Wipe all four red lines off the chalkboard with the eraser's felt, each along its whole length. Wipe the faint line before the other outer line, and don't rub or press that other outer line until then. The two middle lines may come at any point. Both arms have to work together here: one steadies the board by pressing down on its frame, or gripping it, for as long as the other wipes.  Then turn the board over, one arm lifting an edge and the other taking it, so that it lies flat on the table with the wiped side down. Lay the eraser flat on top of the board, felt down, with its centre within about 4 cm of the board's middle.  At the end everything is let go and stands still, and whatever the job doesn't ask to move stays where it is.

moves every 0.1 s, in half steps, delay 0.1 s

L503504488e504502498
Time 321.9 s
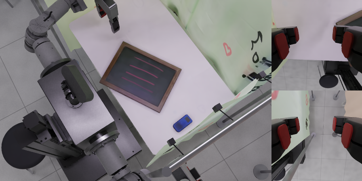C574 R560844259524595517554501416106e550791200 L461894473503600502556500417106e415832485

L506522457492498505500e514510493
L512540415487496509500e528520482
L513552373482494512500e541528474
L505556344479492515500e548532466
L491556318476492518500e553538458
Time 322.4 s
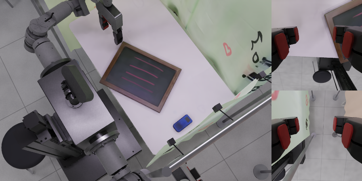C574 R560844259524595517554501416106e550791200 L465903448496599490561494421106e422837480

L474550307478490524500e555538452
L458540307480490528500e555536447
L446528318483490527500e549534446
L437518338485490526500e540532449
L438510367489492524500e531526456
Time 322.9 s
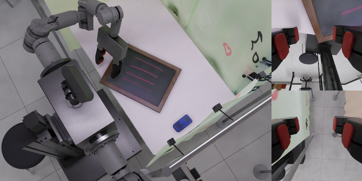C574 R560844259524595517554501416106e550791200 L456912404479594473569495428106e435844468

L446504403493496519500e523518465
L466500445495498511500e512512481
L484502480e503506492
L493502496
L496502500
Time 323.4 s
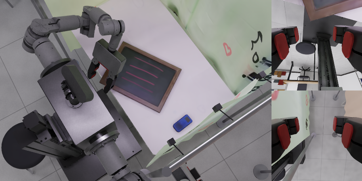C574 R560844259524595517554501416106e550791200 L447912386469589467571499430106e439848461

L497504501
L497504501
L497502501
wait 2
L499502502
L499504502
L500506500
L500506500e500526481
L500504500e500528478
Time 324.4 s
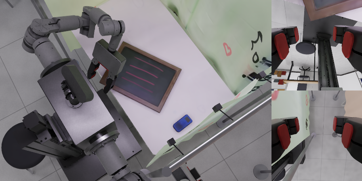C574 R560844259524595517554501416106e550791200 L446913386469589468571499430106e439849461

L500506500
L500506500
L499504502
L499504502
L500506500e499514490
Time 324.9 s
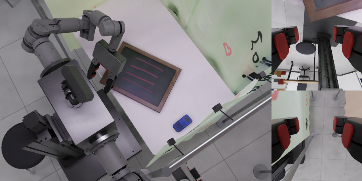C574 R560844259524595517554501416106e550791200 L446915386468589467571499430106e439853458

L500506500e500516488
L500504500
L499504502
L499506502
L500506500
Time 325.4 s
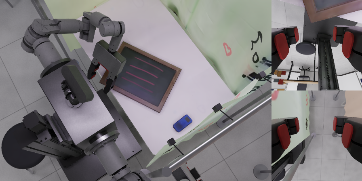C574 R560844259524595517554501416106e550791200 L446916386468589467571500430106e438855457

L500504500
L499504502
L502506501
L502506501
L500504500
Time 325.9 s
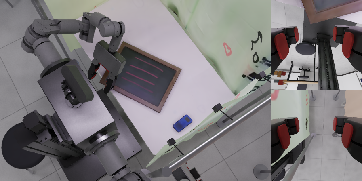C574 R560844259524595517554501416106e550791200 L447917386469589467571499430106e438856457

L499504502
L499506502
L500506500
L500504500
hold
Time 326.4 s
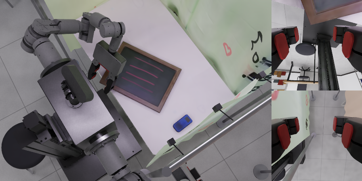C574 R560844259524595517554501416106e550791200 L447918386469589467571499430106e437857457

L499504502e500508493
L501504503e500508493
L501504503
L501504503
L501504503
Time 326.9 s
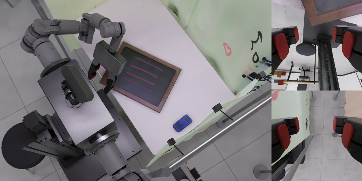C574 R560844259524595517554501416106e550791200 L446919387468589468571500430106e437858457

L501506503
L501506503
L501504503
L501504503503500499500
L501504503
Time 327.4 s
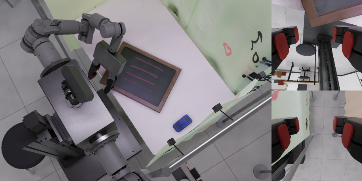C574 R560844259524595517554501416106e550791200 L447920387469589468571500430106e436858457

L501504503
L501504503
L501502503
L501502503
L501500506
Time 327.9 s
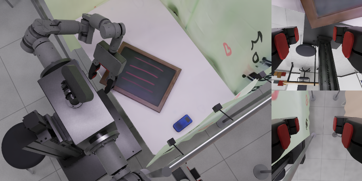C574 R560844259524595517554501416106e550791200 L447921388469590469571500430106e436858457

L501500506501502498500
L501500506
L501500506
L502500504
L501500506
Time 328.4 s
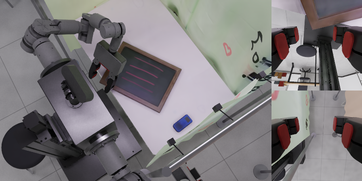C574 R560844259524595517554501416106e550791200 L447921389469590469570500429106e436858457

L501502506
L501502506501502498500
L500500504
L501500506
L501500506
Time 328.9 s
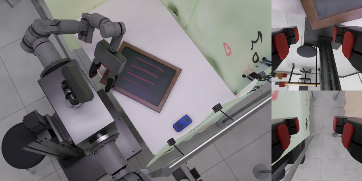C574 R560844259524595517554501416106e550791200 L447921390469590469570499428106e436858458

L501500506
L501500506
L501500506
L500502507503500499500
L500502507
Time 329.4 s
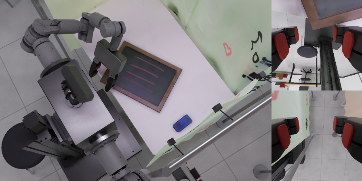C574 R560844259524595517554501416106e550791200 L448921391470590470569499428106e436858458

L503500507
L502500504
L501500506501502498500
L501500506
L501502506
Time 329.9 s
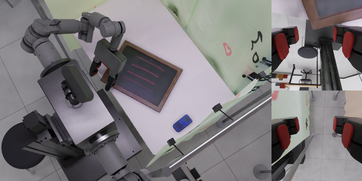C574 R560844259524595517554501416106e550791200 L448921392470591471569499427106e436857458

L501500506
L501500506
L501500506
L501500506
L500502507501500498500
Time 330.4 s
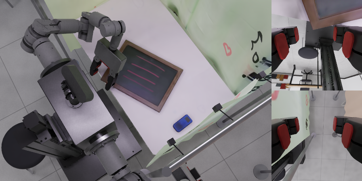C574 R560844259524595517554501416106e550791200 L448921393470591471568499427106e436857459

L500502507
L501500506
L501500506502502501500
L501500506
L501500506
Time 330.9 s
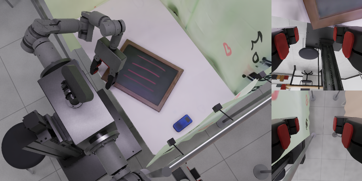C574 R560844259524595517554501416106e550791200 L449921395470591472568500427106e436857459

L501500506501500498500
L501500506
L501502506
L501502506
L503500507
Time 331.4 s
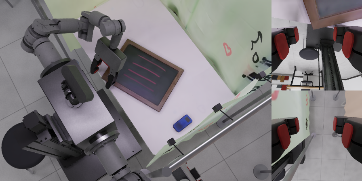C574 R560844259524595517554501416106e550791200 L449921396471592473567499426106e436856459

L501500506
L501500506501500498500
L501500506
L501500506
L501500506503500499500
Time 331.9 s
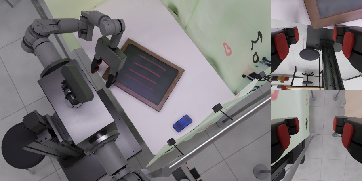C574 R560844259524595517554501416106e550791200 L449921397471592473567499426106e435856460

L500502507
L503502507e499492509
L501500506e499490509
L501500506500502500500
L501500506
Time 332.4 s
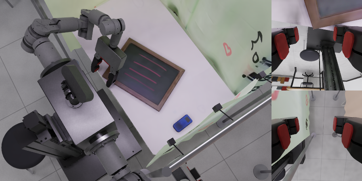C574 R560844259524595517554501416106e550791200 L450921398472592474567500426106e435855461

L502500504
L501500506
L501500506501500498500
L501500506
L500502507
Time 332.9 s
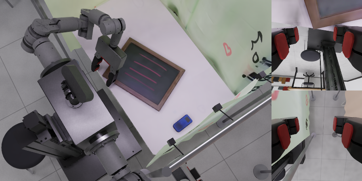C574 R560844259524595517554501416106e550791200 L450921399472592475566499425106e435854462

L501502506
L501500506501500498500
L501500506
L501500506
L501500506503502499500
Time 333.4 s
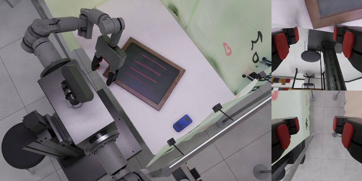C574 R560844259524595517554501416106e550791200 L450921401473593475566499425106e435854462

L501502506
L503502507
L500500507
L501500506
L501500506
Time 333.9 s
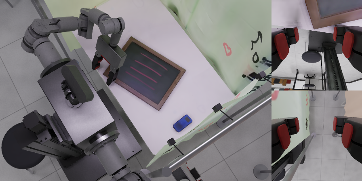C574 R560844259524595517554501416106e550791200 L451921402473593476565500424106e435854462

L501500506501502498500
L501500506
L500502507
L501502506
L501500506
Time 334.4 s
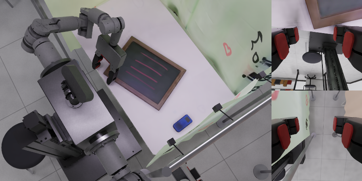C574 R560844259524595517554501416106e550791200 L451922403473594477564499423106e435854463

L501500506501500498500
L500500507
L500500507
L501500506503500499500
L501500506
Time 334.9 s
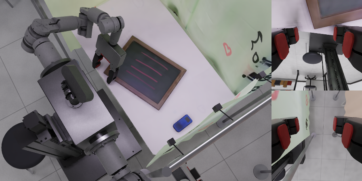C574 R560844259524595517554501416106e550791200 L451921405474594478564499423106e434853463

L503500507
L501502506500502500500
L501502506
L501500506
L501500506
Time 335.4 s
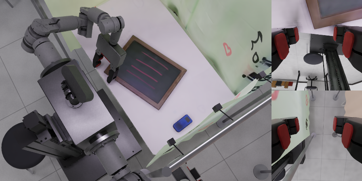C574 R560844259524595517554501416106e550791200 L452922405474594478563499422106e434853463

L501500506501500498500
L501500506
L501500506
L501502506503502499500
L500502507
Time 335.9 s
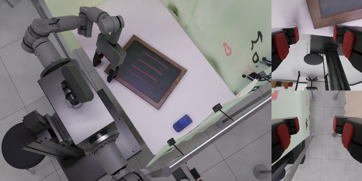C574 R560844259524595517554501416106e550791200 L452922407475595479562500422106e434852464

L500500507e496490509
L501500506e495490511
L503500507
L501500506501500498500
L501500506
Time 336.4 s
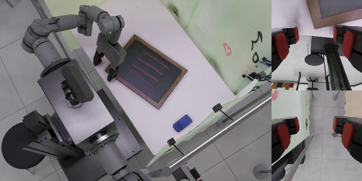C574 R560844259524595517554501416106e550791200 L452922408475595480562500421106e434851465

L501500506
L501500506500502500500
L501500506
L501500506
L501502506
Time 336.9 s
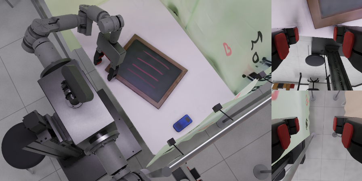C574 R560844259524595517554501416106e550791200 L452922409475595481560500420106e434851466

L501502506501500498500
L501500506
L501500506
L501500506
L501500506501502498500
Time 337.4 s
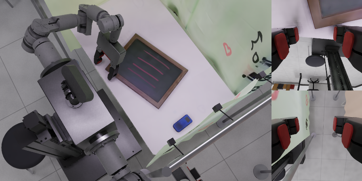C574 R560844259524595517554501416106e550791200 L453922410476595481560499420106e433851466

L501500506
L501500506
L501500506
L501502506
L501502506
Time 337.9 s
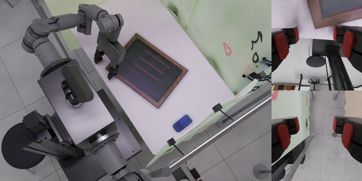C574 R560844259524595517554501416106e550791200 L453922411476595482559499420106e433850466

L501500506503500499500
L501500506
L503500507
L501500506500502500500
L501500506
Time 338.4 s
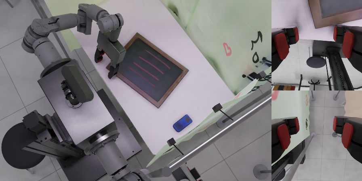C574 R560844259524595517554501416106e550791200 L454922413477596483559500419106e433850467

L501500506
L501500506
L501500506
L501502506501500498500
L501502506
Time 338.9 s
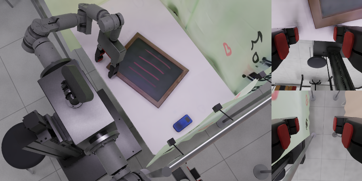C574 R560844259524595517554501416106e550791200 L454922414477596483558500419106e433850467

L503500507
L501500506500502500500
L501500506
L501500506
L501500506501500498500
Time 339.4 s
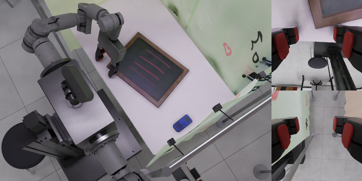C574 R560844259524595517554501416106e550791200 L454922415477596483557499418106e433850467

L501500506
L503500507
L501502506
L501500506503502499500
L501500506
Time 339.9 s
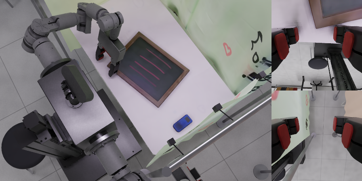C574 R560844259524595517554501416106e550791200 L455922416478596484557500418106e432849468

L503500507
L501500506
L501500506
L501500506
L501500506501502498500
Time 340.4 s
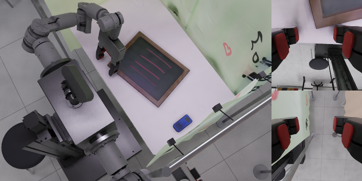C574 R560844259524595517554501416106e550791200 L455922417478596485556500417106e432849468

L501502506
L503502507
L503500507
L501500506
L500500504
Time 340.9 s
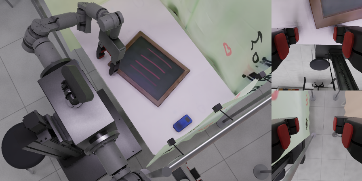C574 R560844259524595517554501416106e550791200 L456922418479597486555500417106e432849468

L501500506
L501500506501502498500
L501500506
L501500506
L501500506
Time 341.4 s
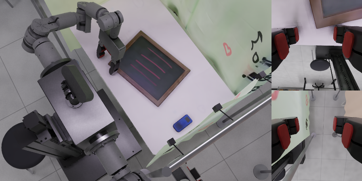C574 R560844259524595517554501416106e550791200 L456922420479597486554500416106e432849469

L501500506
L503502507
L503502507501502498500
L502500504
L502500504
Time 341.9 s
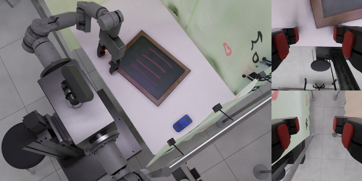C574 R560844259524595517554501416106e550791200 L456922421480597486554500416106e431849469

L501500506
L501500506
L501500506
L501500506
L501500506501502498500
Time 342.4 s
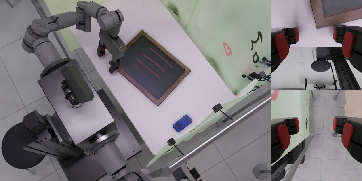C574 R560844259524595517554501416106e550791200 L457922422480597487553499415106e431848470

L503500507
L503500507
L501500506
L501502506
L501502506
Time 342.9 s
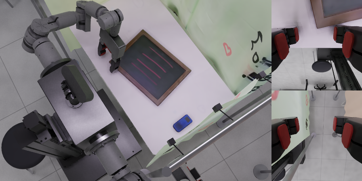C574 R560844259524595517554501416106e550791200 L457922423480597487552499415106e431848470

L502500504501502498500
L502500504e498490506
L503500507e498490506
L503500507
L501500506
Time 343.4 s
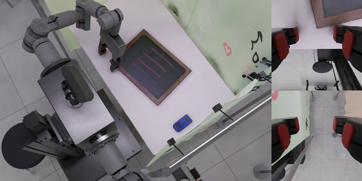C574 R560844259524595517554501416106e550791200 L458922424481597488551499414106e430847471

L501500506
L501500506501500498500
L501500506
L501500506
L502502504500502500500
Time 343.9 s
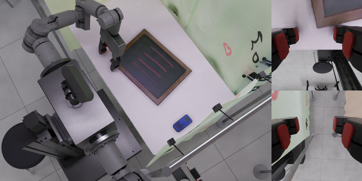C574 R560844259524595517554501416106e550791200 L458922426482598488551499414106e430847471

L502502504
L501500506
L501500506
L501500506503500499500
L503500507
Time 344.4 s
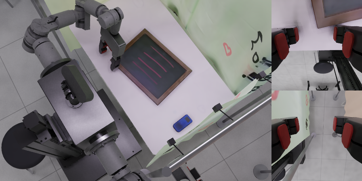C574 R560844259524595517554501416106e550791200 L459922427482598489550500414106e430847472

L504500505
L502500504500502500500
L501500506
L501500506
L502500504
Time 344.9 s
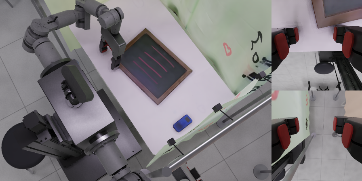C574 R560844259524595517554501416106e550791200 L459922428482598489549500413106e430846472

L502500504501500498500
L501500506
L503502507
L501502506501502498500
L501500506
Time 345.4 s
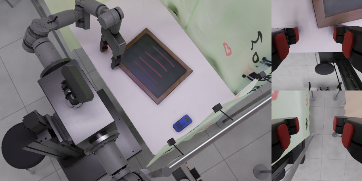C574 R560844259524595517554501416106e550791200 L460922429483598490549500413106e430846472

L502500504
L502500504
L503500507
L503500507
L501500506501500498500
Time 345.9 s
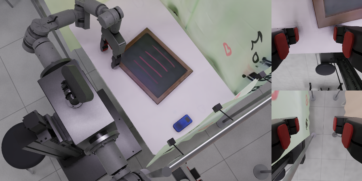C574 R560844259524595517554501416106e550791200 L460922430483598491548500412106e429846472

L502500504
L501502506501502498500
L501500506
L504500505
L504500505
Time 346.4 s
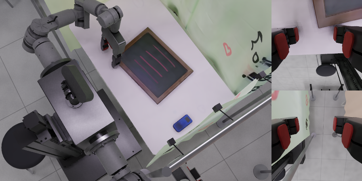C574 R560844259524595517554501416106e550791200 L461922431484598491547500412106e429846473

L501500506
L501500506
L502500504501502498500
L502500504
L503502507
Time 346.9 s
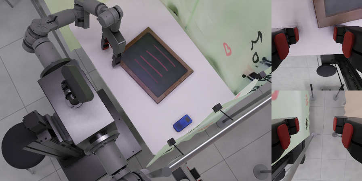C574 R560844259524595517554501416106e550791200 L461922432485598492546500411106e428845473

L503502507
L502500504
L502500504501500498500
L501500506
L501500506
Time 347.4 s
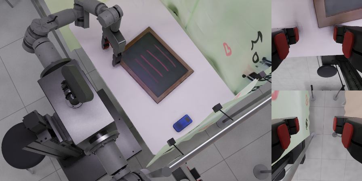C574 R560844259524595517554501416106e550791200 L462922433485599492546500411106e428845473

L501500506501502498500
L503500507
L503500507
L502500504
L502502504
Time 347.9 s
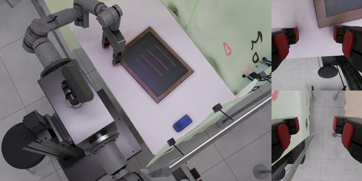C574 R560844259524595517554501416106e550791200 L462922434486599493545500411106e428845474

L501502506501500498500
L503500507
L503500507
L502500504500502500500
L502500504
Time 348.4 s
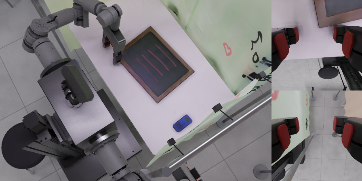C574 R560844259524595517554501416106e550791200 L463922436487599493544500410106e427845474

L501500506
L501500506501500498500
L504500505
L502500504
L499498502
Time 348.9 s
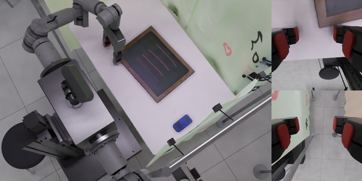C574 R560844259524595517554501416106e550791200 L463922437487599494543500410106e427845475

L498498499
L498498499
L497496498
L497496498
L497496498499502502500
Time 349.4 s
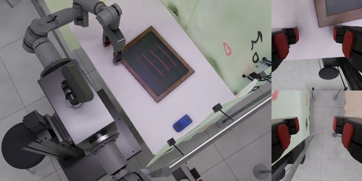C574 R560844259524595517554501416106e550791200 L463922437488599494544500410106e427845475

L497496498
L497496498
hold
L500498500
L499496502
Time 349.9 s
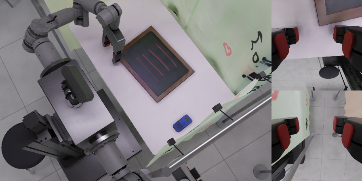C574 R560844259524595517554501416106e550791200 L462921436487599494543500410106e427844475

L499494502
L500494500
L500496500
L500496500
L498494499
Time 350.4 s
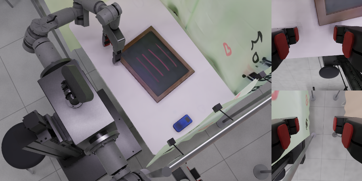C574 R560844259524595517554501416106e550791200 L463920436487599494543500410106e427843475

L498494499
L499496502
L499496502
L500494500e501486506
L500494500e501486506
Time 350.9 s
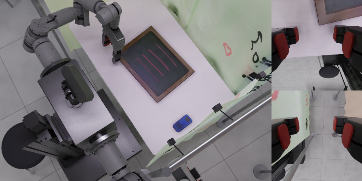C574 R560844259524595517554501416106e550791200 L463918436487599494543500410106e428842475

L500494500
L500496500
L500496500
L499496502
L499494502
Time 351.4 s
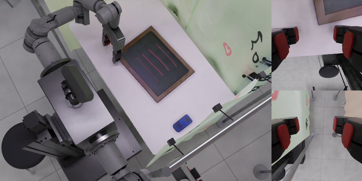C574 R560844259524595517554501416106e550791200 L463917436487599494543500410106e428841475

L500494500
L498496499
L499496502
L500494500
L500494500
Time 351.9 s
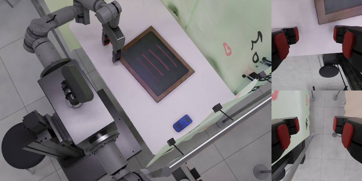C574 R560844259524595517554501416106e550791200 L462916436487599494543500410106e428840476

L500496500
L499496502
L498494499
L498494499
L500496500
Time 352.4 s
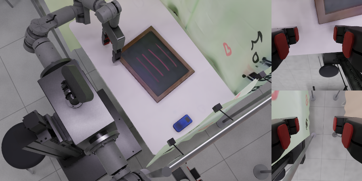C574 R560844259524595517554501416106e550791200 L462915436487599494543500410106e429839476

L499496502
L499494502
L500494500
L500496500
L500496500
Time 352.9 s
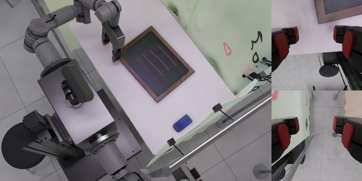C574 R560844259524595517554501416106e550791200 L462913436487599494543500410106e429838476

L500494500
L499494502
L499496502
L498496499
L498494499
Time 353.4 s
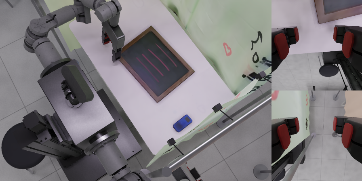C574 R560844259524595517554501416106e550791200 L462912436487599494543500410106e429838476

L499494502
L500496500
L500498500
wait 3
R500502500e500500500
R498506499498504503500e500500500
R496510495497508508500e500500500
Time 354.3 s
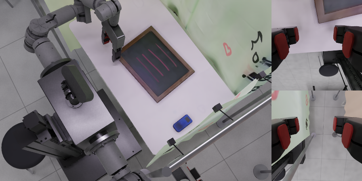C574 R560844258524596516553501415106e550791200 L462911436487599494543500410106e430837476

R494516494496510509500e499502497
R493524493496514514500e498502496
R491528492495518516500e498502496
R489534488494522517500e499502497
R485538486491524521500e499502497
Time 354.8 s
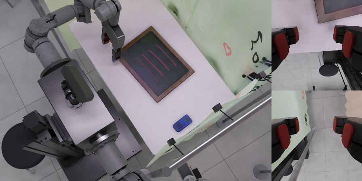C574 R558851256513599509540503408106e550791200 L462911436487599494543500410106e430837476

R482542484489528524500e501502498
R480546483489530524500e501502498
R476548482488532526500e501504498
R472552480486534529500e503504499
R469554478484536528500e503504499
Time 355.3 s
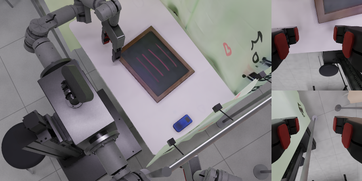C574 R553862252493600498515500401106e550792199 L462911436487599494543500410106e430837476

R464556475482538529500e503506499
R458556473481540530500e504508500
R455556474479540529500e506510499
R450556470478542531500e507512500
R445554467475542531500e507514497
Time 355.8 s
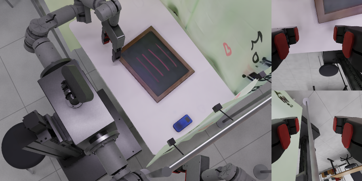C574 R542877245464592489481481404106e551794199 L462911436487599494543500410106e430837476

R440552468473542530500e508516498
R435550468472542529500e508518498
R432548466471540531500e508520498
R426544464468540532500e508522498
R425538466467538529500e508522495
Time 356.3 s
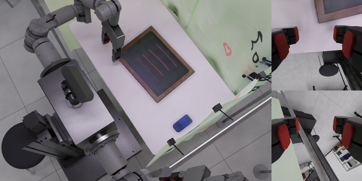C574 R525890236435574487457449426106e553798199 L462911436487599494543500410106e430837476

R418534464466536528500e506524494
R416530465466534528500e506526494
R416524465466532528500e506526494
R418518469467528526500e506526494
R416512468465526525500e503526495
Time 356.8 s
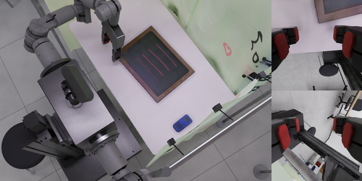C574 R501899226413549492457417465106e555805197 L462911436487599494543500410106e430837476

R420508470466524523500e502526494
R419502471468522524500e502526494
R424498475469520523500e502526494
R428494475470518521500e500522493
R436492478474514519500e499520494
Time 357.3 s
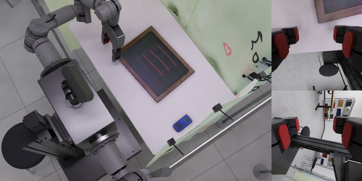C574 R482899218404529497471404497106e555811196 L462911436487599494543500410106e430837476

R443490482478512516500e499518494
R449490484480510513500e499516494
R457492486482508512500e498514496
R468492491486506510500e499514497
R475492494491504506500e499508497
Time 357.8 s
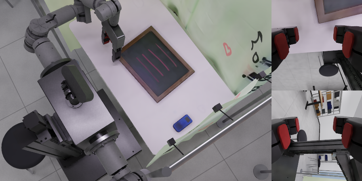C574 R468896214401515503486403519106e555816195 L462911436487599494543500410106e430837476

R486496496495502504500e498504499
R496500500e500504500
hold
hold
hold
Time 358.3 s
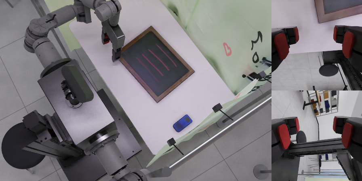C574 R466896213401514504487403521106e555818194 L462911436487599494543500410106e430837476

hold
R494502510502502501500e500500500
R480508539506510502500e494512494
R462514578511522505500e486530481
R447516623516532508500e473550471
R441514662517542511500e462566466
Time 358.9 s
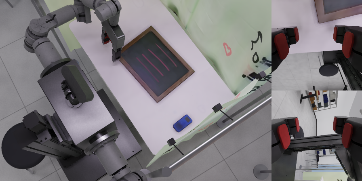C574 R459898228402509518494402516106e551824191 L462911436487599494543500410106e430837476

R448506699517554514500e450576463
R460494721513562520500e435586461
R485484738508570524500e421592461
R517478747503574528500e407590464
R549478738497576534500e392590471
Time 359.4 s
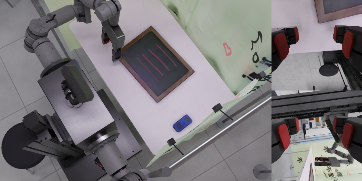C574 R452897281424491564514401504106e536843183 L462911436487599494543500410106e430837476

R575486720490576541500e380586480
R595500692483572549500e372576489
R604514667479568555500e361568498
R598526639479560562500e356558510
R580538613480552568500e360548522
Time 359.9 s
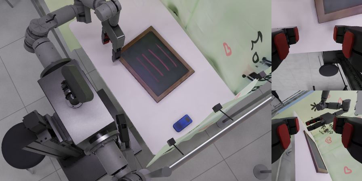C574 R474896333486484598554416494106e504863180 L462911436487599494543500410106e430837476

R563542598482544572500e361538532
R539534584487536572500e368526539
R522522576492528568500e378516545
R509510570498522563500e390510548
R498496563504518557500e405504548
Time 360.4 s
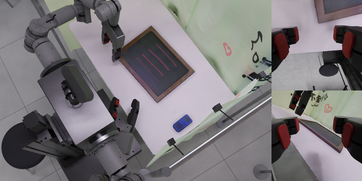C574 R486904358527502596591467475106e469871189 L462911436487599494543500410106e430837476

R498486556506514549500e421500545
R497480548506510539500e438496537
R499480535504506527500e458496528
R500488519504504517500e476496515
R498496506503502507500e491498506
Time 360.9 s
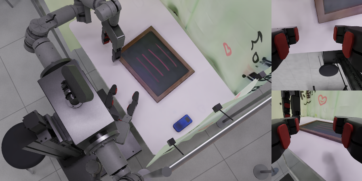C574 R485900369533507594594498467106e454871198 L462911436487599494543500410106e430837476

hold
hold
hold
hold
R517500499500504500500e498500503
R560500498501514498500e495510516
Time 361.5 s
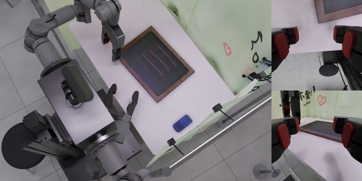C574 R485900369533507594594499466106e452872200 L462911436487599494543500410106e430837476

R613502494502528497500e494522534
R659504481502542497500e495532552
R687508464503552499500e496540566
R700512443503560499500e498542577
R695520423500562500500e503542585
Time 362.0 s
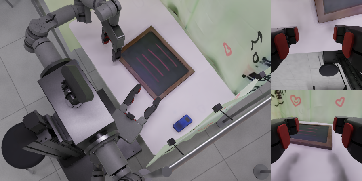C574 R528902362568504573573499432106e452879213 L462911436487599494543500410106e430837476

R680526409500562504500e506538587
R652532400497560508500e509532586
R617536399496552509500e511524579
R583534415496542509500e510518566
R553528436497532508500e509512553
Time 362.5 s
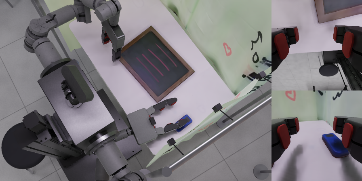C574 R564910337594511531531500405106e453887232 L462911436487599494543500410106e430837476

R529516462498520506500e506508535
R510506485499508502500e501502513
R502500497
hold
hold
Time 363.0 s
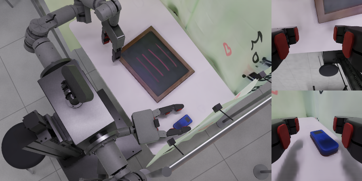C574 R567913333596514523523500403106e454888238 L462911436487599494543500410106e430837476

hold
R500520488500500504500e500498488
R501554469497498512500e500496467
R500560467496498514500e500496462
R499532483498498506500e500498481
R499506497
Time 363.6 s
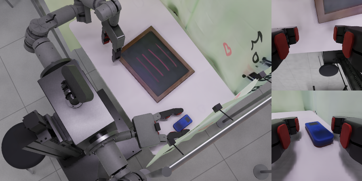C574 R567921328595520524525499403106e454887234 L462911436487599494543500410106e430837476

hold
hold
hold
R501502498501502503500
R501504498500502504500
R500500500500500500500
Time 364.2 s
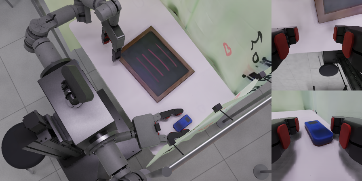C574 R567921328595522524524499403106e454887233 L462911436487599494543500410106e430837476

R500500500500500500500
hold
R499500502
R497498501
hold
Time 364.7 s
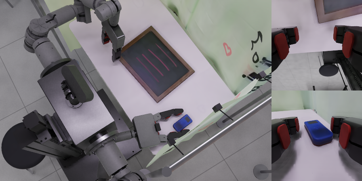C574 R567921328595522524524500403106e453887234 L462911436487599494543500410106e430837476

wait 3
R497500501
R494500501
R494500501
R494502501
R496502502
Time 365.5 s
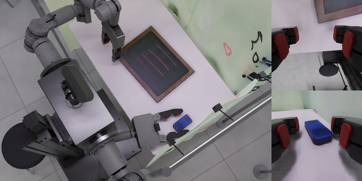C574 R566921328595522523524500403106e453887234 L462911436487599494543500410106e430837476

R496500502
R494500501
R494500501
R494500501
R494500501
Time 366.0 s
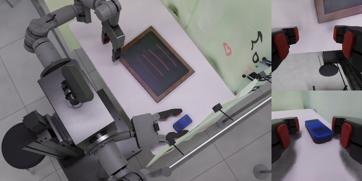C574 R565921328595522523524500403106e453887234 L462911436487599494543500410106e430837476

R494500501
hold
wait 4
R500502500
R500504500
R500506500
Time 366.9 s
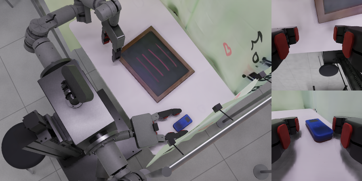C574 R564922328595522523524500403106e452886234 L462911436487599494543500410106e430837476

R500506500
hold
R500502500
R500504500
R500506500
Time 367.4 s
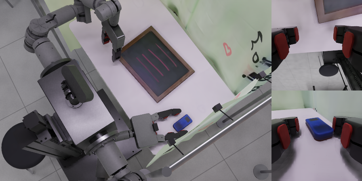C574 R564923328595522523524500403106e452887234 L462911436487599494543500410106e430837476

R500506500
R500506500
R500500500
R500500500
hold
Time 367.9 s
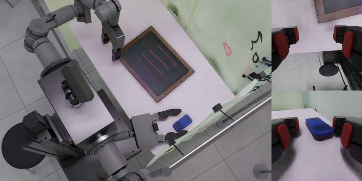C574 R564923328595522523524500403106e453887234 L462911436487599494543500410106e430837476

hold
hold
R500498500
R500496500
R500498500500500500460
R500498500500500500460
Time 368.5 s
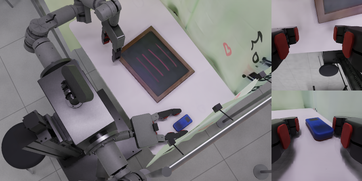C574 R565923328595522523524500403065e453887234 L462911436487599494543500410106e430837476

R500500500500500500460
R500502500500500500460
R500500500500500500466
R500500500500500500491
hold
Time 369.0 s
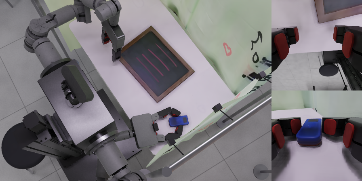C574 R565923328595522523524500403018e453887235 L462911436487599494543500410106e430837476

hold
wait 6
R494470510503500492496
R487444520504500486496
R493462515503500492496
R501490503
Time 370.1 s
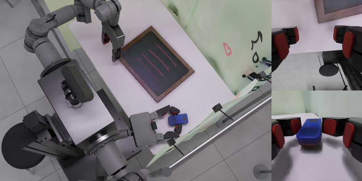C574 R563917330596517523524500403019e452887236 L462911436487599494543500410106e430837476

hold
hold
hold
R482500524498490499496e500498493
R437498583498468499496e496494469
R374498640496444500496e494488446
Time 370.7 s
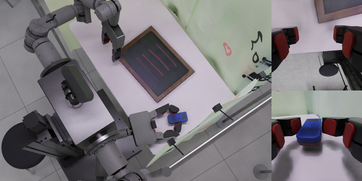C574 R560916335594516529529500404019e452886234 L462911436487599494543500410106e430837476

R322496659496432500496e493482434
R314492630498438499496e494480439
R361492579498458499496e497486457
R443496530500482500496e499494483
R490500505
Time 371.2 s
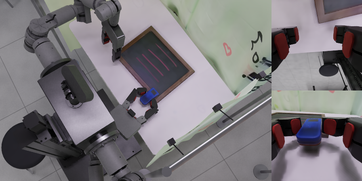C574 R522915366570517569571497429019e451883222 L462911436487599494543500410106e430837476

hold
hold
hold
R483504515500494500496e497500501
R435506556499478502496e498500503
R381506597499462502496e498500503
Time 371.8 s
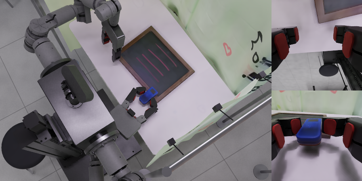C574 R518915370566517573575497434019e451883221 L462911436487599494543500410106e430837476

R335502615503450502495e500500504
R324494601505448503495e501500503
R340488575504454500495e500500500
R391490544504470500495e499500502
R459494516502488501495e500500500
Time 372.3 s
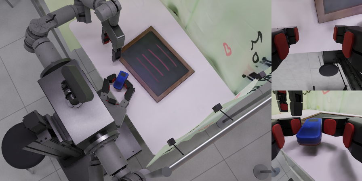C574 R477914393531515594595499469019e450883222 L462911436487599494543500410106e430837476

R493498503
hold
hold
hold
R502512501497500501495
R500524500494502501495
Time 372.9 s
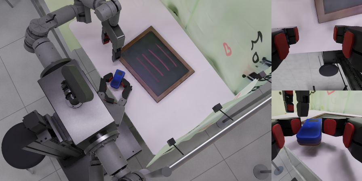C574 R477915394530516594595499470019e449882222 L462911436487599494543500410106e430837476

R500530500493502503495
R502528501493500503495e463476509
R500526500494500501495e463476509
R498516499
R500510500497500501495
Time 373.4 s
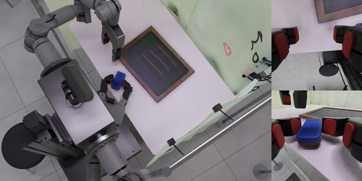C574 R477921394531521593595499468019e444879224 L462911436487599494543500410106e430837476

R500514500494500501495
R499510502497500501540
R500502500500500500540e511508498
R500498500500500500540
R498500499500500500540
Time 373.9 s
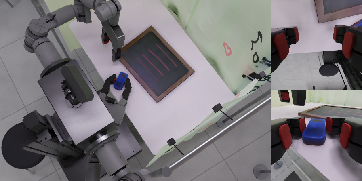C574 R477923394531523592595499469057e442878225 L462911436487599494543500410106e430837476

R500500500500500500540
R500500500500500500528
R503500499500500500537
R497500501500500500506
hold
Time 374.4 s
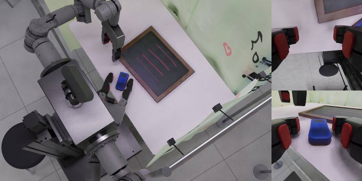C574 R477923394531523592595499468106e443878225 L462911436487599494543500410106e430837476

hold
hold
R500460500509500497500
R500420500520500494500
R500444500515500495500
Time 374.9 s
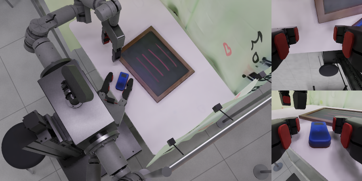C574 R477917394531518593595499468106e445879224 L462911436487599494543500410106e430837476

R500484500e498498496
Re488492500
hold
hold
hold
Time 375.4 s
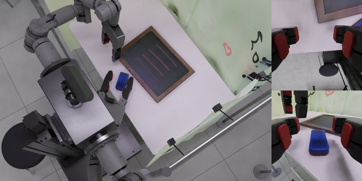C574 R478913394532514594595499468106e448881223 L462911436487599494543500410106e430837476

R578494486499516502500e490494505
R746486435496554502500e484494518
R696492443497544501500e492498516
R705498406495550504500e493500519
R706502387494552506500e491498521
R613502432498530503500e494500513
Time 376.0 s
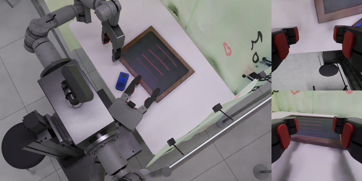C574 R526911376565517574576499435106e446880225 L462911436487599494543500410106e430837476

R520502487500506500500
hold
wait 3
Le503500499
L502500497497504501500e504500498
L505500492496512500500e505500496
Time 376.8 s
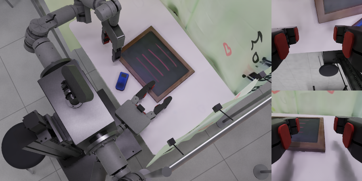C574 R535911371570518569570499428106e445881227 L462911436487599494543500410106e430837475

L506500487497520498500e506502494
L508502484495524497500e507504493
L510502480492528497500e507506493
L511502476492532495500e508506491
L513502473492538495500e508508491
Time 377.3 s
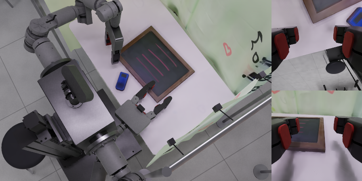C574 R535911371570518569570499428106e445881227 L465911432487599491520493402106e432838474

L514502471490542494500e512508489
L515500469488544492500e510510488
L514502466490546494500e511510486
L517500463489550491500e514508485
L517500463488552490500e511510486
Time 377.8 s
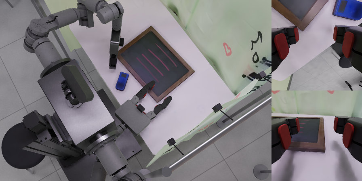C574 R535911371570518569570499428106e445881227 L468911424489599487481485403106e434840471

L517500463488552490500e511510486
L516500460489552488500e512510484
L516498460489554488500e512510484
L516498460489554488500e514508483
L514498459490554486500e511510483
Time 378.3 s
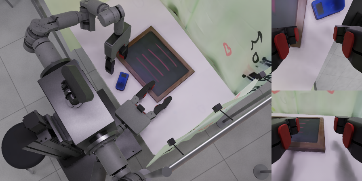C574 R535911371570518569570499429106e445881227 L473911413492598481431480430106e437843466

L513496461490552486500e511510483
L514496459490552486500e511508483
L513496461490550486500e510508485
L511496464490546486500e509508487
L510496466491544487500e507508485
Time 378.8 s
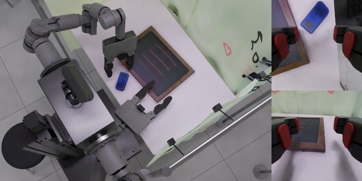C574 R535911371570518569570499429106e445881227 L476910404494597476407486467106e440845463

L511496469491540487500e509506487
L511496469491538487500e506508487
L507496474493534488500e508506488
L505496477495528490500e506504490
L506496480497524491500e506502490
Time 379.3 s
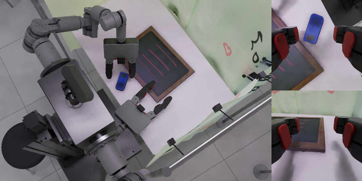C574 R535911371570518569570499429106e445881227 L478909395495596471400496505106e442847459

L505496484497520493500e505502492
L505498489498514496500e504502493
L502500494499508497500e502502497
Le500502500
hold
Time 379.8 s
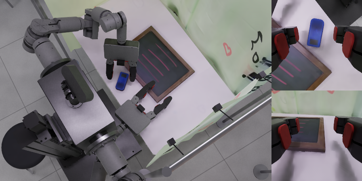C574 R535911371570518569570499429106e445881227 L479909393496595470401500516106e442848458

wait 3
L504524498e491516499
L506574494e476546497
L503584495e472552496
L498546499e484528499
L498510499
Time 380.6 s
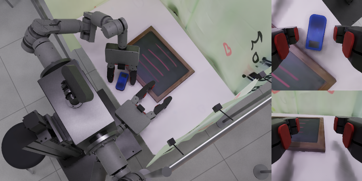C574 R535911371570518569570499429106e445881227 L479921392495595470401500516106e439854457

hold
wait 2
L500500500497502501500
hold
hold
L500502500
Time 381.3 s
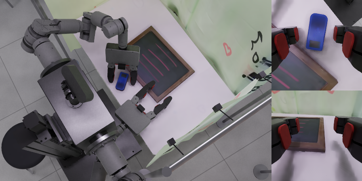C574 R535911371570518569570499429106e445881227 L480921392495595469401501517106e438855457

L500504500
L500506500e500514488
L500506500e500514486
L500506500
L500504500
L500504500
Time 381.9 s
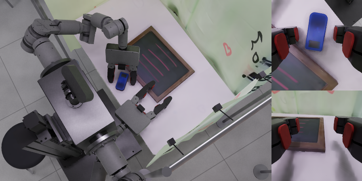C574 R535911371570518569570499429106e445881227 L480923392495595469401500517106e438857456

L500506500
L500506500
L500500500
L500500500
hold
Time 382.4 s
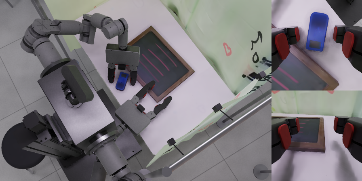C574 R535911371570518569570499429106e445881227 L480923392496595469401501516106e438858456

L500498500
L499498502
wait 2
L500498500
L501496498
L501498498502500501460
L500500500503500499460
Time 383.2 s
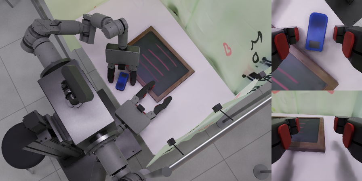C574 R535911371570518569570499429106e445881227 L480923392495595469401501517085e438857456

L500500500500500500465
L500500500500500500468
L502500501500500500485
Le499510490
L500500500500500500509e498512492
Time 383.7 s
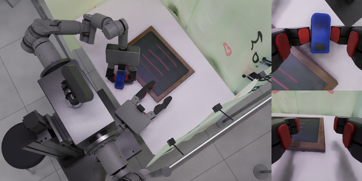C574 R535911371570518569570499429106e445881227 L480923392495595470401500517031e438857455

L500502500500500500509
L500500500500500500509
L500500500500500500509
L500500500500500500509
L500500500500500500509
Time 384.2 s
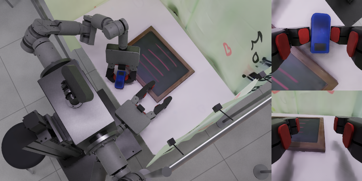C574 R535911371570518569570499429106e445881227 L480923392495595470401500517031e439857454

L500500500500500500509
L500500500500500500509
L500472500500500500509
L500444500500500500509
L500434500500500500509
L500434500500500500509
L500462500500500500509
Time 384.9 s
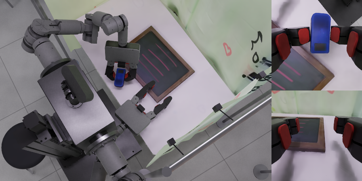C574 R535911371570518569570499429106e445881227 L480910392495595470401500517031e442852454

L500490500500500500509e501488510
L498500499500500500509e496494509
L498500499500500500509
L500500500500500500509
L500500500500500500509
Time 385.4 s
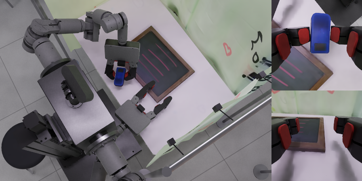C574 R535911371570518569570499429106e445881227 L480909392495595470401500517031e444849455

L500500500500500500509
L502500501500498500509e499500502
L502502504502494501509e499500502
L505504508503488502509e500500500
L507504512503484502509e500502500
L509506515505478503509e500502500
L511508519507474504509e500500500
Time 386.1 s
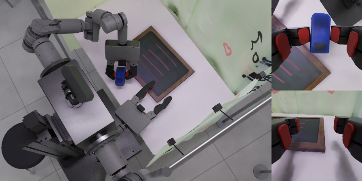C574 R535911371570518569570499429106e445881227 L481909393497596471400499507031e444849455

L515508521509470504509e501500498
L515508524509464504509e501500498
L516510527509460504509e500502500
L518510531509458504509e500502500
L520508532509454504509e500502500
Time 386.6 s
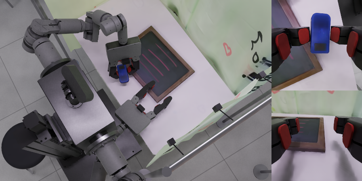C574 R535911371570518569570499429106e445881227 L485912400501598478403495474031e444849455

L520508532508452503509e500502500
L521508535509450501509e498502499
L522506536509448501509e501502498
L523504538509446501509e501500498
L523504538508444498509e501502498
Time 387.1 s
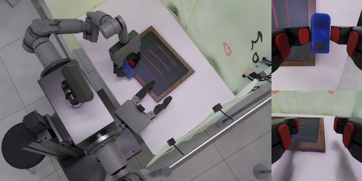C574 R535911371570518569570499429106e445881227 L491914409507599488426497433031e444849454

L521504537507444497509e498504499
L521502537507444497509e500502500
L521500537506444494509e501500498
L521498537504444493509e498502499
L521496537504446493509e501502498
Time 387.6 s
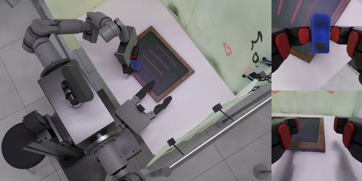C574 R535911371570518569570499429106e445881227 L496914418513599499469503405031e444850454

L518496535504448491509e501502498
L519494534504448491509e500502500
L518494531501450491509e502500497
L515494531501454491509e498504499
L515492529502456489509e500502500
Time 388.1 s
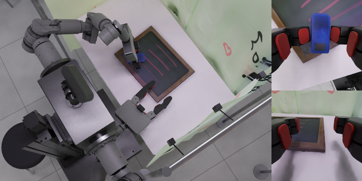C574 R535911371570518569570499429106e445881227 L501913428519598509518505402031e444850453

L513494525500460488509e500502500
L513494525499462490509e497502501
L510494521498466492509e501500498
L510494518498472492509e501502498
L507494514500478493509e500500500
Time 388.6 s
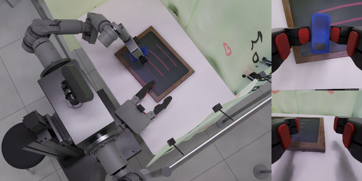C574 R535911371570518569570499429106e445881227 L504911434523596516551502414031e444850453

L505496510502482494509e501500498
L503496509500486496509e500500500
L503498507499492497509e500500500
L502500501498498499509e500500500
L500500500500500500509
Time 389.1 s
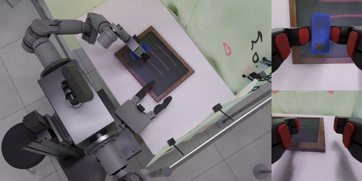C574 R535911371570518569570499429106e445880227 L505910436525595519561499421031e445851453

L500500500500500500509
L500500500500500500509
L500500500500500500509
R500502500499500502460 L500500500500500500509
R501504498499500502460 L500500500500500500509
R498506499499500502460 L500500500500500500509
R501504498499502502460 L500500500500500500509
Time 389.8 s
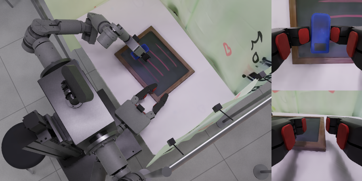C574 R534912371570519569570499429029e445880227 L505910436525595519561499421031e444851453

R500504500499500502479 L500500500500500500509
R502504501499500502488e506504499 L500500500500500500509
R500506500 L500500500500500500509
R501506498 L500500500500500500509
R501504498 L500500500500500500509
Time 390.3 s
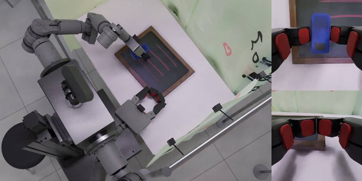C574 R535913371570520568570500428001e445881227 L505910436525595519561499421031e444851453

R501504498 L500500500500500500509
R501504498499500502500 L500500500500500500509
R500504500 L500500500500500500509
R500506500 L500500500500500500509
R500506500499500502500 L500500500500500500509
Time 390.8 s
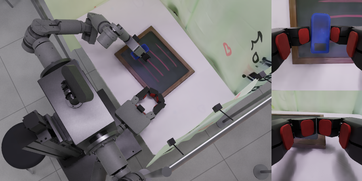C574 R534914371570521568570500428001e445881227 L505910436525595519561499421031e444851453

R501504498 L500500500500500500509
R501504498499500502500 L500500500500500500509
R500504500 L500500500500500500509
R500504500497500501500 L500500500500500500509
R501504498 L500500500500500500509
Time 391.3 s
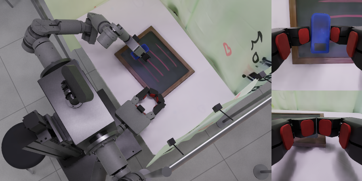C574 R534915371570523568570499429001e445881227 L505910436525595519561499421031e444851453

R501506498e508506498 L500500500500500500509
R500506500499500502500e510508499 L500500500500500500509
R503504499 L500500500500500500509
R501504498499500502500 L500500500500500500509
R500504500 L500500500500500500509
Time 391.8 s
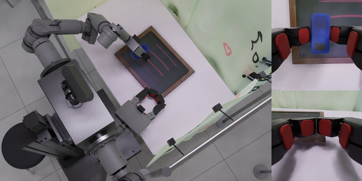C574 R535917370570524568570499428001e446881227 L505910436525595519561499421031e444851453

R500504500499500502500 L500500500500500500509
R501504498 L500500500500500500509
R500504500 L500500500500500500509
R500504500499502502500 L500500500500500500509
R500504500 L500500500500500500509
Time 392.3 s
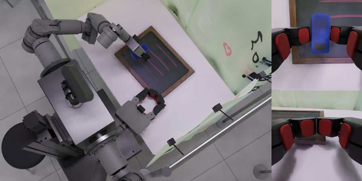C574 R535917370569525568570500428001e446881227 L505910436525595519561499421031e444851453

R501504498499500502500 L500500500500500500509
R501504498 L500500500500500500509
R500506500499500502500e507506500 L500500500500500500509
R500504500 L500500500500500500509
R500504500499500502500 L500500500500500500509
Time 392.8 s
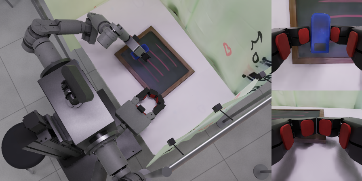C574 R534919370569526567570500428001e446881228 L505910436525595519561499421031e444851453

L500500500500500500509
R500504500 L500500500500500500509
R501504498 L500500500500500500509
R501504498 L500500500500500500509
R502504501 L500500500500500500509
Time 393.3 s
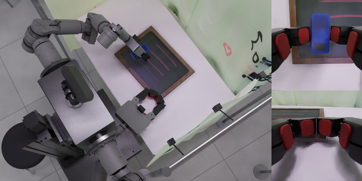C574 R534920370569527567570501428001e446881228 L505910436525595519561499421031e444851453

R502504501 L500500500500500500509
R500504500 L500500500500500500509
R500504500 L500500500500500500509
R502504501 L500500500500500500509
R500504500 L500500500500500500509
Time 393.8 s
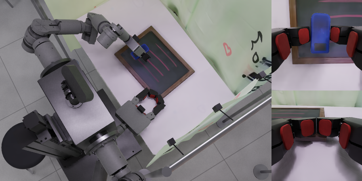C574 R534921370569527567570500428001e447882228 L505910436525595519561499421031e444851453

R501504498 L500500500500500500509
R500500500 L500500500500500500509
R500500500 L500500500500500500509
L500500500500500500509
L500500500500500500509
L499510502500500500509
R500502500 L498518503500498500509
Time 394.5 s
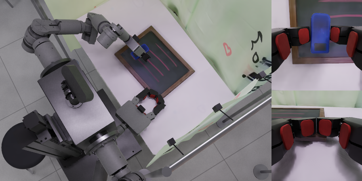C574 R535921371569526567570500428001e447882228 L505911436525595518561499421031e444851453

L499520502500498500509
R501502498 L499518502500500500509
L499516502500500500509
L499514502500500500509
R500502500 L499512502500500500509
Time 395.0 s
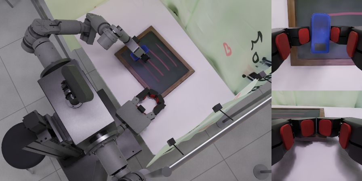C574 R535921371569526567570500428001e447882228 L505915436525595519562499421031e442854454

L499512502500500500509
R500504500 L499512502500500500509
L500510500500500500509e498516489
L500508500500500500509e497518486
L500508500500500500509
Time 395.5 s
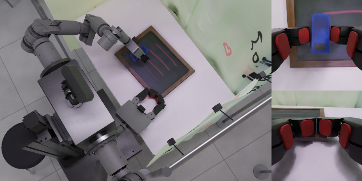C574 R535921371569526568570500428001e447882228 L504918437525595519562500421031e441856453

L499506502500500500509
L500506500500500500509
L500506500500500500509
L500504500500500500509
L500504500500500500509e498512489
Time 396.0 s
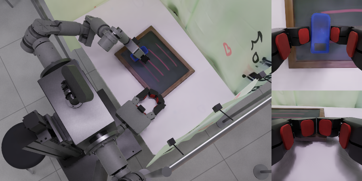C574 R535921371569526568570500428001e447882228 L504920437525595519562499422031e440858452

R501504498 L502504501500500500509e497514486
L500506500500500500509
L500504500500500500509
L500502500500500500509
L500504500500500500509
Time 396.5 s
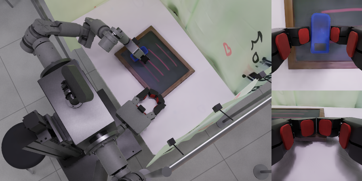C574 R535921371569526568570500429001e447882228 L504921437525595519562499421031e439860451

L500504500500500500509
L500504500500500500509
L500504500500500500509e498514489
L500506500500500500509e497514486
L500504500500500500509
L500500500500500500509
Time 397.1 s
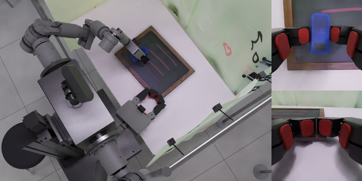C574 R535921371569526568570500429001e447882228 L505922437525595519562499421030e439862449

L500500500500500500510
L500500500500500500510
L500500500500500500510
L500500500500500500510
L508500491500502500510
L516500482500504500510
L521498478500504500510
L520500477500504500510
L520500477500504500510
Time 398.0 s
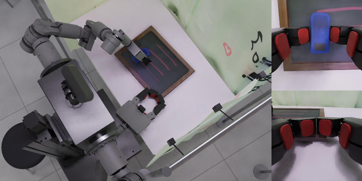C574 R535921371569526568570500429001e447882228 L507922434525595518561500420030e441861447

L519500479500504500510
L520500477498504499511
L514500483498504499510
L515500484500504500510e507502481
L517500480500504500510e510500478
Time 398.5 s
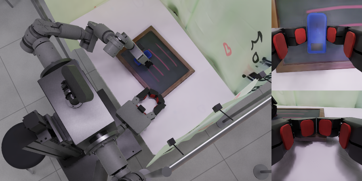C574 R535921371569526568570500429001e447882228 L512922429526595517557500418030e444860444

L520500477501504498510
L520500480501504498510
L521500478500504500511
L520500477500504500509
L520498477500504500511
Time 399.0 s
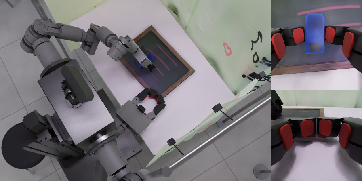C574 R535921371569526568570500428001e447882228 L517923423527595517554500416029e447859440

L511498486500502500511
L512498484498502499506
L517500480498502499509
L520498477500504500510
L520498477500504500510
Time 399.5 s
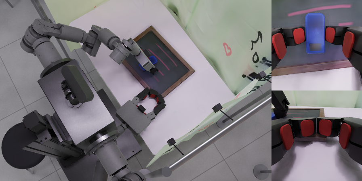C574 R535921371569526568570500428001e447882228 L520922419527595516552500415030e449857437

L520498477500504500506
L520498477500504500509
L520498477500504500509
L514500485500504500509
L514502485500504500509
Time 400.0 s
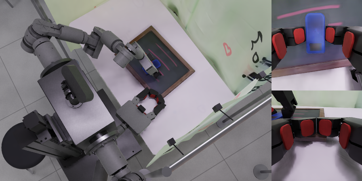C574 R535921371569526568570500428001e447882228 L526922413527595515549500413031e452854433

L516502482500504500509
L521500478498504499510
L520498477498504499511
L521498475500504500510
L520500477500504500510
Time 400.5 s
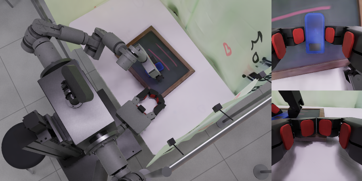C574 R535921371569526568570500428001e447882228 L530923409528595514546500411029e454852430

L517498480498504499511
L523508472500506500511e511490476
L518500476500504500506
L512500484500502500510
L511500486500502500511
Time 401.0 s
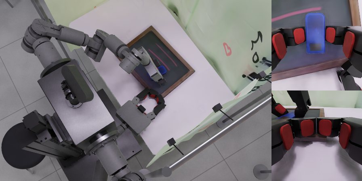C574 R535921371569526568570500428001e447882228 L534923404528595513543499410029e456849427

L513500487500502500506
L512500489500502500510
L509498489500502500511
L508498488500502500505
L508500491500502500508
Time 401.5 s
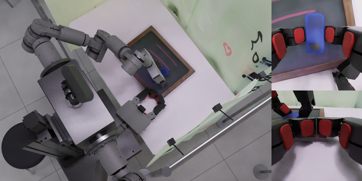C574 R535921371569526568570500428001e447882228 L536922401528595513542500409031e457847425

L507500493498500499509
L505498492498500499509
L504500493500500500510
L506502494500500500510
L506502494500502500510
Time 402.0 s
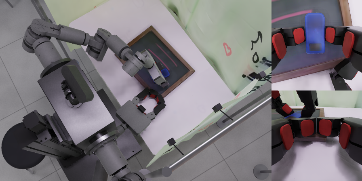C574 R535921371569526568570500428001e447882228 L538923399528595512541500409029e458844426

L506500494500502500510
L504498493500500500508
L503498495500500500510
L503500495498500499511
L503500495498500499511
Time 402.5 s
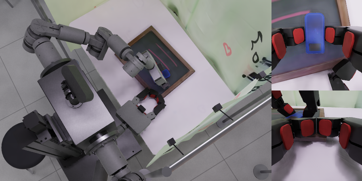C574 R535921371569526568570500428001e447882228 L539923398529595512540500408029e459841426

L505500496500500500506
L504502498500500500509
L502500497500500500510
L503500495500500500511
L503500495500502500511
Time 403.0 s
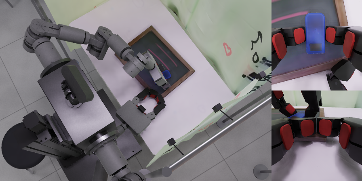C574 R535921371569526568570500428001e447882228 L540923397529595512539500408029e459840426

L505498496500502500506
L502500497500500500510
L501500498500500500510
L500500500500500500510
L501498498500500500510
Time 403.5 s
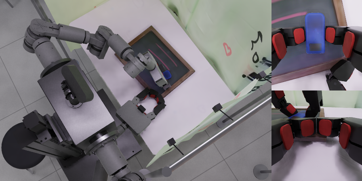C574 R535921371569526568570500428001e447882228 L540923397529595512539500408030e460839426

L500500500500500500510
L500500500500500500510
L500500500500500500510
L500500500500500500510
L502498501500500500510
L500500500500500500510
L498500499500500500510
L499500502500500500510
L502500501500500500510
L500500500500500500510
L500500500500500500510
L509500508500500500510
L517500518500500500510
L520498520500500500511
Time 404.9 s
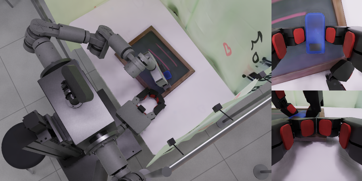C574 R535921371569526568570500428001e447882228 L541923397528595511538500408030e460838426

L526504538502498501505
L525500528500498500507
L520498520500500500510
L518500516500500500510
L518498516500500500510
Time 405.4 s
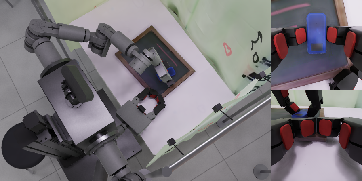C574 R535921371569526568570500428001e447882228 L546923403528595512539500408030e461834427

L519500519500500500510
L521502519500500500510
L523502520501500498510
L520500520501500498512e502484501
L525508535502500501508
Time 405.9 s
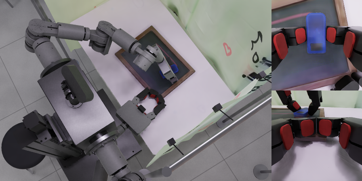C574 R535921371569526568570500428001e447882228 L552922406529595511539499408032e462829427

L524498522500500500508
L511500524500498500512
L506502528
L499502535500496500507e495522508
L492498528500494500507e494534510
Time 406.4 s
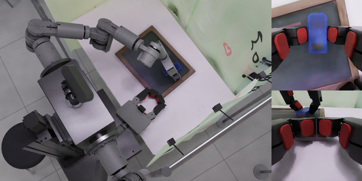C574 R535921371569526568570500428001e447882228 L555922412528595512540500408032e462825428

L483500527502494501508
L482500524500496500508
L482502524500496500508
L480504523500496500508e488540507
L482504524500496500508e489544502
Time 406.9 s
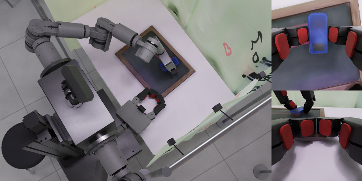C574 R535921371569526568570500428001e447882228 L551922420528595513544500410032e460831433

L481506526502494501508
L488502516500496500508
L486502517500496500508
L484502521500496500508
L480502523500496500508
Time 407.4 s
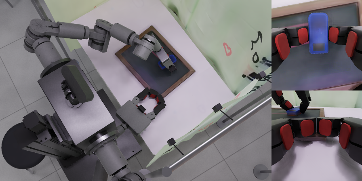C574 R535921371569526568570500428001e447882228 L547923424528595514547499412031e457838436

L482502524500496500509e490524508
L482504524502496501509e490524505
L479502525502496501509
L480502523500496500510
L486502517500496500510
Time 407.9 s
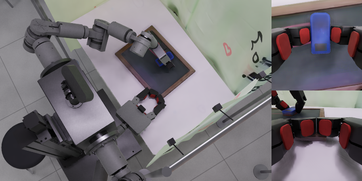C574 R535921371569526568570500429001e447882228 L543923430528595515550499414030e455843439

L485502519500496500510
L482502524500496500510
L479502525502496501510
L479500525502496501510
L462512544502492504510e484520518
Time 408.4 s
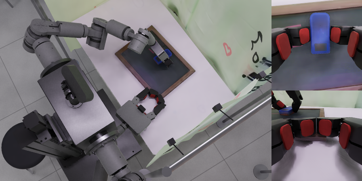C574 R535921371569526568570500429001e447882228 L540922434528595515553498415030e452845443

L470508535501492503510
L480504523500496500511
L485502519502498501508
L486502517502496501511
L477502525501496503509
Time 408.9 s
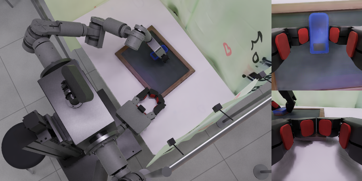C574 R535921371569526568570500429001e447882228 L535923440527595517558498418030e449848446

L478500524502496501510
L480502523502496501511
L483502522500496500510
L480500523500496500511
L480500523500496500510
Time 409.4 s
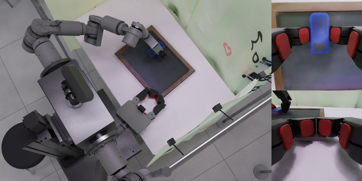C574 R535921371569526568570500429001e447882228 L530923446526595518561499420030e447850449

L484500518500496500506
L491502511499498502510e498510496
L498502503502500501510e501506491
L500460500502500501511
L497420501500500500510
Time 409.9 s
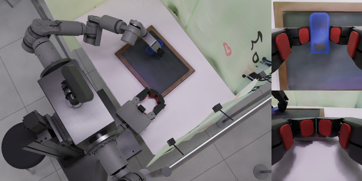C574 R535921371569526568570500429001e447882228 L527922449524595519562500422030e446851450

L498446503500500500509
L501484498500500500507
L498502499500500500507
L500500500500500500507
L500500500500500500507
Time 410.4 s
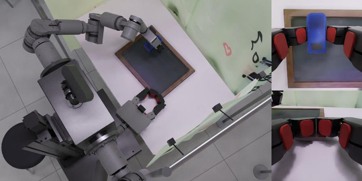C574 R535921371569526568570500429001e447882228 L527914449524595519562500422033e448847451

L500500500500500500507
L500500500500500500507
L500500500500500500507
L500500500500500500507
L500500500500500500507
L500500500500500500507
L500500500500500500507
L500500500500500500507
L500500500500500500507
L500500500500500500507
L496500507500500500507e498502503
L487504520497504501507e488512511
L471506541493508503507e474522522
L456508565493510503507e462530530
L443508582494512501507e451538535
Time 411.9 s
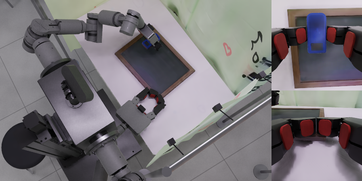C574 R535921371569526568570500429001e447882228 L522914457524596515558498418033e442850455

L429508599494512501507e440542538
L420506610497512501507e437538535
L409504615499510497507e431540534
L404500612502508497507e431536529
L402500604507508497507e436530525
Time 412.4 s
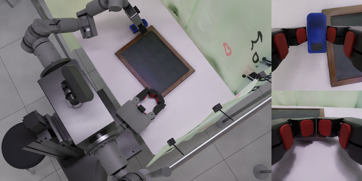C574 R535921371569526568570500429001e447882228 L503915483527596510549496413033e429859463

L411498590508506498507e445522519
L428498568507504500507e460514515
L459498538504502500507e478506508
L483498515500500500507e492500505
L496500502500502500507
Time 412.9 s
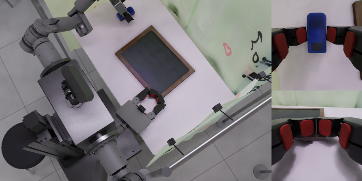C574 R535921371569526568570500429001e447882228 L485914501528595514546500411033e417864467

L500500500500502500507
L501500498500500500507
L500500500500500500507
L500500500500500500507
R498490499501500498500 L500512500500500500507
R498478499505500496500 L500522500500500500507
R501474498506500494500 L500526500500500500507
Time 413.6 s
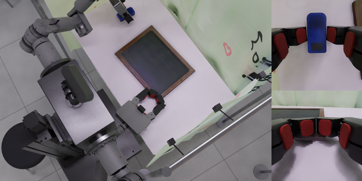C574 R535920370569525568570500428001e448882228 L485916500528595514545499411033e417865466

R501472498503500495500 L500526500500500500507
R500470500503500495500 L500518500500500500507
R500470500506500494500 L500512500500500500507
R501472498506500494500 L500510500500500500507
R503472499503500495500e488492500 L500510500500500500507
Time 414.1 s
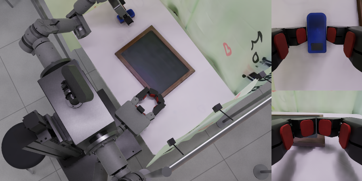C574 R534913370570519569570501428001e449883226 L485921500528595514545499411033e415868465

R502472501503500495540e486490500 L500506500500500500540
R500472500506500494540 L500502500500500500540
R500472500506500494540 L500500500500500500540
R500474500503500495540e493494500 L500500500500500500540
R500484500502500497540e486492503 L500500500500500500521
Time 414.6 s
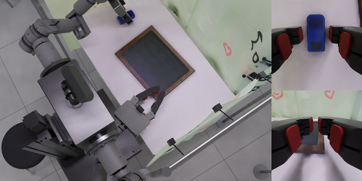C574 R534906370571512569570500428076e449882225 L485922500528595514546499411087e415867465

R500470500506500494533 L500454500500500500527
R500450500508500491540 L500410500
R501468498504500493508 L502438501
R503492499 L503480502e501484513
R502500501500500500505e491496503 L498500499e493496507
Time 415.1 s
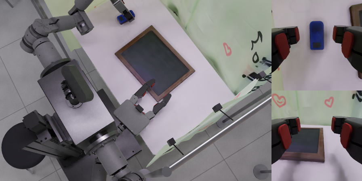C574 R534898370571506570570500429105e449882224 L486910501529595514545500411106e419861468

Re491494503
hold
R497500498497500498500e498498496
R484506492487496487500e496494488
R464512486476492475500e497488472
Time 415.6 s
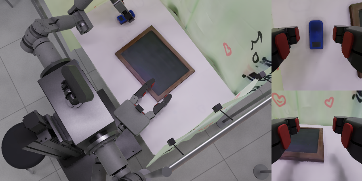C574 R533899370571506570571495429106e448881222 L485910501528595514545499411106e418861469

R444518480466488464500e497482460
R428518475460482455500e497478448
R413516473454478449500e501472439
R402514471451476443500e501468439
R392510469453474436500e504466438
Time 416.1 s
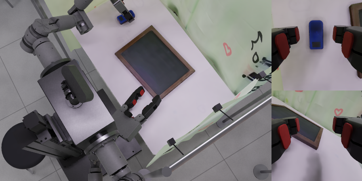C574 R514903363561506579566441454106e449875210 L485910501528595514546499411106e418861469

R382504469457472434500e508464439
R376496468461470435500e511460438
R377490466466470438500e512460441
R381488466473472442500e513462447
R394484470478474450500e514466457
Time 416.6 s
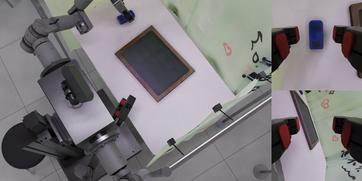C574 R483902355542504591525403493106e451867195 L485910501528595514546499411106e418861469

R407484474482478458500e512470463
R431488482489484469500e509478475
R460492488495490482500e504488486
R484498495499496494500e502494494
R494500498
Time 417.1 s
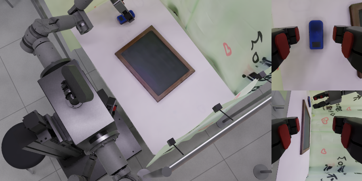C574 R468899350532504595501400504106e454862188 L485910501528595514546499411106e418861469

hold
hold
hold
L516502494e508498498
L555508474498500499500e524492492
L608512446495498497500e547484483
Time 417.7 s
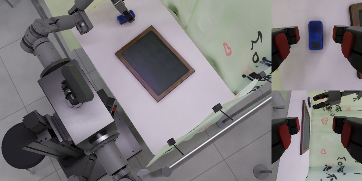C574 R468899350532504595501400504106e454861188 L488911500528595514546499411106e420860468

L649514420494498494500e565474473
L674514400497498493500e579464463
L685510386503498492500e586454455
L688504378506498490500e588444445
L675496387510496488500e582440439
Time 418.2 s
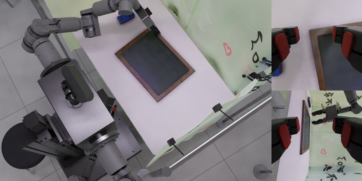C574 R468899350532504595501400504106e454861188 L530915475533594513548495412106e438852459

L662488395514498485500e574438436
L641476414515498481500e559442438
L619470429515498481500e546452444
L590472453512498484500e535458453
L554478471508500491500e518476471
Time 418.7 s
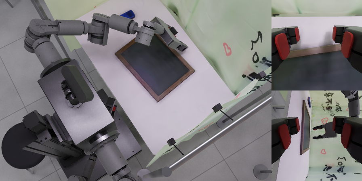C574 R468899350532504595501400504106e454861188 L569910450546585525550499413106e455837444

L522490488e508490488
L504496498
hold
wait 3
R501512503 L500512500
R501524503497500501500 L500522500
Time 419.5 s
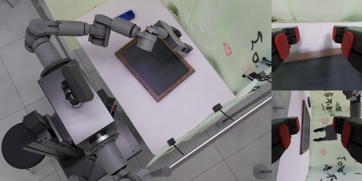C574 R467899350532504595501400504106e454861188 L572909449547584527550499413106e457835440

R500528500 L499528497501502498500e492534495
R501528498497500501500 L501528498e491538492
R500528500 L498528499
R500528500497500501500 L498528499
R502520501 L500518500
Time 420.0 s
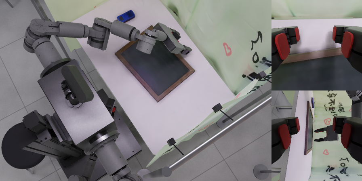C574 R467907350531506595501400506106e454864190 L571916449548583527550499413106e455841440

R502518501 L498510499
R500524500497500501500 L498508496
R500528500e491500506 L498508496497500501500
R502528501497500501500 L498508496
R500528500 L498510496e498514492
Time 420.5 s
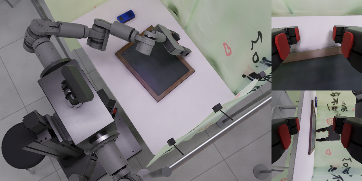C574 R467914350532509594502400508106e453865192 L571919448548584526550499413106e455843439

R500528500497500501500 L497510498e498514489
R502518501 L497506501
R500520500 L492502490501502503500
R500526500497500501500 L484500485500502504500
R500528500 L480500483497502505500
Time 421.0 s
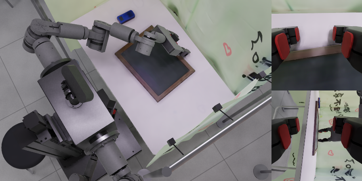C574 R467919351531510595502401510106e453867194 L569921448547584526550499413106e454845439

R500528500497500501500 L480502483
R502530501 L481500481498502503500
R500528500497500501500 L480500483498502506500
R501518498e493498503 L486502489
R500506500 L485500486498502503500
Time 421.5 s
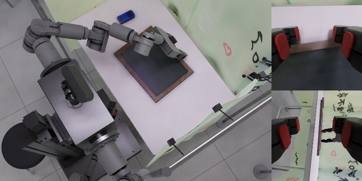C574 R467926351531513594503401512106e454869196 L565920443544586524549499413106e454845438

R502500501 L480500483
L477504480498502506500
L479504481498502506500
L477502480497502505500
L479500481497502505500
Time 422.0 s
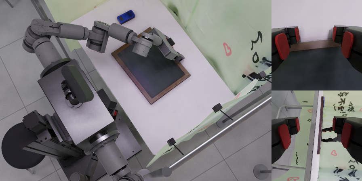C574 R468927351532513594503401513106e453869196 L559920438541589521548499412106e454845438

L479502481498502506500
L479502481498502506500
L479502481496502507500
L479502481496502507500
L479500484498504506500
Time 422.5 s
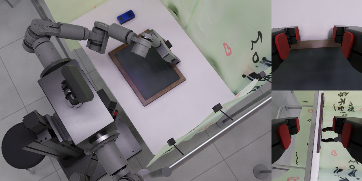C574 R468927351532513594503401513106e453869196 L554921434537591518547499412106e455845437

L478500483498504506500
L476502482498502506500
L479502481497502505500
L479502481496502507500e503488507
L478502483496502507500e503484507
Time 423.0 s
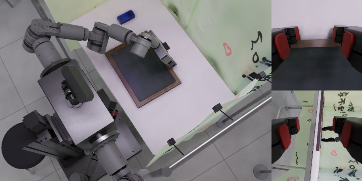C574 R468927351532513594503401513106e453869196 L548921428532594515545499411106e455844436

L479500481497502505500
L476502485498500506500
L478500483497502508500
L478500483496502507500
L479502484497502505500
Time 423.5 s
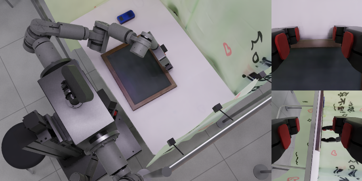C574 R468927351532513594503401513106e453869196 L542922425526596512544499410106e456843436

L476502485498502506500
L476500482498502506500
L476500482497502505500
L478500483496502507500e503490507
L479502484496500507500e503486507
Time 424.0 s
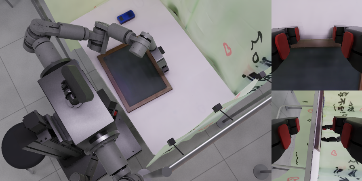C574 R468927351532513594503401513106e453869196 L537922420522597510543499409106e456843436

L479502484497500505500
L478500486498502506500
L479500489498502506500
L481502488497502505500
L483502489
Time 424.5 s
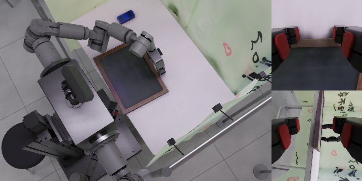C574 R468927351532513594503401513106e453869196 L531922417517598507542499409106e456841436

L485500490500502504500
L488500492e502492504
L488500492498502503500
L489500491
L490500494499502502500
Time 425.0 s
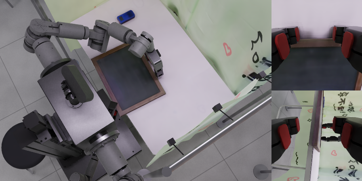C574 R468927351532513594503401513106e453869196 L528922415514599505541499409106e457840436

L492500495
L492502495498502503500
L491500496
L492500495
L493500496
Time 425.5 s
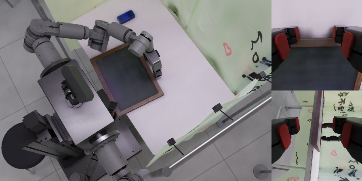C574 R468927351532513594503401513106e453869196 L526922413512599504540499408106e457840436

L495500497501500503500
L495500497
L495500497
L495500497
L497500498499500502500
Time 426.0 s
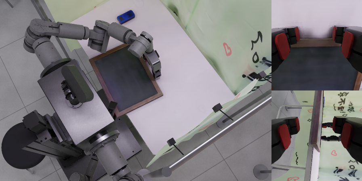C574 R468927351532513594503401513106e453869196 L524922413511599504540500408106e457840436

L495500497
L495500497
L495500497499502502500
L495500497
L497500498
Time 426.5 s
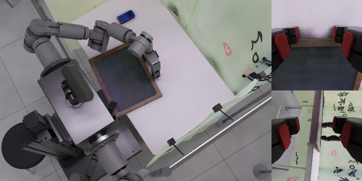C574 R468927351532513594503401513106e453869196 L523922412510599504539500408106e457840436

L497502498
L495500497
Le501492506
Le502490504
hold
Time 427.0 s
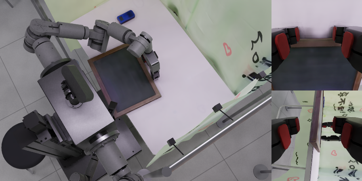C574 R468927351532513594503401513106e453869196 L522922411510599503539499408106e457840436

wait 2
L498500499
L498500499
L497500498
L495500497
L495500497
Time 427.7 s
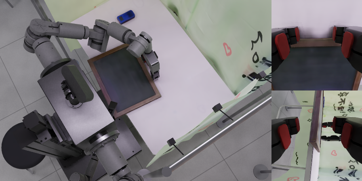C574 R468927351532513594503401513106e453869196 L522922411510599503539499408106e457840437

L494502498
L494502498
L497500498
L495500497
L496500500
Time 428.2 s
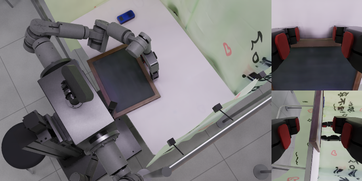C574 R468927351532513594503401513106e453869196 L521922410510599503539499408106e456841437

hold
hold
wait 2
R500500500499500502460 L500488500499502502500
R500500500499500502460 L499476502499506502500
R498502499500500500460 L498472503500508500500
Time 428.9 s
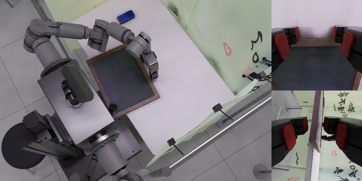C574 R467927351531513594503401513055e453869196 L520920411509600503537500407106e456840437

R500500500500500500460 L497472501501506498500
R500498500500500500487 L499476502501506498500
L499476502501506498500
L499474502501506498500
L499472502500506500500
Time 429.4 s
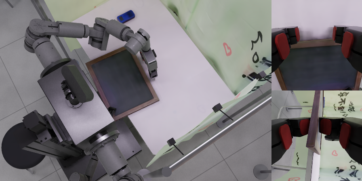C574 R467927351531513594504401513002e452869196 L520914411510599503533500405106e457837438

L499472502500506500500
L499476502499506497500
L498476503499512497500
L497474505501518498500
L494472506502520497500
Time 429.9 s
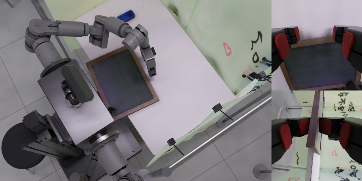C574 R467927351531513594504401513002e452869196 L519907411512599502525499403106e457834440

L495482504500514496500
L497482505499514497500
L496476507501518498500
L496472507502520497500
L496482502501512498500
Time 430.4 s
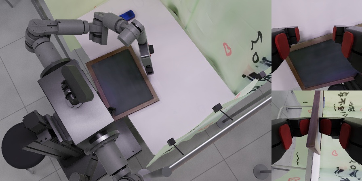C574 R467927351531513594504401513002e452869196 L518901413515599501509500400106e456831443

L497482505499512497500
L496476507500518496500
L494474506502520497500
L496482502501514498500
L497482505501514498500
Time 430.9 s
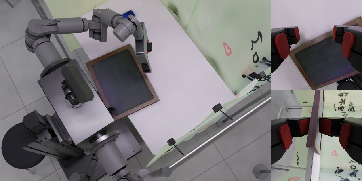C574 R467927351531513594504401513002e452869196 L517895414518598499494500400106e455829447

L496476507499518497500
L494472506500520496500
L496482502501512498500
R502488501503500502498 L499488502501508498500
R502476501506500506498 L498488503501510498500
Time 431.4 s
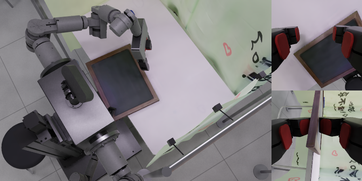C574 R467927351531513594504401512002e453868196 L516890415520598497481501402106e454827449

R500472500507502507498 L498486503501510498500
R502472501507502507498 L498486503501510498500
R502472501507500507498 L498486503499510497500
R500472500509500508499 L498488503499510497500
R500476500507502507499e494494498 L498490503501508498500
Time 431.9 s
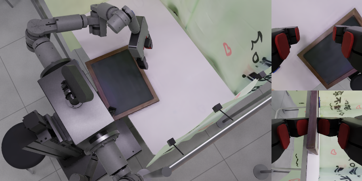C574 R467920351531509595508401507002e454868194 L515887416521598496473502404106e453825451

R508452505511502512499e496492495 L495476504501518498500
R516426512520502517499 L493460507500528496500
R519440515516502512499 L495470508500522496500
R517472511507502507499 L497490505502514497500
R517480511506502506499 L496496502501512498500
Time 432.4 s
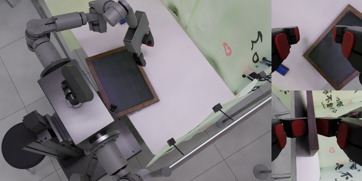C574 R470908353532502595517402496001e455868193 L514880417524597493456504410106e452822454

R519480512506500506499 L496496502501512498500
R519480512506500506499 L498496503501512498500
R515482510506502506499e488496504 L498496503499512497500
R516486512504502505499e483494508 L498496503499510497500
R521488516504502505499 L498496503501508498500e501506498
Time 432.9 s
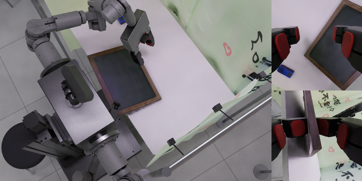C574 R474904356533499595520402492001e455869194 L513879418524597491448505415106e451822456

R524488515504502505499 L499496502501508498500e502506497
R524488515 L499496502501508498500
R524490515504502505499 L498498503501510498500
R522490514504502505499 L497498501500510500500
R524488515 L499496502500508500500
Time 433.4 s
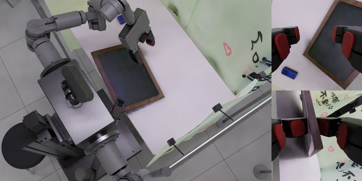C574 R480901360534498594523403489001e454870196 L512879419524596490441507420106e450823457

R522488517505500503499 L498496503501508498500
R522490517505502503499 L498496503499508497500
R524492515e482498512 L497496501499508497500
R524490515502502504499e482496512 L496496502501510498500
R524490515 L498498503501510498500
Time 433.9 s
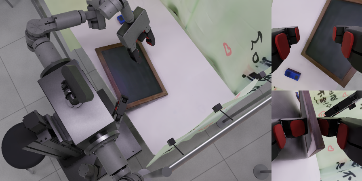C574 R486898364535496594523404487001e453871198 L512878419525596488436508424106e449823458

R522492514504502505499 L498498503501508498500
R524492515504502505499 L499496502501508498500
R525490516 L499496502501510498500
R522490514503502502499 L498496503500508500500e502508497
R519492515 L498496503498508499500e502508497
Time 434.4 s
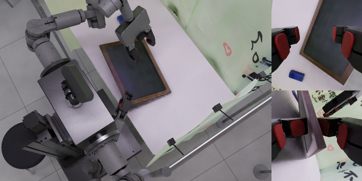C574 R492896368537495593525404485001e452873202 L511877420525596487429509430106e448824459

R522492517504500505499 L499496502499508497500
R524492515 L497498501501510498500
R524490515503502502499e485502519 L498496503501510498500
R524492515e481500521 L498496503501508498500
R525490516502502504499 L498496503501508498500
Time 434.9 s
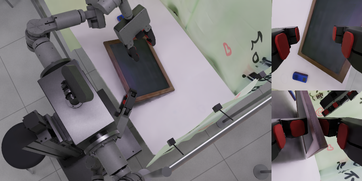C574 R497894372538493592526405483001e452875205 L511876420525596485425510435106e448824460

R524492515504502505499 L499496502501510498500
R522492514 L499496502501508498500
R522492514 L497496501499508497500
R522490514504502505499 L498496503499510497500
R524490515504502505499 L498496503501510498500
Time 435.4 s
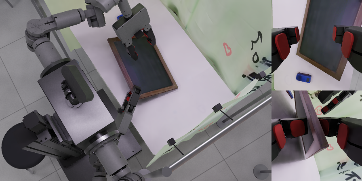C574 R503892376539492592527406480001e451877210 L510875421526595483419512442106e447824461

R522492517 L498498503500508500500
R524490518505502503499 L498496503500510500500
R524490515505502503499 L499496502501510498500
R524490515e490504522 L499496502501510498500
R517494511502502504499e486500517 L499498502501506498500
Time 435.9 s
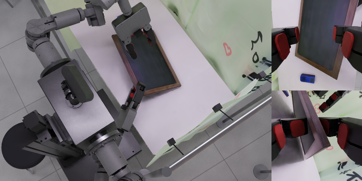C574 R508890380540491591528407478001e451879214 L509874422525595482415513449106e446824462

R518492509 L499496502499506497500
R521490511504500505499 L496496502499510497500
R524490515504500505499 L498496503501512498500
R524490515504502505499 L498496503501510498500
R522490514505502503499 L498496503501510498500
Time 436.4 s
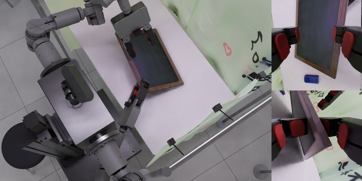C574 R514888384542490590530408476001e450881219 L509873422525595480411514456106e445823463

R522490514505502503499 L498496503501510498500
R519492512e494504520 L497496501501508498500
R517490511504500505499 L497496501499508497500
R515492510504500505499 L498496503499508497500
R513492509 L498498503500508500500
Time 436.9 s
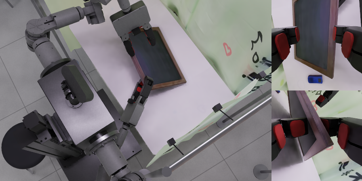C574 R518886387542488590531409473001e450882223 L508872423525594479409516463106e444823464

R512492508502500504499 L499498502500506500500
R512494508504500505499 L499498502501506498500
R512494508 L499498502501506498500
R510494506
R508496505502502504499 L499498502500504500500
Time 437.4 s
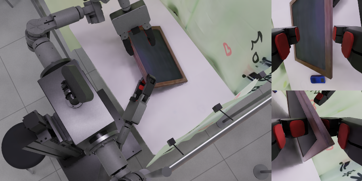C574 R521885389543488590532410472001e451884225 L508872423525594478407517468106e444823465

R509496504 L499498502500506500500
R508494503 L500498500
R505494503 L500498500501504498500
R507496504503500502499
R505496503 L499498502
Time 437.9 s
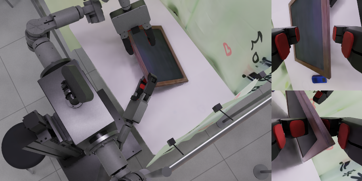C574 R523884390544487589533410471001e450884227 L508872424524594477406517471106e444822465

R505496503 L499498502500504500500
R505498503
R504498500
L499498502499506497500
L498496503499510497500
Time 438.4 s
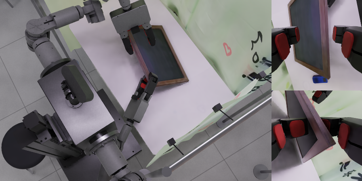C574 R524884390544487589533410470001e451885228 L507871424524594476405518473106e443822465

L498496503501510498500
L497496501501510498500
L497496501501510498500
L496496502501510498500
L498496503499510497500
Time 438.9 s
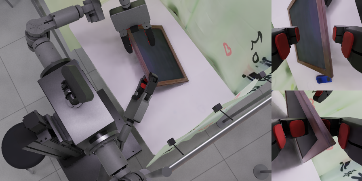C574 R524884390544487589534411470001e451885228 L507870424524594475404519482106e443821466

L498496503499510497500
hold
hold
hold
hold
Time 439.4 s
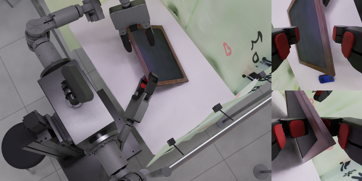C574 R524884390544487589534411470001e451885228 L506870425524594474403520485106e442823466

L510542488500508500500e503528495
L527622458499520502500e503584485
L525636450499522502500e499592480
L500500500500500500500
R496492502 L500500500500500500500
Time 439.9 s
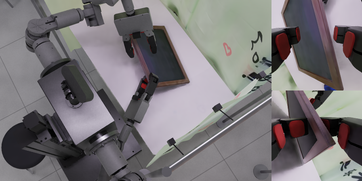C574 R525884390544487589534411470001e452885228 L509884420521594472402520494106e442830465

R496492502 L502488501
L496508495
hold
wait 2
L504506498
L505512496500502500500
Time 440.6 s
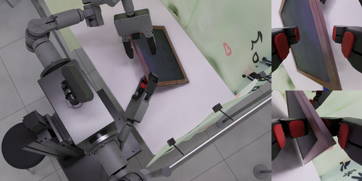C574 R524883390544487589534411470001e451885228 L509884420521594472402520494106e443831465

L503514495
L503512495500504500500
L502512497e508516484
L502510497e509516482
L501508498
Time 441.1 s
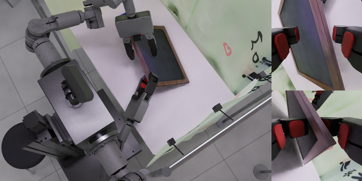C574 R524883390544487589534411470001e451885228 L510887419520594471402520496106e443833463

L502506497500502500500
L502508497
L502508497
L501506498500502500500
L501506498
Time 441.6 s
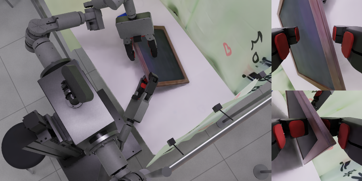C574 R524883390544487589534411470001e451885228 L511888418520593471402520498106e444835462

L501506498e506508490
L501504498e508508488
L501504498
L501504498500502500500
L501504498
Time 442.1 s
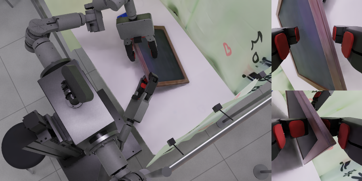C574 R524883390544487589534411470001e451885228 L511890417520594471402520499106e444837460

L500504500
L503504499
L501504498500502500500
L501506498
L501506498
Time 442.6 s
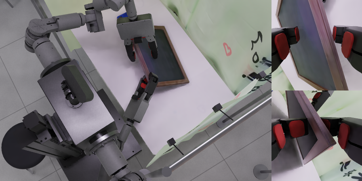C574 R524883390544487589534411470001e451885228 L511891417520593470402520499106e444837460

hold
L500502500500502500460
L500500500500502500460e505502492
L502500501500500500460e505504492
L500500500502500501460
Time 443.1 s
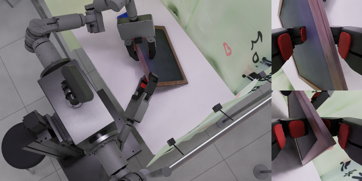C574 R524883391544486589534411470001e451885228 L513891417520593470402521501044e445838460

L500500500500500500468
hold
hold
hold
hold
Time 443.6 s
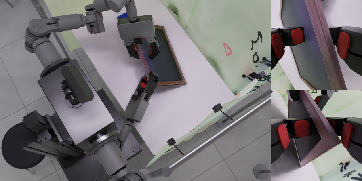C574 R524882391543486589534411470001e451885228 L512891416520593470402521502003e445838459

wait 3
R500502500501500503540
R500502500501500503540
R501502498502500501540
R500500500500500500540
R500500500500500500540
R500500500502500501529
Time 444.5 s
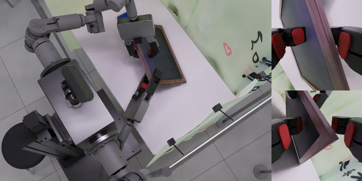C574 R525881390545485588534411468069e451885228 L512891417520594471402521501003e445838459

R497504501500500500540
R497502501500500500517
hold
R498500499500498500507
hold
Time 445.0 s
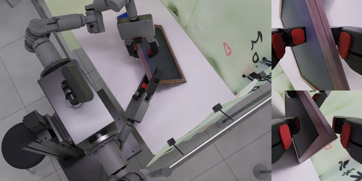C574 R525882390544485588534411468106e451885228 L512891417520594471402521500003e445838459

hold
hold
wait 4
R496504495e496496495
R480512480501498506500e500492474
R460520458501494510500e508488443
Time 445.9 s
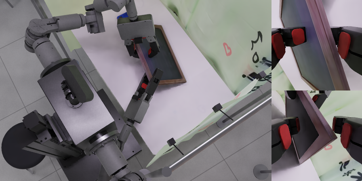C574 R524882389544485589535412468106e452884225 L512891417520594471402521500003e445838459

R443526437503490514500e516480420
R428526423506488516500e524472404
R414520409507484519500e534462391
R405510401508480524500e546452384
R403496400509478527500e556444391
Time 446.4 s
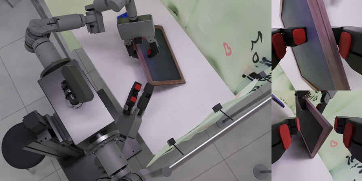C574 R507888370536487592551420469106e458877204 L512892417519594471402521502003e445838459

R401482398509476530500e564440396
R409470401511476531500e570438410
R420464410511478531500e572444429
R429462421509480530500e570450443
R446464437509482527500e559458460
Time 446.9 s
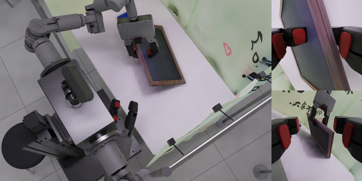C574 R483882345520485597577441476106e474863180 L512892417520594471402521501003e445838459

R462470452506486520500e546468473
R478480472504492512500e529482485
R490492489e510494495
hold
hold
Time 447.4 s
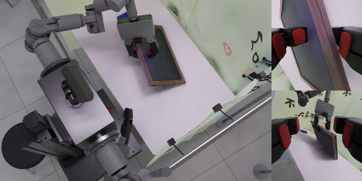C574 R476876336513483598586452480106e484857174 L512892417520594470402521501003e445838459

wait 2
L497484493496486502498
L494468487493472503498
L494462484492468502498
L494460484492468502498
L495462485492470502498
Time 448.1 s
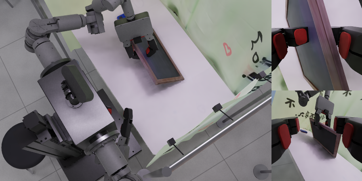C574 R476876336513483598586452480106e484857174 L511884414524592470404518477003e445838458

L495462485492470502498e496486509
L494462484492470502498e495482516
L494462484490470501498
L493460486490470501499
L495462485492472502499
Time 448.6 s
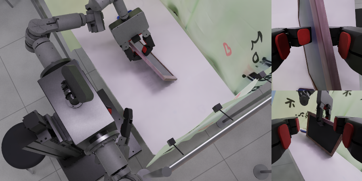C574 R476876336513483598586452480106e484857174 L509875411531590470415512450002e446835459

L502468478487476506499e502474508
L507470471482478510499e498474511
L509472470479478510499
L509472470479478510499
L511472469478478512499
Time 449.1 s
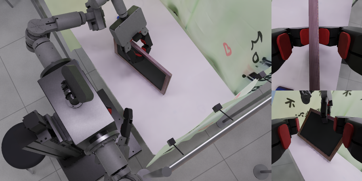C574 R476876336513483598586452480106e484857174 L510868405531588464430496429002e447830459

L511474469478478512499
L511472469479478510499
L511472469479478510499e501492503
L511492486481484507499e490510512
L510514506485488505499
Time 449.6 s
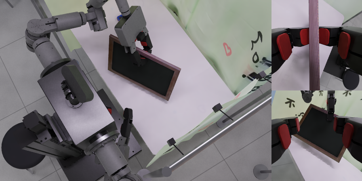C574 R476876336513483598586452480106e484857174 L513861396531582452450471418002e447831458

L509524515486490503499
L508516510490494501499
L508516510490492501499
L509518513487490501499
L509522513486490503499
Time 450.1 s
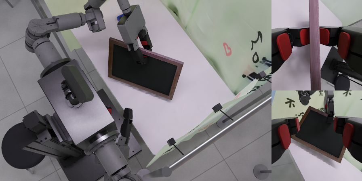C574 R476876336513483598586452480106e484857174 L514867400533578446461460417002e443839461

L508518510490492501499
L508516510490492501499
L509518513487490501499
L510520514486490503499
L508518510489492502499
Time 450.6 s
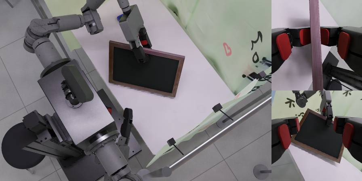C574 R476876336513483598586452480106e484857174 L516872404537572441471449419002e438848462

L508516510490492501499
L509518513487490501499
L510520514484488502499
L508518510490492501499
L508518510490492501499
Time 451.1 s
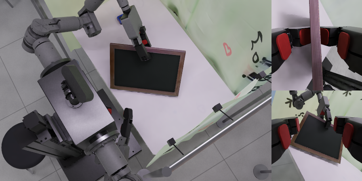C574 R476876336513483598586452480106e484857174 L518877407540567438482439423002e432856461

L510518514487490501499
L510520514487490501499
L505516510492492502499
L504514512494496501499
L503516518497498501499
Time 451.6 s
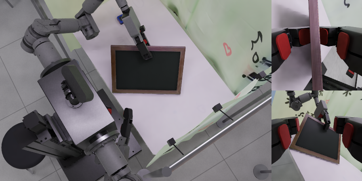C574 R476876336513483598586452480106e484857174 L520882410544562435490432428002e428861461

L503518521497498501499
L503518521499498502499
L503516518499498502499
L503518518499498502499
L503518518499498502499
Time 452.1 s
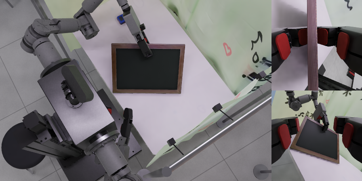C574 R476876336513483598586452480106e483857174 L521886415544561435494429430002e426862462

L503518521499498502499
L503518521497496501499
L503516518497496501499
L501518517501498503499
L502522516502498504499
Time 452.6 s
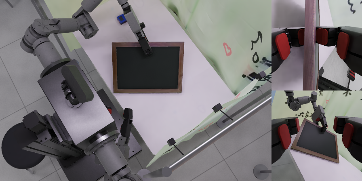C574 R476876336513483598586452480106e483857174 L521891420545561435500427432002e424863463

L504522517500498504499
L502522516500498504499
L502522516501498503499
L502522516501498503499
L502522516502498504499
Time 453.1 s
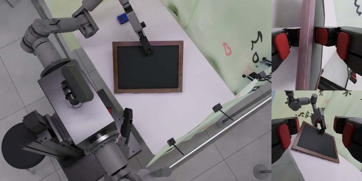C574 R476876336513483598586452480106e483857174 L521897424544563436507427432002e424862463

L504522517502498504499
L502522516500498504499
L503520514501498503499
L502512508
L501512506502500501499
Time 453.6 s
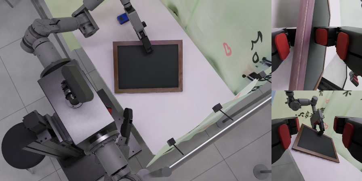C574 R476876336513483598586452480106e483857174 L521903428542565437512427433002e424862464

L503516507502500504499
L502516508
L502514508501500503499
L501514506
L502512504502500501499
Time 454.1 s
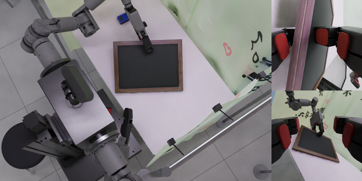C574 R476876336513483598586452480106e483857174 L522906430541566438516427433002e424861464

L502510504
L501510506502500501499
L501510506
L500510504502500501499
L501508503
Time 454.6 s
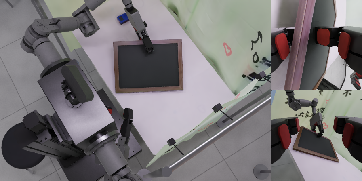C574 R476876336513483598586452480106e483857174 L522909431540568439519428433002e425861464

L502506504502502501499
L502506504
L501504503
L501506503502500501499
L501506503
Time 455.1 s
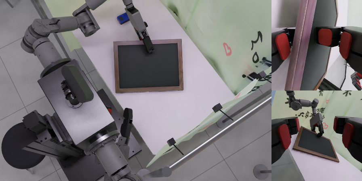C574 R476876336513483598586452480106e483857174 L522911431539569439519429433002e425860465

L501506503
L502504501
L501504503
L501504503502500501499
L501504503
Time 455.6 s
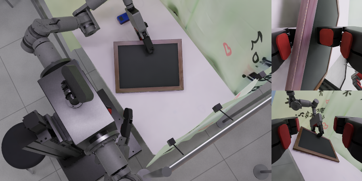C574 R476876336513483598586452480106e483857174 L522912432539569439521429432002e426860465

L501504503
L501504503
L501506503
L501504503502500501500
hold
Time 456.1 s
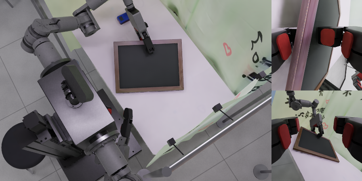C574 R476876336513483598586452480106e483857174 L522913432539570439521429432002e426860465

hold
hold
hold
L502500501501502498540
L502502501499502497540
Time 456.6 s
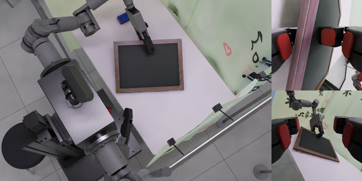C574 R476876336513483598586452480106e483857174 L522913433538570440522430432003e426859465

L503502514499502497540
L502500523501502498540
L503498528501500498540
L503498528501500498528
L502500530501502498540
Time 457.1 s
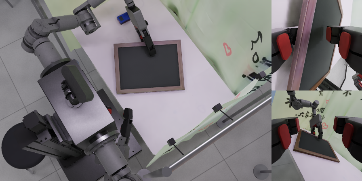C574 R476876336513483598586452480106e483857174 L522914437538570440522430432083e426856466

L503500518501502498508
L503500521501502498507
L503498525499502497506
L505500529
L505500529
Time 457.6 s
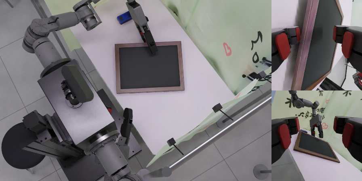C574 R476876336513483598586452480106e483857174 L523914443538570439521429432106e428850469

L505498529
L501498520
L501486520
L503476525
L504444519
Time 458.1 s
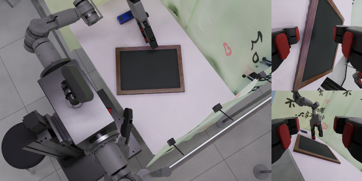C574 R476876336513483598586452480106e483857174 L523912449538570439521430432106e429843472

L502418504
L500448500
L500484500
hold
hold
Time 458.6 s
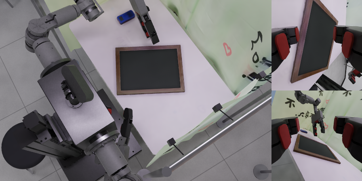C574 R476876336513483598586452480106e483857174 L524900451539569439520429432106e431836474

hold
hold
L487506513507502504500e500498500
L456518546525504513500e499498502
L426524586541502522500e495504504
L413516613551498524500e492504505
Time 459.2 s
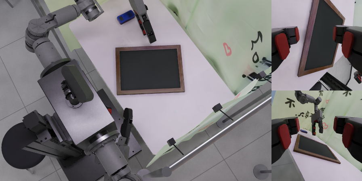C574 R476876336513483598586452480106e483857174 L516903460531582451525444421106e431835474

L419504615548496521500e495502504
L449496579532494513500e498498503
L481496533511496505500e499500502
L496500507
hold
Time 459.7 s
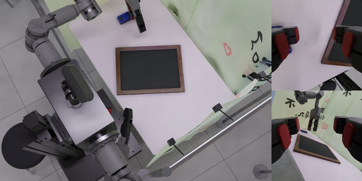C574 R476876336513483598586452480106e483857174 L504904477523594473533467412106e430836475

hold
hold
L489508514507498504500e498508499
L456528553519490512500e491524499
L423544593530478519500e482542498
L406540609536472521500e478548498
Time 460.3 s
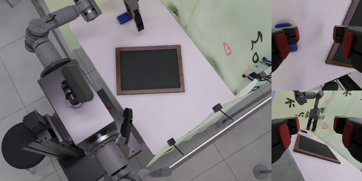C574 R476876336513483598586452480106e483857174 L496909487517598486542480411106e428839474

L414526597534474517500e478544498
L440514564524482511500e484530499
L474506526509492504500e493512500
L494502506
hold
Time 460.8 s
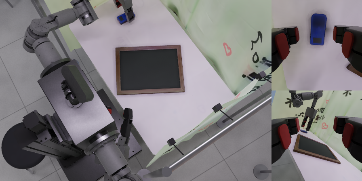C574 R476876336513483598586452480106e483857174 L483912501509599506554500416106e425847474

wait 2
L503520499500504500500e497510498
L509556497500514500500e487530494
L509564494500516500500e483532494
L502536497500508500500e489518498
L499508497
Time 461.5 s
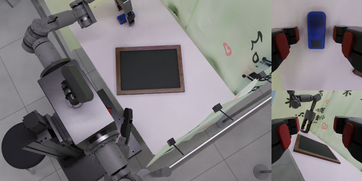C574 R476876336513483598586452480106e483857174 L484922500510599505548499412106e423851473

hold
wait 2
L499500502
L499500502501498503500
L500502500
L500504500
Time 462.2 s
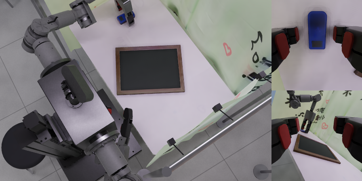C574 R476876336513483598586452480106e483857174 L484922501509599505548500412106e423851473

L500506500
L500504500
L500504500
L500504500
L500504500
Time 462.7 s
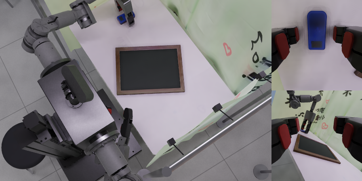C574 R476876336513483598586452480106e483857174 L484923501509599505548500412106e423852473

L499506502
L499506502
L500506500
L500500500
L500500500
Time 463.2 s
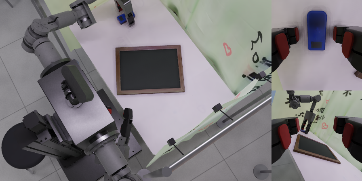C574 R476876336513483598586452480106e483857174 L485924501509599505548500412106e422852473

L498500499
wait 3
L499498502
L500496500
L500498500498500499460
L500498500498500499460
L501500498500500500465
L500502500500500500470
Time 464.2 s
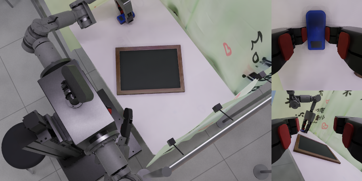C574 R476876336513483598586452480106e483857174 L485923500510599505548500412057e422852473

L500502500500500500486
hold
L499500502500500500509
L500500500500500500509
L500500500500500500509
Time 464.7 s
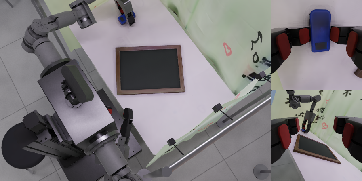C574 R476876336513483598586452480106e483857174 L485924500510599505548500412031e423850473

L500502500500500500509
L500500500500500500509
L500500500500500500509
L500500500500500500509
L500500500500500500509
L500472500500500500509
L500444500500500500509
L502430501500500500509
L500434500500500500509
L500462500500500500509
L500488500500500500509
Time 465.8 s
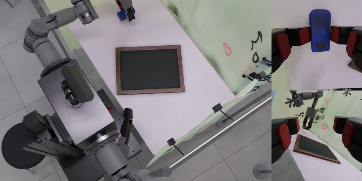C574 R476876336513483598586452480106e483857174 L484910501509599505548500412031e426844475

L500500500500500500509
L500500500500500500509
L500500500500500500509
L508502491500500500509e504502498
L528504468500500500509e515500491
L551510435497500501509e529498481
L572512406497500501509e544494469
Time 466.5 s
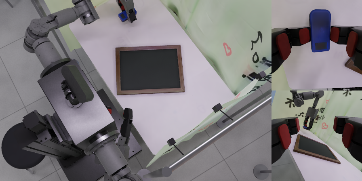C574 R476876336513483598586452480106e483857174 L488910496509599505548500412031e429843473

L585512379497500501509e552492460
L587512357497498501509e559488452
L583510337497498501509e563486443
L573508331498498499509e562482437
L563506329500496500509e558478432
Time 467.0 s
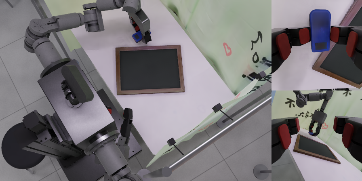C574 R476876336513483598586452480106e483857174 L511914455509600502550498413031e444839459

L549506332502496501509e555474429
L536504345503496499509e546476432
L523502365504496498509e536478440
L513502392502496497509e528482449
L506502421501498498509e519486463
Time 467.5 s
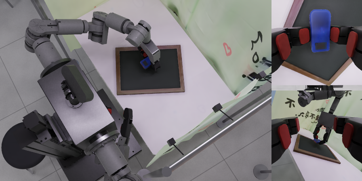C574 R476876336513483598586452480106e483857174 L520915420509600504553499415031e455834444

L503500454502500501509e512490474
L501500484500500500509e505494489
L500500496500500500509
L500500500500498500509
L500500500500500500509
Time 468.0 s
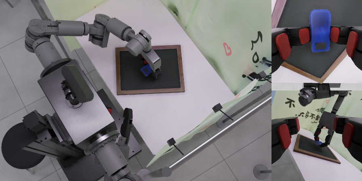C574 R476876336513483598586452480106e483857174 L520915412509599505554500416031e458832439

L499500502500500500509
L500500500500500500509
L500500500500500500509
L500500500500500500509
L500500500500500500509
L500512500501500498509
L500524500501500498509
L499518502500500500509
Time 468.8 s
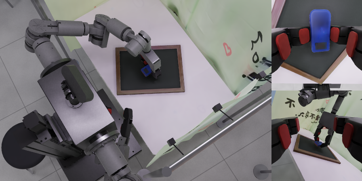C574 R476876336513483598586452480106e483857174 L520916411510599505554499416031e457833439

L502512501500500500509e498524484
L500516500500500500509e499530480
L499512502500500500540
L500504500500500500540
L502500501500500500540
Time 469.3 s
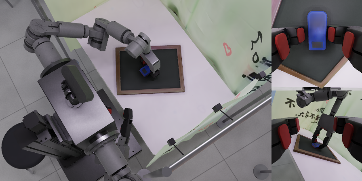C574 R476876336513483598586452480106e483857174 L520920412509599506554500416064e457838438

L500500500500500500540
L500500500500500500523
L500500500500500500523
hold
hold
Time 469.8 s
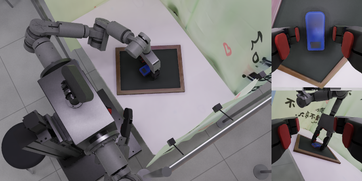C574 R476876336513483598586452480106e483857174 L520920412509599505554499416106e457837438

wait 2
L500454500
L500410500
L500394500
L503392499
L500440500
L500484500
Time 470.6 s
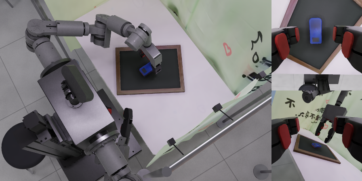C574 R476876336513483598586452480106e483857174 L521897411510599505554499416106e460825436

hold
hold
hold
hold
hold
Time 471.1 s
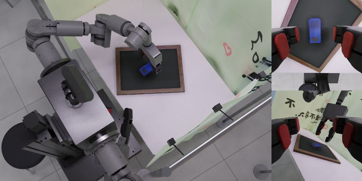C574 R476876336513483598586452480106e483857174 L520897411510599505554499416106e460823435

hold
hold
hold
hold
hold
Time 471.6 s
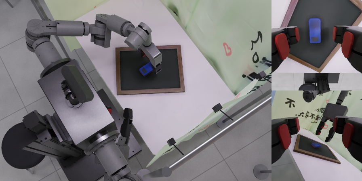C574 R476876336513483598586452480106e483857174 L520897411510599505554499416106e460823435

hold
hold
hold
hold
hold
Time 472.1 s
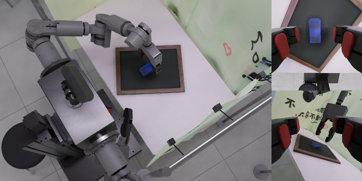C574 R476876336513483598586452480106e483857174 L520897411510599505554499416106e460823435

done
